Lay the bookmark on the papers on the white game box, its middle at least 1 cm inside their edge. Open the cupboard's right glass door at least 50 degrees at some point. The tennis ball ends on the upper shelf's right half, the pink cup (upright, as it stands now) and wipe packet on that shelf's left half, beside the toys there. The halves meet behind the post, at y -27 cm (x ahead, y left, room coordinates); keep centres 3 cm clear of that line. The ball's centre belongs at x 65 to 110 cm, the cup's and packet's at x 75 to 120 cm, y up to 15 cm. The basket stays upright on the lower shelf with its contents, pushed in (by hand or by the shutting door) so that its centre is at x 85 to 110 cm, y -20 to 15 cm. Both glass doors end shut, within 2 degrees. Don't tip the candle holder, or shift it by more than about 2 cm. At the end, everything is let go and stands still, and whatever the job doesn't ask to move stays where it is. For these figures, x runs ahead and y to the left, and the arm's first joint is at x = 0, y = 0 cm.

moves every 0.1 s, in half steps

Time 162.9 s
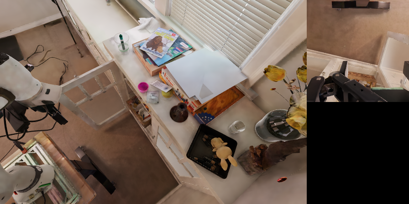C563 R392654308494600494425500566088e315582224

R520496512503504494490
R541494522508506489490
R573490537511510482493
R591490547514514478500
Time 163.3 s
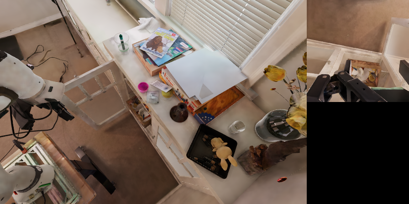C563 R403652314504600501429502571078e317581226

R602486555517514475500
R600488555517514475500
R598488552517514475500
R600490555516514477500
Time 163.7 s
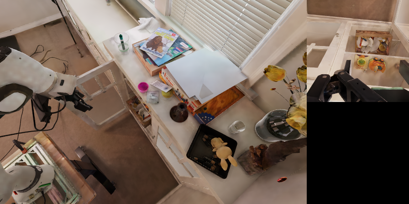C563 R425649325524596513438505579078e322579234

R602490555516514477500
R602492555516514477500
R600494555516512477500
R600496553514512478500
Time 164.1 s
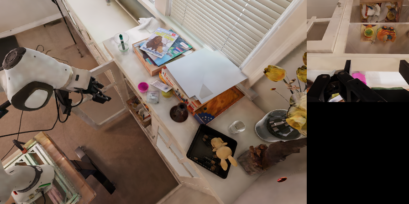C563 R446647337541588522447504585078e332577243

R602498553514514478500
R602498555514512478500
R600500555516512478500
R600498553516512480500
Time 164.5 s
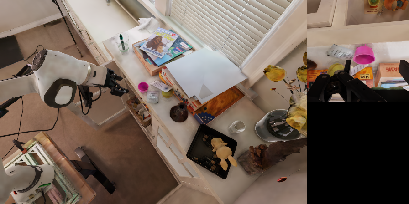C563 R468647348556578527456501590078e344578253

R580498543511510484500
R557500533506508487500
R524496514503504494500
R506498503
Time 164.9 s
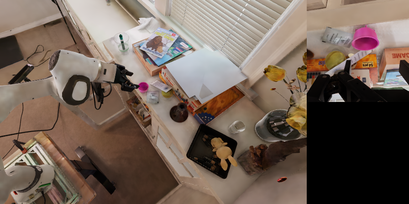C563 R477647353563573528460500592078e352581259

R498498498
hold
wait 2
R510520492
R520538481
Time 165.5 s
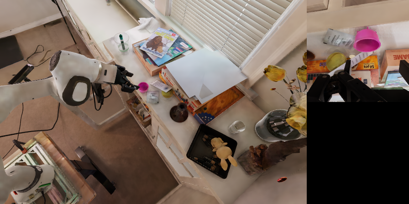C563 R478649352562573527460500592078e353581259

R530552493
R531548510
R525540519
R524532512
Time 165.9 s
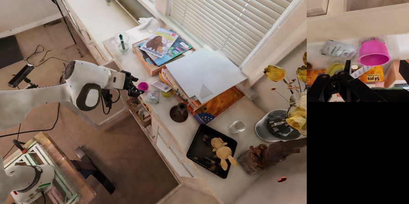C563 R484659353562573528460500591078e359583263

R521530508
R521532510
R513518508500500498460
R507504505500500498460
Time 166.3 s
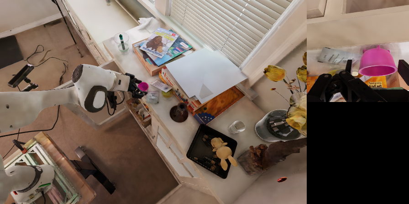C563 R487664354563573528459500591070e363585265

R500496502500500498460
R500500500500500500460
R500502500500500500460
R500502500500500500460
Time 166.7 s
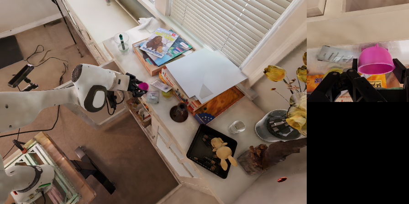C563 R487663354563573528459500591059e363585265

R500502500500500500460
hold
R500476500
R500452500
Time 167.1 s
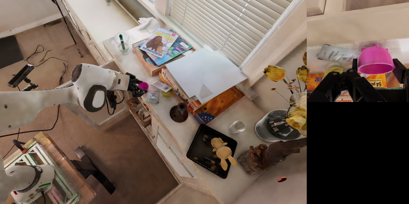C563 R487661354563572528459500591059e361585264

R466452486500506498490
R430474471498510498490
R398514459499514496490
R392528454501516496490
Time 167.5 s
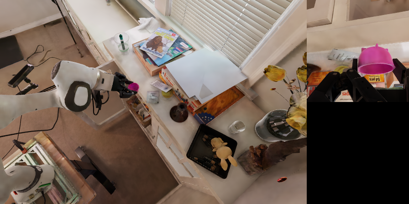C563 R472658348566572522467501594059e351580258

R407562465501516496490
R423584476501514496490
R448604493503510496490
R463610502503508496490
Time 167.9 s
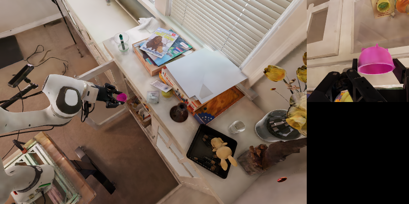C563 R456678343569571517476501597058e347579256

R477614506505506497490
R478614510505506497490
R495612515503506496490
R512612526501508494490
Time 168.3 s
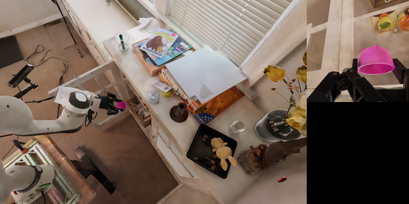C563 R452703345570570514481500598058e358584266

R538608537501506492490
R553602542504506491490
R569590545504504491490
R571588547501504492490
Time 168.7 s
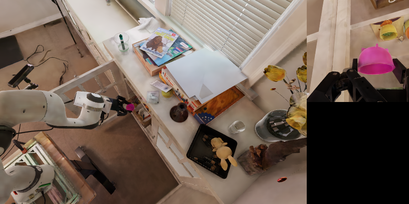C563 R463726352575565511485500599058e374597280

R558568541501502494490
R545550532501502494490
R522516516
R507500507
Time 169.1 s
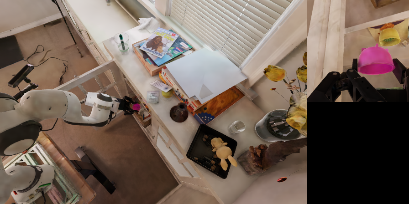C563 R470735357577563510486500599058e381608286

R499492504
R502494502
hold
hold
R526504505
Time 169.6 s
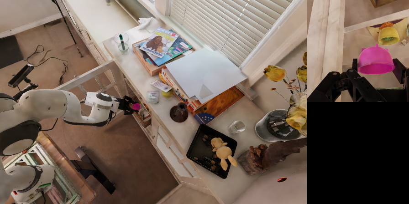C563 R470734357577563511486500599058e382608287

R549510509500502498490
R577522514500504500490
R586526519500504500490
R589524522500504500490
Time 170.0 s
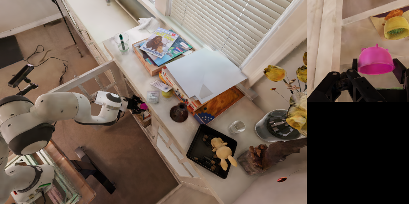C563 R486738359578562508490500599058e388617288

R588526520500504500490
R583534523498504498490
R580540529497504495490
R570548531496502499490
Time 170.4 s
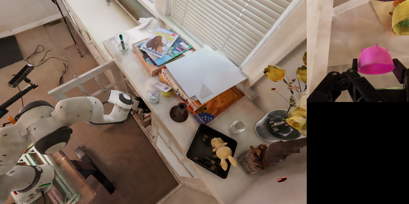C563 R503745363579561505493502600058e396634291

R564550530497500504490
R555544522499496514490
R548544517500494522490
R536538513500492520490
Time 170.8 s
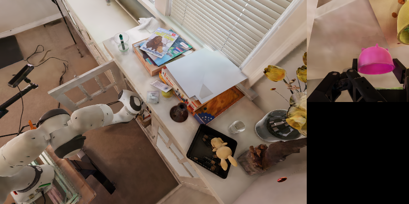C563 R513755367572569506490501600058e401651289

R528536513501494516490
R514530511501496508490
R513520506
R506510503
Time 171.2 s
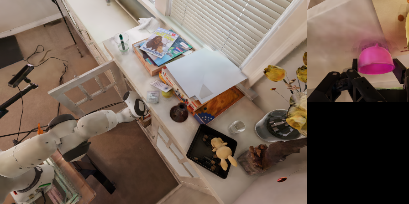C563 R516760368569572508488500599058e403662287

R501504504
hold
hold
hold
R500502502500500502514
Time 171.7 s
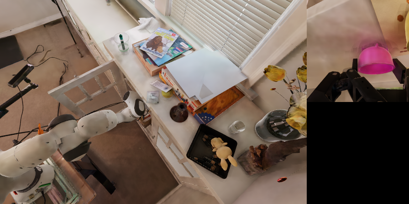C563 R517760368569572508488500599058e403663287

R500502502500500502514
R500502500500500500514
R500500498500500500508
R490482498500500498500
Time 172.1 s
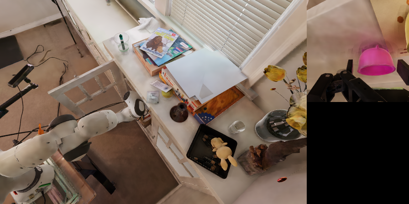C563 R516760368568573508488500599073e402661288

R480466498501502496500
R463454493503506484500
R451456491505508472500
R433458486504506476500
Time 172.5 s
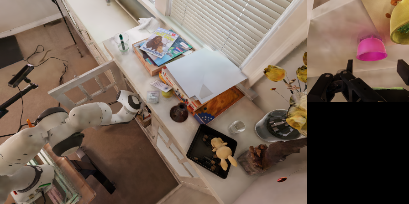C563 R509752368577563508491499600073e399646291

R428448481500504488500
R426442472
R424448470498498502500
R413458466497494506500
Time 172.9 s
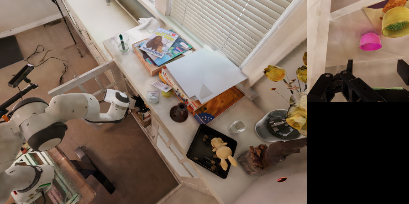C563 R493741364578562508490500599073e390625292

R405458463499492508500
R404458458499490508500
R406462459499490506500
R424474468499492504500
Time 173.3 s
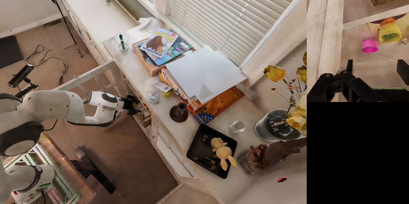C563 R474733357574566513483500598073e382608286

R443480478499494504500
R475492489
R495498495
hold
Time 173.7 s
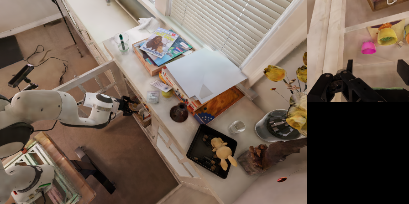C563 R468731355573567514481500598073e379603283

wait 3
R492480490497496504510
R483460481495492507510
R472426462489486514507
R464410453484482520500
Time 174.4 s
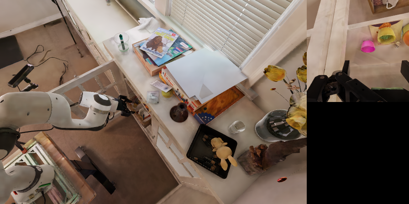C563 R465721351567573516472504596082e375597278

R464406453486482520500
R477444469492488513500
R480456474492490511500
R485468483492490509500
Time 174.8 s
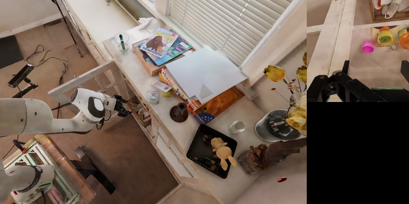C563 R461708344558579517462508592082e366588268

R488442476494486509500
R492450476495484505500
R496452477497484508500
R496454479497484506500
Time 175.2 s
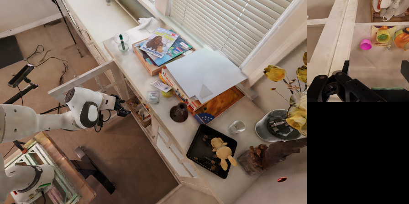C563 R460697340553582521451510587082e360583261

R500450480497480506500
R504452478497480504500
R510454479497480504500
R507454481500480502500
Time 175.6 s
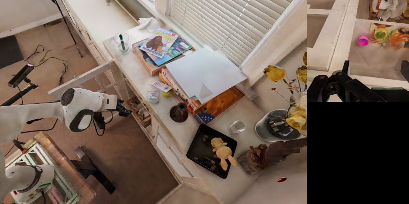C563 R462687336548584526439511578082e353581257

R510450479500478502500
R509458483500480502500
R516446478500474502500
R513458486500480502500
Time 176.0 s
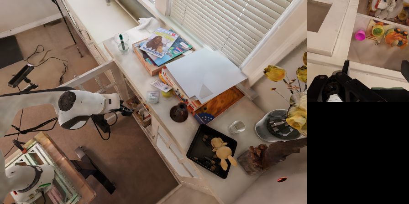C563 R466677332543584533427511567082e348579255

R520440479502472502500
R525424476500462502500
R541416475503458505500
R548426482503458507500
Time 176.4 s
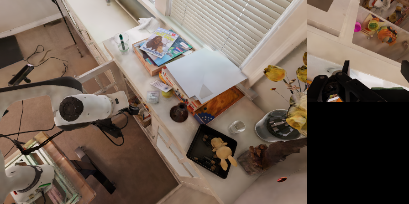C563 R472661327532584543411510545082e348579253

R562452503505460507500
R577462514507460507500
R587470524508460510500
R588476528510462510500
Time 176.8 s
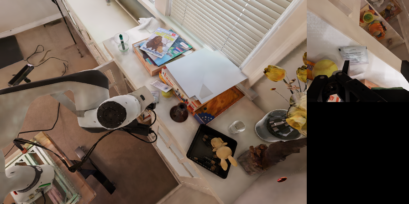C563 R488654329513584553402504518082e365585258

R573482525509470508500
R554486518505478507500
R521488510502490502500
R505492505
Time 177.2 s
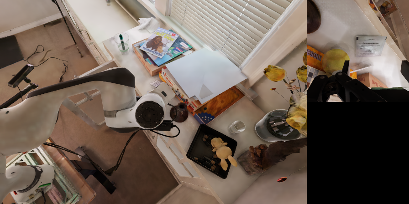C563 R498652332503582557400500505082e380594262

R493498503
R496496501
hold
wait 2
R503520509502496500500
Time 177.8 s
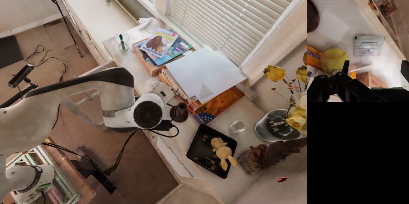C563 R497652332503582557400500505082e380594262

R505540517500494500500
R510560522500492500500
R512558524500492500500
R507542519
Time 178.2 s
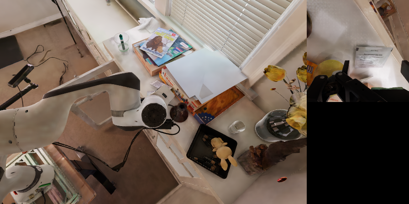C563 R498664336499582557400500500082e384598264

R506530513
R502522513
R502524513
R503516509500498500460
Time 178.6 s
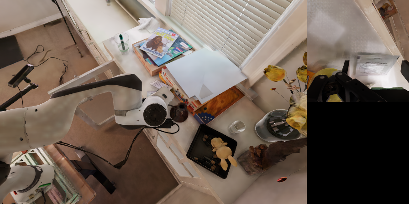C563 R498669339499582557400500499081e385599265

R502504502500498500460
R502496500500500500460
R500500500500500500460
R498502500500500500460
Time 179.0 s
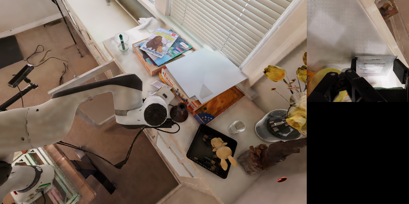C563 R499669339499582557400500499062e385600266

R498502500500500500460
R498502500500500500460
hold
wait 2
R499480496
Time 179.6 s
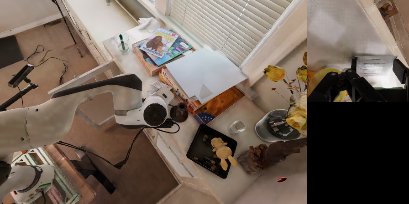C563 R498669339499582557400500499061e384599265

R499456492
R473442481496506499490
R446448474492510501490
R408470469488516500490
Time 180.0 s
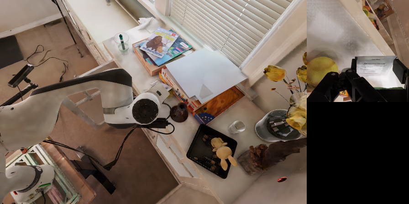C563 R490659335501584554400499504061e375592262

R396482467488522498490
R386494467486524498490
R385498473486524498490
R395518495490524498490
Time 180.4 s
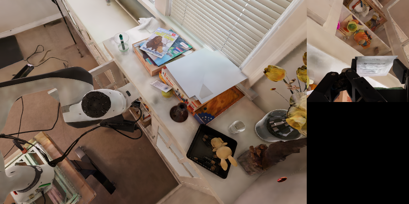C563 R466658330510589545402500521061e353580254

R400536513494526497490
R419560534498524498490
R430568548500522498490
R445574555502522498490
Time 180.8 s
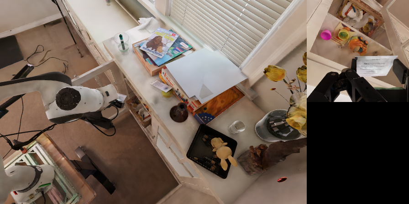C563 R448672338517589541407501537061e342578251

R451576558504522499490
R452576563504520499490
R454576565504520499490
R461576568505520497490
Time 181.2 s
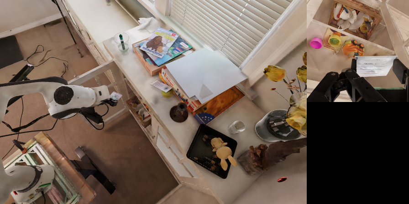C563 R436690350523588541413500550061e346579258

R467576571505520497490
R480580576505522497490
R491574574505520497490
R499544549503512496490
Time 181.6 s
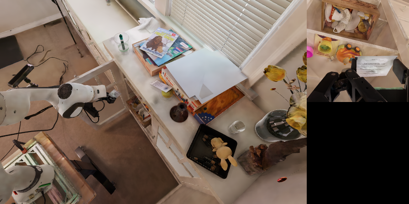C563 R430707364530587539421500561061e355585271

R507544554503514496490
R512554569503520496490
R515582596503520494490
R532582595505518493490
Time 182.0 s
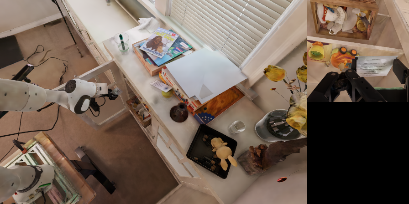C563 R431721379536586537429500570061e356595290

R546564585505518493490
R541562587503518494490
R536566592503518494490
R538568592503520494490
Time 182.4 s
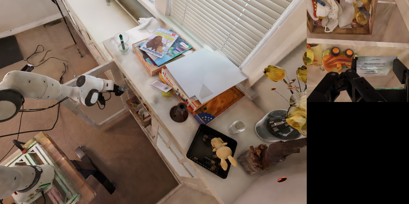C563 R438737396544583534439500579061e355613309

R534550571503516494490
R527534556503510496490
R515508527
R510496510
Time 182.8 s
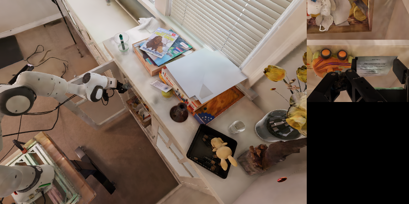C563 R442744405547582532444500583061e353625317

R504492503
R501494504
R501496504
R501496504
R502496502
hold
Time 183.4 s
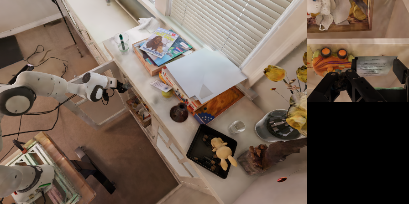C563 R442743405547582532444500583061e354626317

hold
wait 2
R514518513
R530536524
R546556537
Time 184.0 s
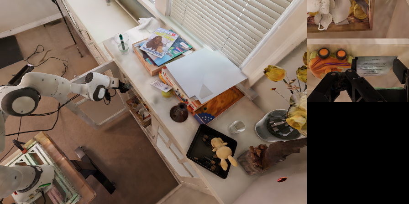C563 R446748408547582532444500583061e356631318

R549560541
R547556543
R545554543
R539548533
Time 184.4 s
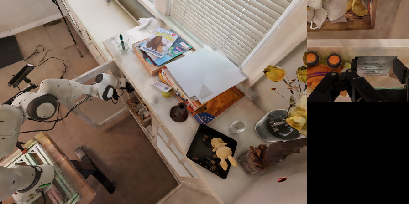C563 R455759415548582532444500583061e364648320

R532542526
R516530515
R508522510
R501512504
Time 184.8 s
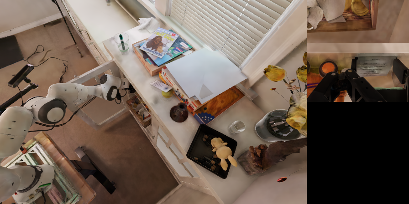C563 R458765418548582532444500583061e368657319

R502504502
hold
hold
R500500500500500500514
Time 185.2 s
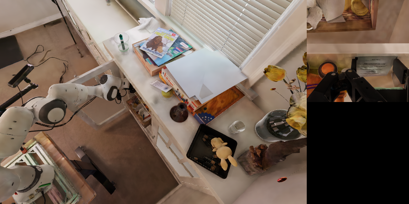C563 R458765418547582532444500583061e368658319

R500500500500500500514
R500500500500500500514
R500502500500500500508
R491484492
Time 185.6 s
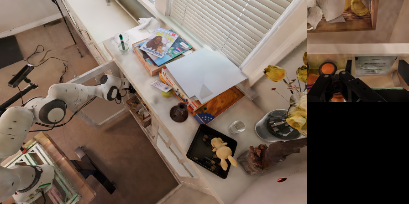C563 R458765418547582532444500583075e367656319

R480466486
R463444469500500502500
R455434457497500504500
R447424442495498505500
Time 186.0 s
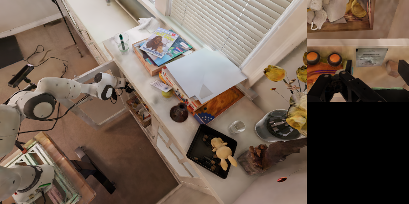C563 R451754412546583531444500583075e362640319

R444416437495498505500
R438412436495498505500
R438412436495498505500
R440416436495498507500
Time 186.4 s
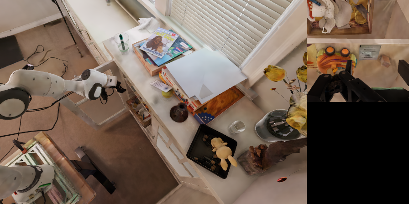C563 R439735400541586529442500582075e355616311

R443416435495498507500
R457434448495498505500
R464452461
R485482481
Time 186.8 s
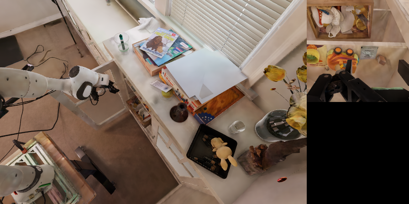C563 R430722392538588528441500581075e350601301

R496496491
R502504498
hold
hold
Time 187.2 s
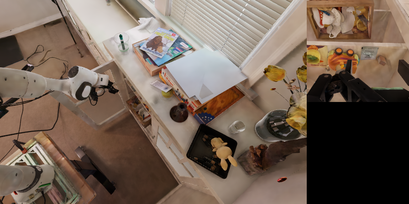C563 R430722391538588527441500581075e349601300

hold
hold
hold
hold
hold
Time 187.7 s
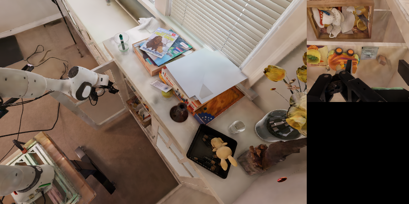C563 R430722391538588528441500581075e349600300

R479484494498496502460
R457470490497492504460
R420444480494488509460
R403432472494486511460
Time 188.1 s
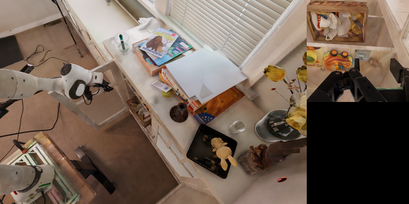C563 R419714389533590528436500577048e346594292

R396426469492484511460
R398430469492484509460
R402430470492486509466
R401430472492486509476
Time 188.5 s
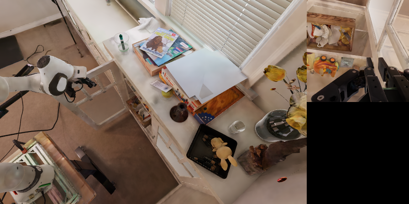C563 R397699384524593527427499569011e342583274

R399432474492484509485
R396436479492484509495
R387452494493482507500
R382464509491482506500
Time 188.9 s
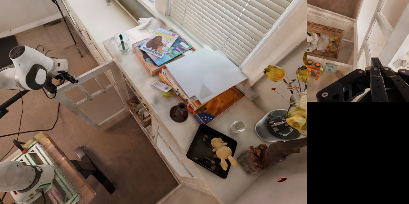C563 R374687382516596524419498559000e342579260

R383486530491484504500
R388498545491484504500
R402520547491486503500
R413530543494488501500
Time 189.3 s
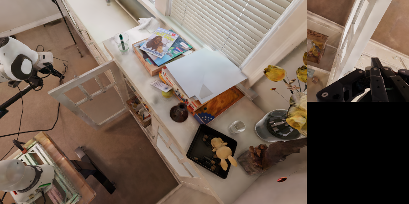C563 R351689390511597520413500549000e337580267

R451546526496492501500
R478558508
R502564500
R498558500
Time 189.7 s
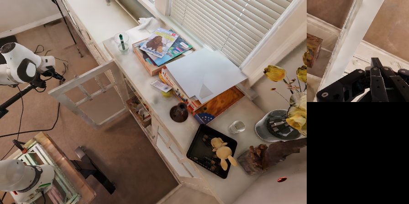C563 R347701392511598519412501547000e334583275

R496528499
R498504500
R498492500
R498496498
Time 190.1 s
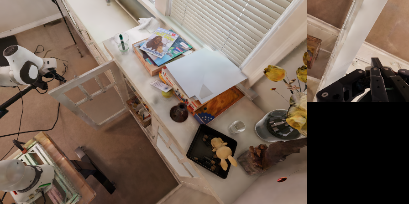C563 R347703392511598519412500547000e334583276

hold
hold
hold
R506500489
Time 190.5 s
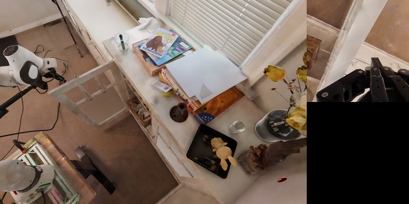C563 R347703392510598519412500547000e334583276

R514500476
R522500467502502498500
R524498468
R532500457502504498500
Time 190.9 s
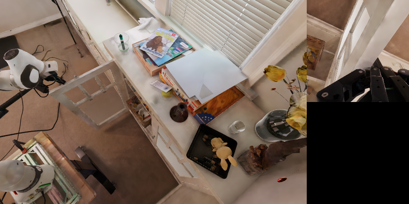C563 R351703386511597520412500548000e336581270

R542500447504506499500
R562500428505508497500
R571502421507510495500
R579502423507510495500
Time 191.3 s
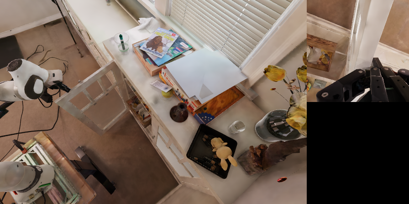C563 R365703372514597522416500554000e341579259

R584500428507510495500
R589500433505510497500
R593500437505510495500
R595502446507510495500
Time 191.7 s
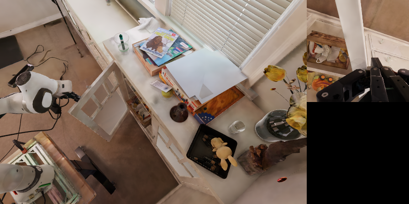C563 R384703358519595524420500561000e344578249

R598502453507510495500
R602502462509510494500
R606500466510510492500
R606506474510508490500
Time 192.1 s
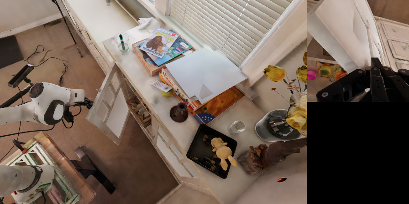C563 R407702349526592529426500567000e346578248

R607506481512510490500
R611504492512510488500
R613504496510510488500
R610504508510510488500
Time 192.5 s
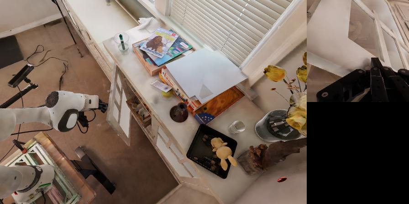C563 R430703346536587534431500573000e350580257

R609504514512510488500
R599506516510508488500
R594504517510508490500
R584500519508508491500
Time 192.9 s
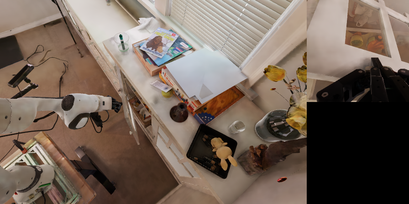C563 R451703349545581537437500577000e357585269

R567500522505506493500
R552502528505506495500
R555504522505506495500
R555504520505506495500
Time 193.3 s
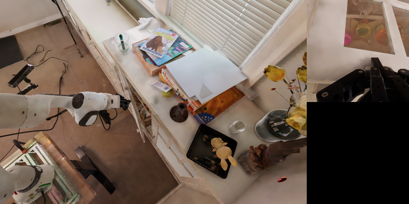C563 R463704353550578537440500580000e363589275

R553500522505506495500
R543500522503504494500
R539502521503504496500
R535502520503504496500
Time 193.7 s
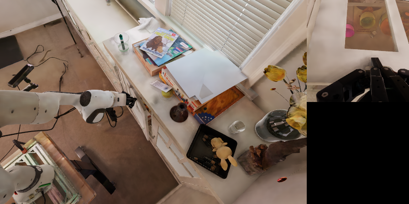C563 R471704357553576538443500582000e367593280

R533502518
R528500515501502496500
R526500515501504496500
R514500511
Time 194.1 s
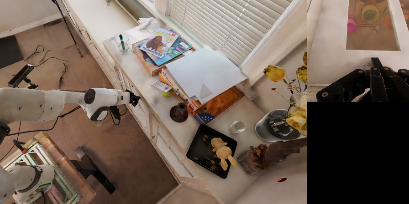C563 R476704360555575537444500583000e369596283

R505500505
hold
hold
hold
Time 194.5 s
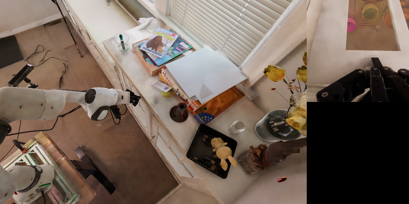C563 R477704360556575537444500583000e369596283

hold
R480506484502500502540
R461512467502498502540
R429522441501498504540
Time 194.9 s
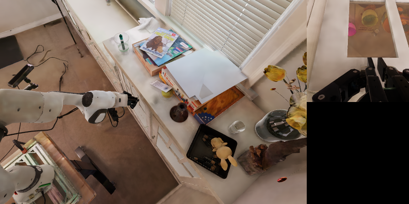C563 R471706356554575537444499583017e368594281

R416530426499500506538
R428550416499500504529
R455564413500498502520
R499586416498498500511
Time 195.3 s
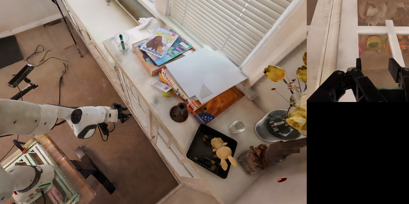C563 R459718337552577536444499583049e369593276

R527592430
R541596442498500500500
R541596442498500500500
R543594443498500498500
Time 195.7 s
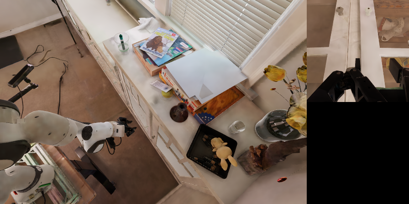C563 R466738323552578534444501583051e385605277

R544596445498500498500
R549602456
R553604465500500498500
R556606482
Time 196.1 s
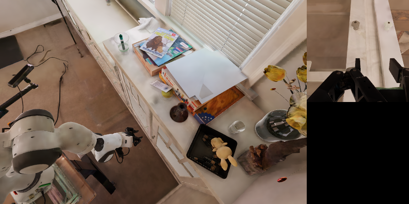C563 R476760312553578533445502584051e400624276

R557610490502502498500
R560608503
R562608505504504499500
R550586507
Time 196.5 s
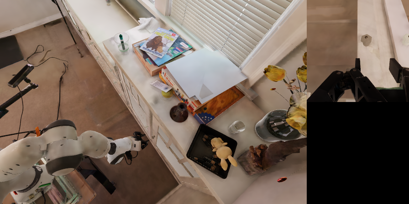C563 R487782312555577533447501585051e408647275

R538566505
R518528503
R508508503
hold
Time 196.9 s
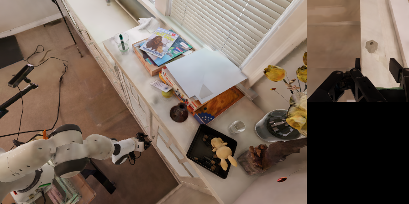C563 R491788312555576534447501585051e410656273

hold
hold
R505520507
R514538513
R525556519
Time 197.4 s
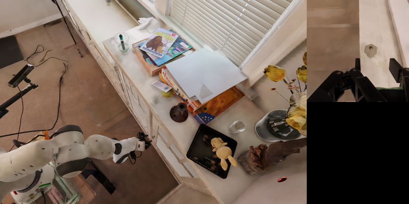C563 R492793314554577534447501585051e410660273

R529564517
R527552517
R524538514
R520526512
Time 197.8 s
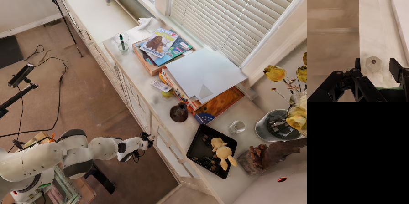C563 R497803317554577534447500585051e409672272

R520526512
R513516508502500500460
R506506503502500500460
R500498498500500500460
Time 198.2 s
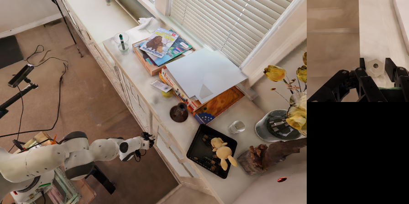C563 R499805318554577534447500585034e409677270

R500500500500500500463
R500500500500500500471
R500500500500500500471
R500500500500500500471
hold
R490500490
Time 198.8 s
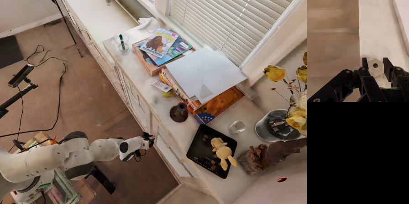C563 R498805318554577534447500585030e409676270

R479500482498496500490
R464500465498494502490
R455502457497492504490
R447502446497490504490
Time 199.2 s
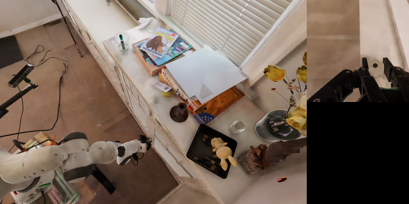C563 R491805311552578536443500582030e410672267

R444502439497488504490
R443502435497488504490
R447502434497490506490
R451502434497490506490
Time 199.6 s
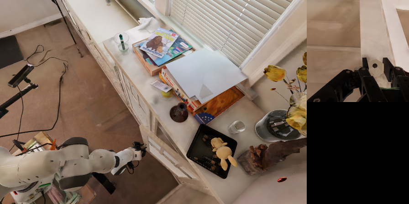C563 R480805299547579539436500577029e413668260

R455502435497490504490
R463502445498492502490
R472502454498494502490
R488502477
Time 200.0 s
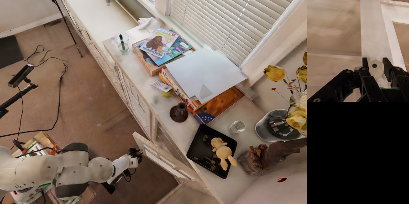C563 R473805289544580540432500573029e414666255

R497502493
hold
hold
R500502500500500502520
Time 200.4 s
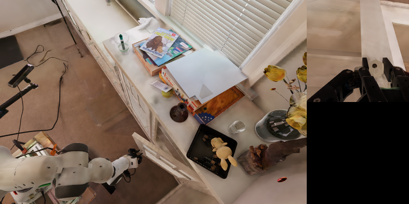C563 R473805288543581540432500573029e414665254

R500500500500500500520
R500502498500500500520
R500498500500500500512
R488482490
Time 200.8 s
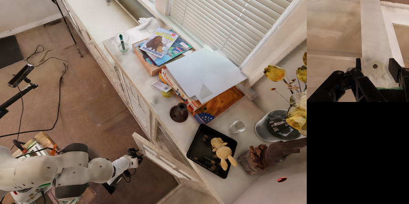C563 R473805288543581540432500573049e414664254

R478466478
R468444474
R465438480500502502500
R461416503499510506460e490398510
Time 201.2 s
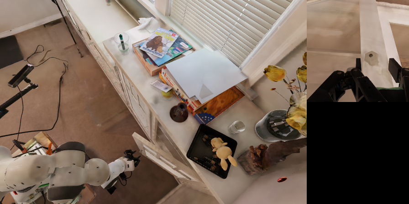C563 R467794284543581539433499575047e413652255

R458398519496516509460e479372525
R452384530494516511460
R453386526494516511465
R457390523494516511474
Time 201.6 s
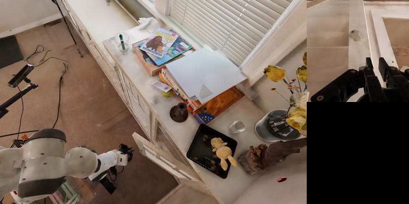C563 R459771289541585532443497582012e405625260

R461390524494516511483
R472386532494518511493
R477386537494520511500
R493390541494520509500
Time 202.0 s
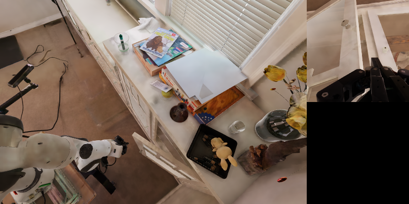C563 R454747297539589524455496589000e386600263

R502390543494520509500
R514396547494520509500
R524398549495520507500
R533402553495520507500
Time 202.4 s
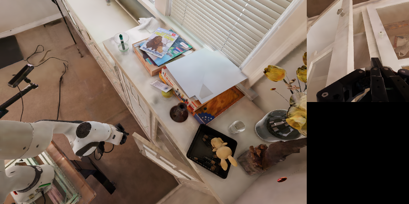C563 R458724307536592515469497595000e367587262

R537406551495520507500
R547408543493520505500
R550414537493518505500
R555446510495512503500
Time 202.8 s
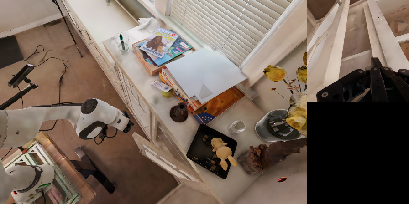C563 R468705316535594507482500598000e361584262

R559470488497508504500
R559498466
R557504466
R548504468
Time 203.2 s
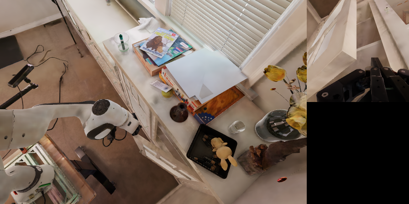C563 R480703309534594505485501599000e366586263

R544504469
R523502486
R504502499
R495500505
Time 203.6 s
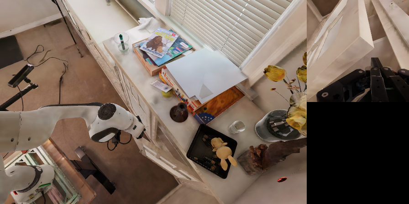C563 R485704306534594505484501599000e368587263

hold
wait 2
R492500490
R483500479500502498500
R481500472
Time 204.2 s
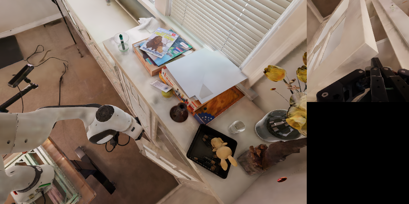C563 R483704304534594505485500599000e367586262

R481500472500504498500
R477500469500508498500
R471500460500510498500
R460500442499514496500
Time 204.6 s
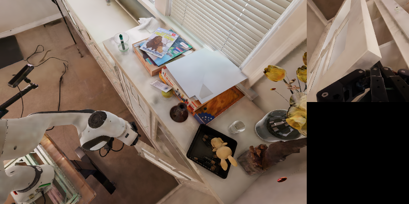C563 R477703296535594503492500600000e362584258

R454500431499516494500
R450500418499518494500
R449500410501520494500
R457500403499520494500
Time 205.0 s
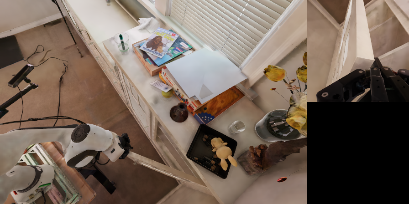C563 R467703278539592498507500600000e353580249

R460500405499518494500
R467500413499516496500
R472500418499514496500
R482500430499512496500
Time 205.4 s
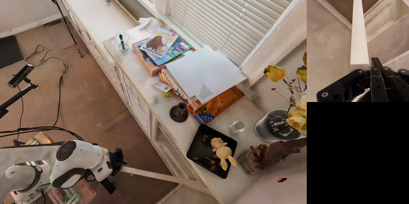C563 R461703259541591492519500598000e345578243

R485500436499512496500
R489500447499510496500
R492500454499508496500
R493500460500506498500
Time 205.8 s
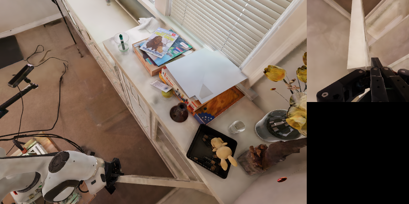C563 R459703248542590488526500596000e342578240

R495498460500506498500
R496498465500506498500
R496500465498506498500
R497500469498506498500
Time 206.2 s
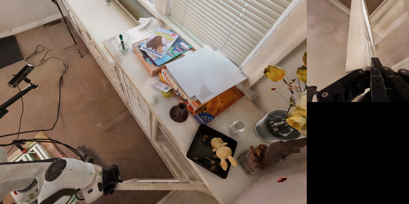C563 R458703240542589486531500595000e341578239

R499498473500506498500
R499498486
R499500496
hold
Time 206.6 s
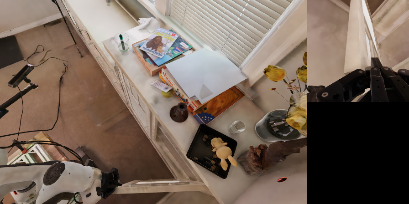C563 R457703238542589485533500594000e340578239

hold
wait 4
R500490520
R500480543
R497462575511500494540
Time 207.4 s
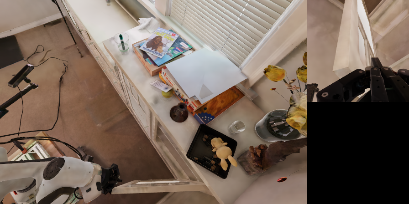C563 R458700244544589487532498595002e338578239

R495454586520500489540
R489452598529498487538
R491448608533498486530
R496442613533496484521
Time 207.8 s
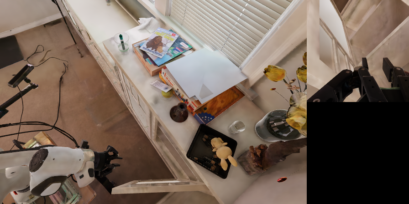C563 R457689266554584506529474592035e330578236

R497442607531496483512
R501438606531498483500
R506436605529496485500
R512430602527494485500
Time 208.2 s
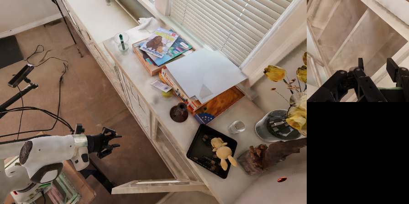C563 R458675289563573526521451584042e328578234

R517428599525494484500
R519428599525496484500
R521430599525496484500
R521428599524494482500
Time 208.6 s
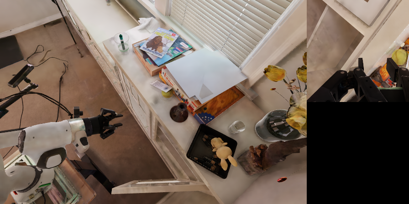C563 R461658310570557542510434574042e332578238

R521428597523494484500
R531436599523496484500
R540442603523498484500
R568474596519504483500
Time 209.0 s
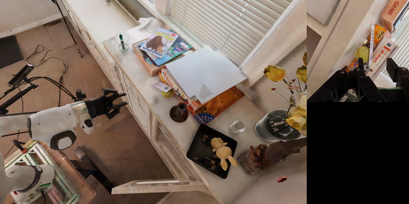C563 R468645331575540552499421562042e342578249

R586500587515508486500
R603528571510512490500
R602538563506512491500
R581532545503512492500
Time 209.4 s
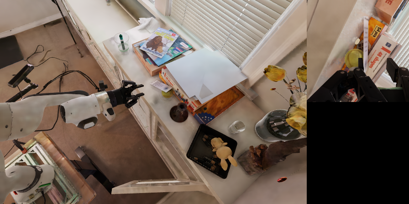C563 R488651345582531548498418557042e363585264

R560522537503508494500
R527506517
R509500504
R496498499
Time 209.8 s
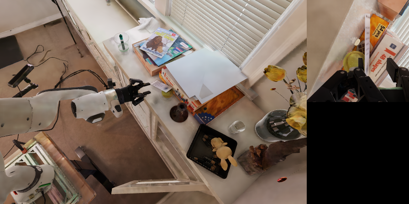C563 R494653348584529546498417556042e370590269

R495500503
hold
hold
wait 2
R516506511
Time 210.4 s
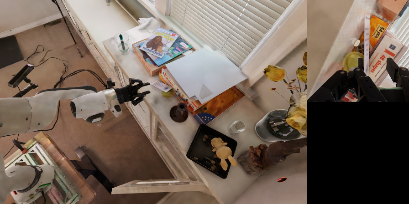C563 R494653348584529546498417556042e370590270

R533512520
R548516529
R550516529
R539510523
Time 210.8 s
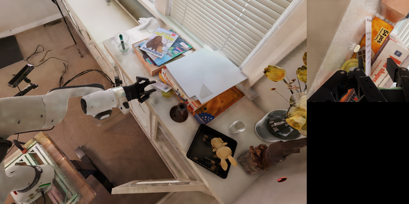C563 R502656353584529546498417556042e376595273

R530508515
R524508512
R526508513
R517504509500502500460
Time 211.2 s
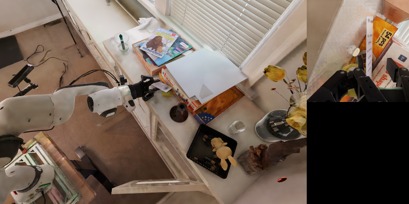C563 R507658356584529546498417556041e379599276

R506502501500502500460
R498500500498500500461
R500500498498500500471
R501500496500500500480
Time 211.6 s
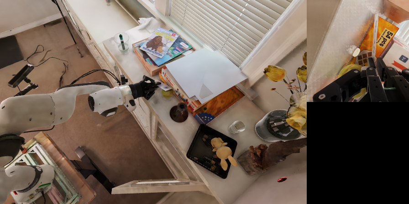C563 R508658356584529546498417556006e380599276

R498500500500500500490
hold
hold
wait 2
R493480495
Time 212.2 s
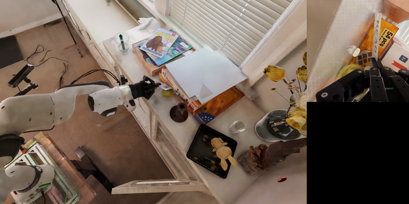C563 R507657356584529546498417556002e379598276

R487460492
R480444484503502507498
R477446482506502513498
R476448473512506524498
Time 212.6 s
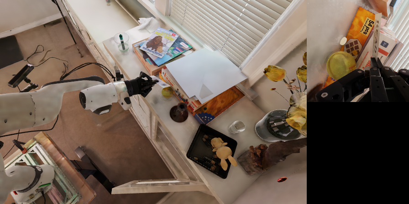C563 R503646353583533546505415552002e371591271

R476452465518508536498
R484448463519508540498
R491446462520508538498
R541458465516510533498
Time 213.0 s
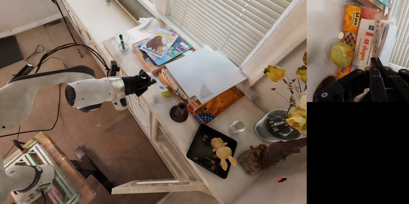C563 R501635345574548547532413538002e362585264

R582462474513510529498
R623474483507510519498
R629484493502508511498
R626490500501506506498
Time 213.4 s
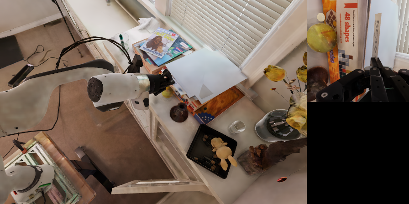C563 R524630341571555544545416532002e373592268

R625486496501506506498
R601484494501504506498
R578488498499504506498
R536494502
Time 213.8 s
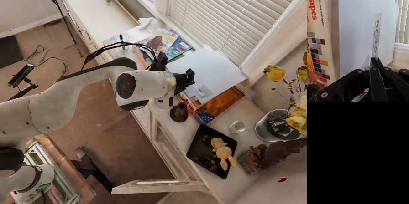C563 R543628339570558542549418530002e387605273

R511496504
hold
hold
hold
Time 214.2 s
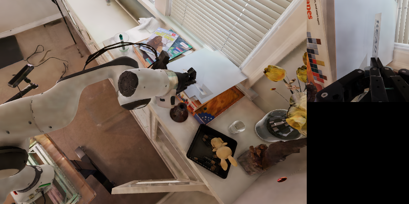C563 R543628340570558542550419530002e389607273

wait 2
R509512508
R520526514
R527530517
R526526515
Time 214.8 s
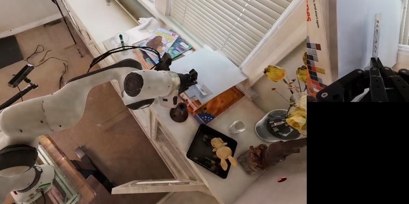C563 R547633342570558542550419530002e392611275

R515516507
R509514506
R506506503
hold
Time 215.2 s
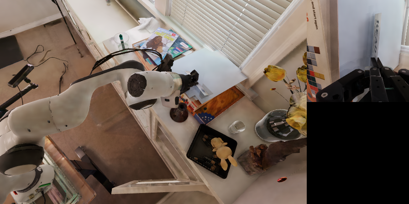C563 R548635343570558541550418530002e394614276

hold
hold
hold
R502496500500500500518
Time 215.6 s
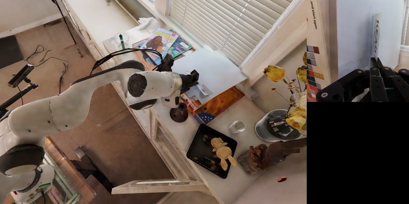C563 R548635343570558542550418530003e394615276

R506492503500500500518
R506492503500500500516
R508492503500500500507
R493496495
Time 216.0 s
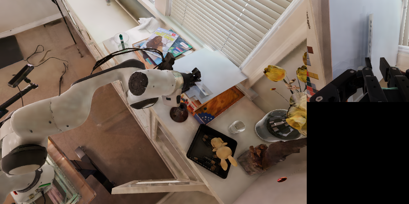C563 R549634344570558542550418530020e395615276

R478498486
R465498480
R459496480
R456496476
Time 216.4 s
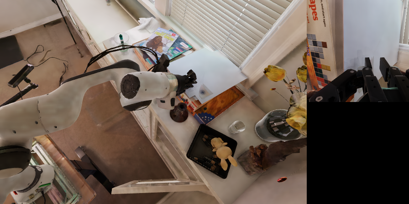C563 R543632340570558542550419530020e389606273

R450494471
R467496480
R487500494
R504504503
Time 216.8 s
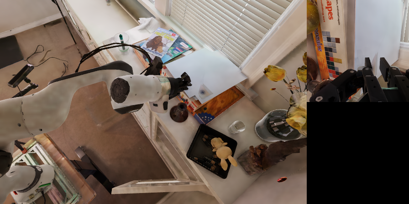C563 R537632336570558542550419530020e383600270

R502502502
hold
hold
hold
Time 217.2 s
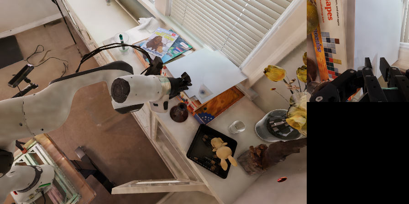C563 R538632337570558542550418530020e384600271

hold
hold
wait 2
R494502499494494497540
R486502499489488496540
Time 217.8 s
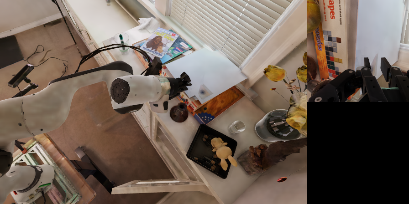C563 R537632337570558542547419534028e383599270

R474502497481482493540
R466502496473476491540
R462506495471474491540
R464506498471474491532
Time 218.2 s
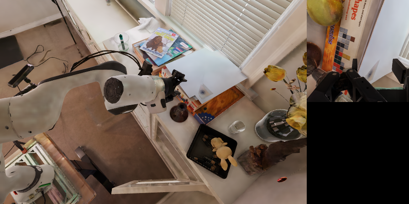C563 R530633336567561542533425557064e379595267

R464506496472474489523
R464506498472474489514
R464504496472474489506
R464506496469474490500
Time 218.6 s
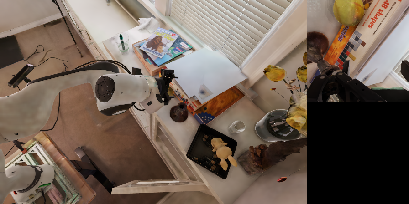C563 R523634336564565541513438577082e374591265

R466508498471474491500
R467510500471474491500
R471514503472474489500
R473518503472476489500
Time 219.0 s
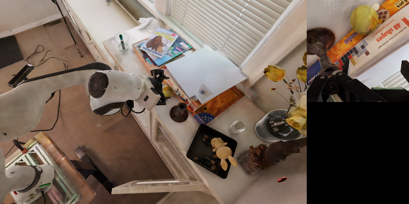C563 R516636336561569539492456590082e370588263

R475520506472476489500
R476522508470474488500
R478522510472474489500
R476524508471474491500
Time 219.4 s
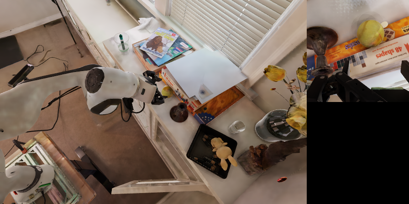C563 R511641338560572535471479593082e368587263

R477522506472474489500
R478522508472476489500
R482516507479482492500
R489512506485486495500
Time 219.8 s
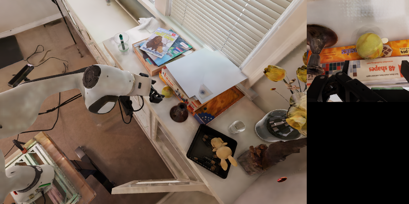C563 R507645340559574532455498589082e367587263

R496504501492492497500
hold
hold
hold
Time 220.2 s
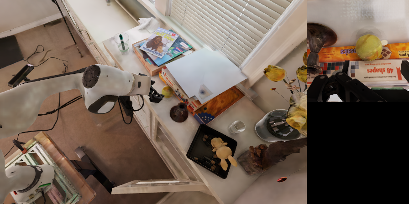C563 R506646340559574532453500588082e367587263

hold
hold
hold
R515518507
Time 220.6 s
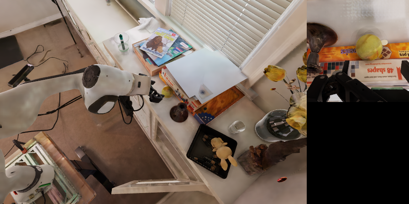C563 R506646340559574532453500588082e368587263

R530538514
R543552520
R545550522
R533536518
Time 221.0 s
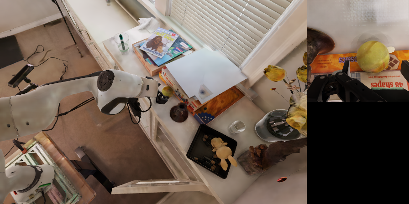C563 R514656343559574532453500588082e375592267

R528530515
R524530512
R524532512
R517518509500500500460
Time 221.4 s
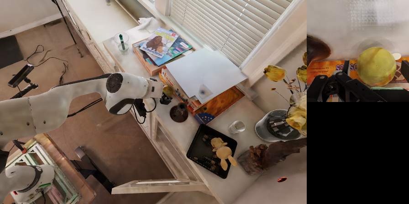C563 R518663345559574532453500588081e380597269

R508502503500500500460
R500494500500500500460
R498500500500500500460
R498502500500500500460
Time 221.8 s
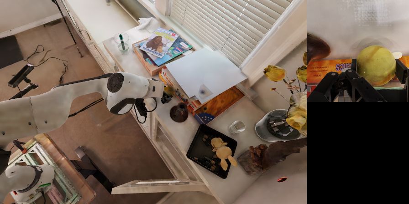C563 R519662346559574532453500588061e381597269

R500502500500500500460
R500502500500500500460
R500502502
R485484493
R470466485
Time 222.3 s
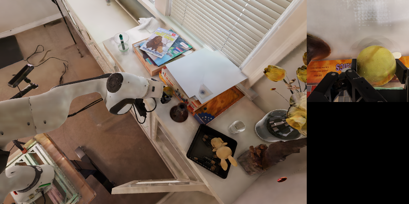C563 R517661345559574532453500588061e379595268

R446452470500502500490
R436456460500504502490
R419476443498508502490
R407486428498510500490
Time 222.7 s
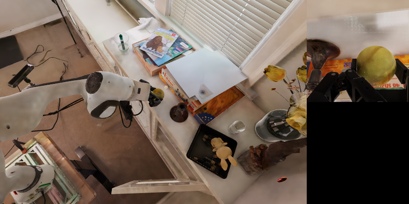C563 R503654335559575529456500590061e365586262

R398498421498510500490
R402508421500508500490
R426540424500506500490
R444568427498504498490
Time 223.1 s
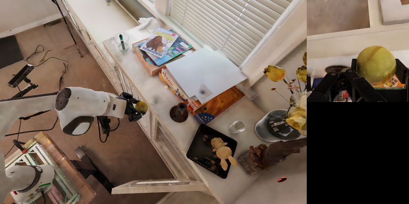C563 R484660319560576524461501592061e349579253

R471594434
R488600445498500498490
R501604451
R504606454498496498490
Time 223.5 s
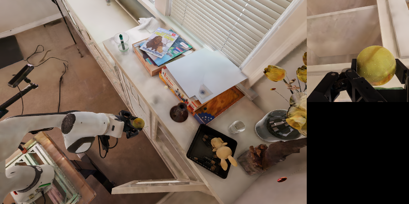C563 R480683307560577523461502592061e354581253

R513606460
R524608468
R545606486
R556606496503500496490
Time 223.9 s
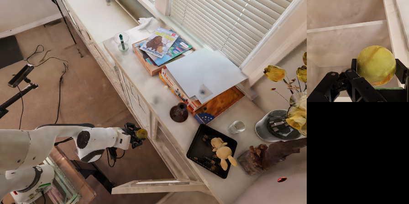C563 R485707301560577524461502592061e372589257

R571596511
R578592516503502496490
R585586523
R585586525503502496490
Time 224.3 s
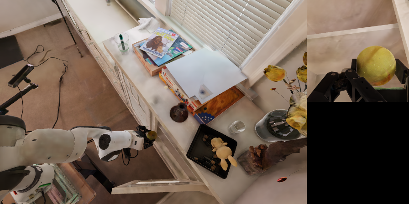C563 R499728304561576524462501592061e391605264

R569566521503502496490
R554548516503502496490
R527516507
R512500502
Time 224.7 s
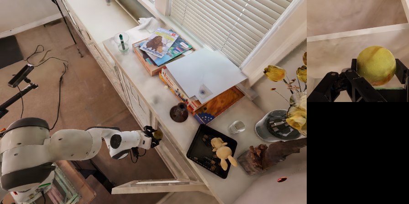C563 R508737307562575525462500593061e400617266

R504492499
R502494498
hold
hold
hold
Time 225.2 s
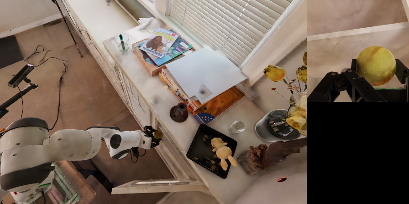C563 R508737306562574525462500593061e400617266

hold
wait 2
R521512510
R540526517
R564544530
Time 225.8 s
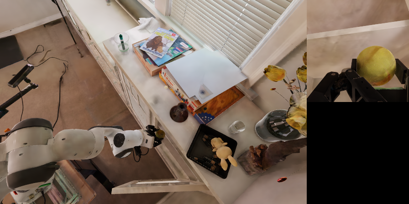C563 R513740309562574525462501593061e402622267

R573550533
R577550534
R578550532
R568546528
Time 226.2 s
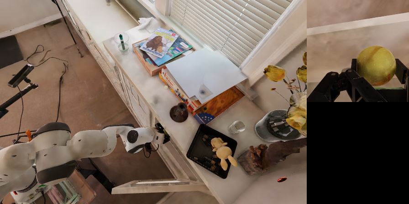C563 R528750315562574525463500593061e408638269

R558542527
R545534520
R538532517
R523526508
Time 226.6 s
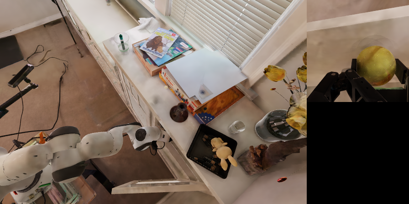C563 R536757319562574525463500593061e411652269

R511522506
R504512503
R502504502
hold
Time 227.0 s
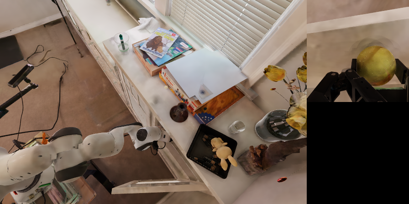C563 R537759319562574525463500593061e411656269

hold
hold
R500502502500500500514
R500502502500500500509
R500502502500500500519
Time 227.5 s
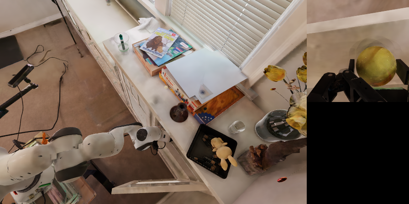C563 R537759320562574525463500593070e411655269

R500500500500500500513
R489486494500500500507
R477472490
R464462485
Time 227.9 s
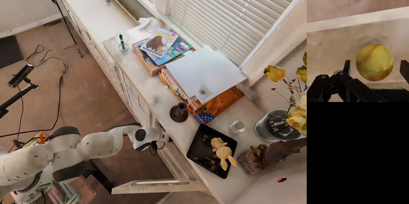C563 R535756319562574525462500593080e410650269

R460462483
R449464481500502502500
R437462477499504504500
R418456471497504506500
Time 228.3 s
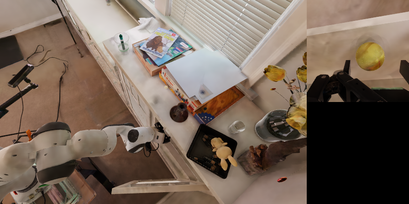C563 R524748315561576524464500593080e407634269

R406452469497504506500
R402454466499506506500
R405456465497506506500
R428466471
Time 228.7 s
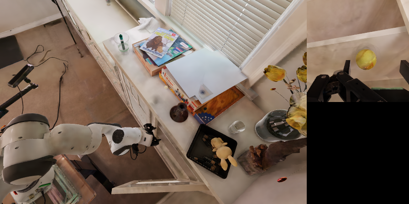C563 R506739309559578521466500594080e398616270

R447474480500504502500
R475490489
R491496492
hold
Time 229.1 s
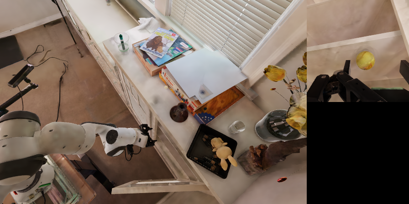C563 R501736307558579520468500595080e394611270

hold
hold
R481500482500500500460
R461502467500500502460
R429502441500500502460
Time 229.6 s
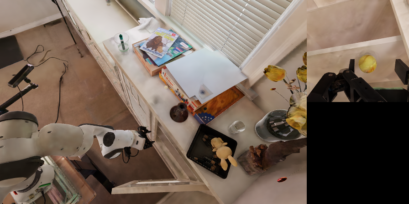C563 R495737302558579520468500595062e393609268

R413500428502500502460
R400502421502500502460
R402502421502498502460
R406500426502498502462
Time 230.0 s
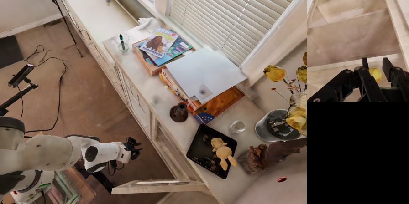C563 R476738286556580520468498595025e389602261

R406500424501500504471
R406502422501500504480
R406502424502500502490
R406502424502500502500
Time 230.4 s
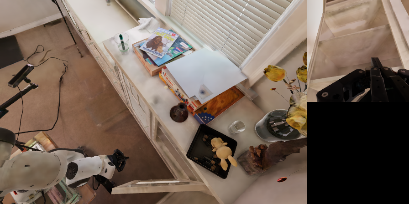C563 R456739269554582521469497595000e387598252

R406502424
R408500425502500502500
R406500424504500503500
R418500416
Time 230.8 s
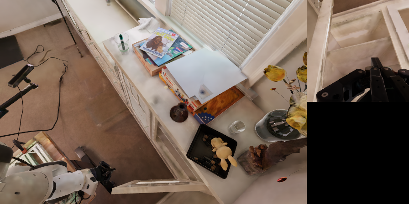C563 R437740253552583521470495595001e386597242

R429500406500502500500
R466504392498506498500
R495504389497506495500e497514424
R532504390497506493500e497518428
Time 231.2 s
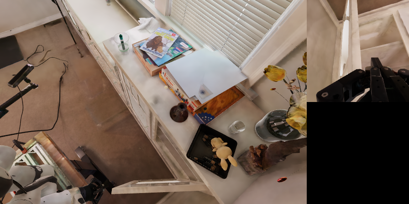C563 R432740230555582517474498597001e386599229

R543506394497508493500
R556512435499504496500
R563516467498502498500
R567516492
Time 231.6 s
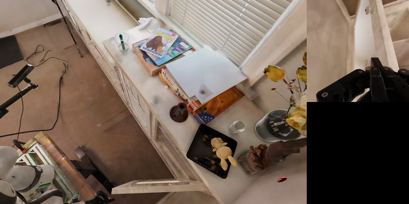C563 R443742216558580513477500597001e387603222

R566518496e513518486
R560520503e511518484
R553516497
R527508499
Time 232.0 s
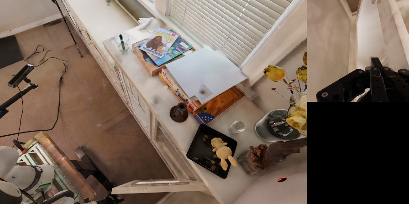C563 R455745216558580513478500597001e390606220

R510504502
hold
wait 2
R498500514
R497500528
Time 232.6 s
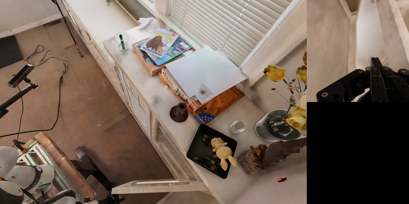C563 R455746218558580514478500597001e390606221

R499498540
R499498540
R499498549500498498500
R499498561
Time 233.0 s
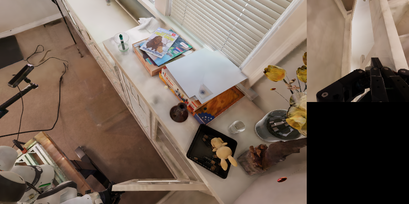C563 R455745227559580515477499597000e392606227

R502500578500496500500
R507500587498496500500e506494544
R512498602498494500500e505494552
R515498608498494500500
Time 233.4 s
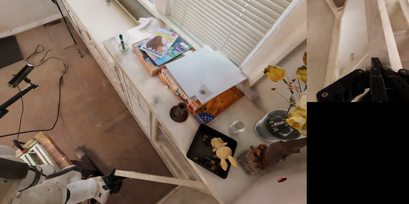C563 R456745247558580517473500596000e393605237

R521498609
R527500609500496500500
R534500604500496500500
R541502601500496500500
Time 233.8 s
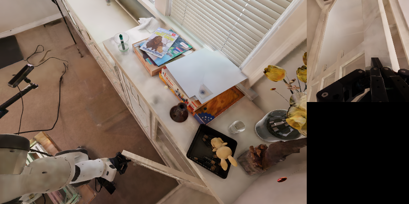C563 R462745270558579519469500595000e394605251

R545504600500496500500
R549504600500494500500
R552502586500494500500
R551502578498496500500
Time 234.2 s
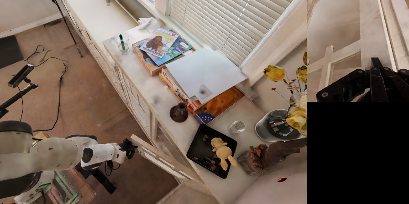C563 R472745291557579522465500594000e394607261

R550504570498496500500
R549504568500496500500
R547502555500496498500
R542502546
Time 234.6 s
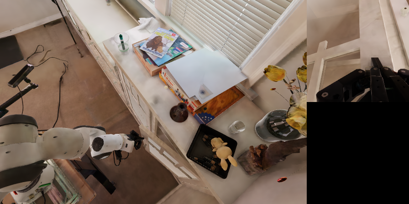C563 R482745304557579523462500593000e395611267

R539504546500496500500
R541502546
R541502534
R535502533500498500500
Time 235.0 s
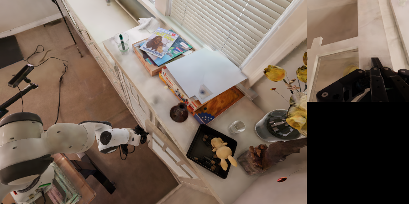C563 R490745312556579525461500592000e397614270

R529504530
R530502526498498500500
R526502523
R524500523500498500500
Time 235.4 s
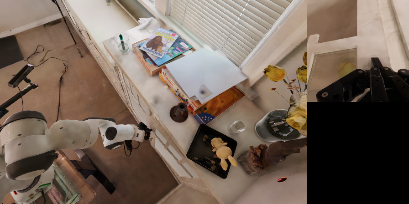C563 R495745318556579525459500591000e398617273

R520502516
R520502512
R518502515
R517502517500498500500
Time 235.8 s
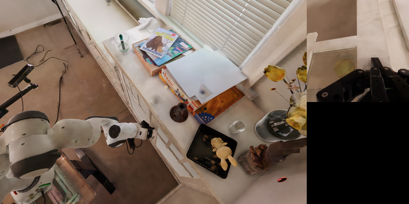C563 R499745320556579525459500591000e398619274

R508502510
hold
hold
hold
R484496489
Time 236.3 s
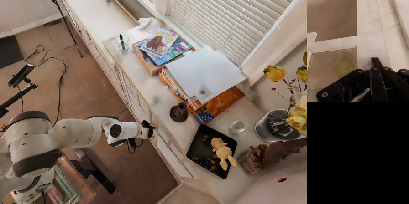C563 R499746321556579525458500591000e398619273

R465494478
R442488473500496500500
R433484480500494502500
R412480503497490504540
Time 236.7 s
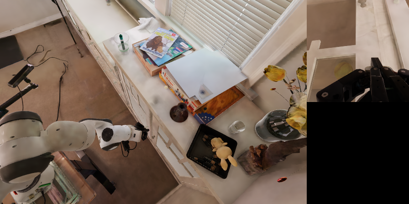C563 R488743317555579527455500589002e395613271

R399474520497484506540
R391470531497482508540
R394472524497484508540
R397474520495484507540
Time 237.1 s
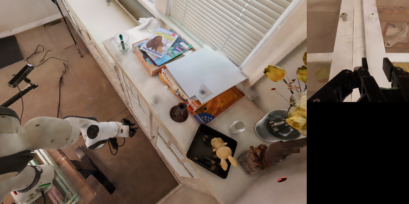C563 R466738323547583531444500583035e386602270

R395476528495484507540
R420478518497488506540
R443484510497492504540
R475496502500496502531
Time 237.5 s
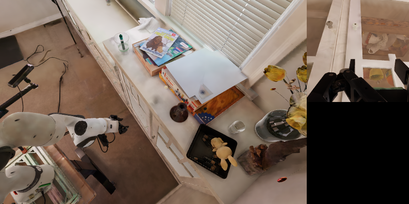C563 R450734327542585533437500578070e378595270

R492500501500498502522
R502500498500500500513
R500500498500500500505
hold
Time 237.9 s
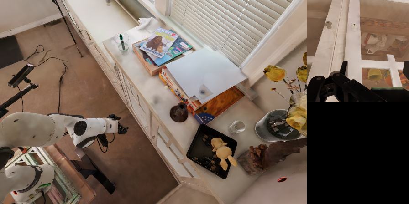C563 R450734327541585533437500578088e378595269

hold
hold
hold
hold
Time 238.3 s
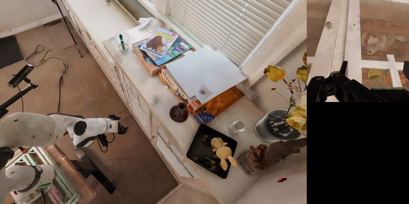C563 R450734327541585533437500578088e378595269

hold
hold
hold
hold
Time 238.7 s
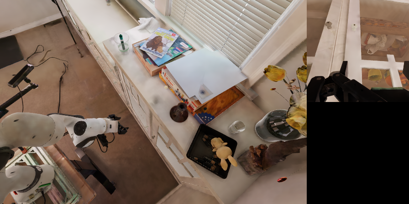C563 R450734327541585533437500578088e378595269

hold
hold
hold
hold
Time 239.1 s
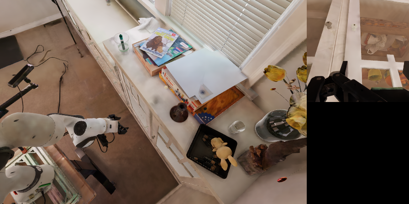C563 R450734327541585533437500578088e378595269

done
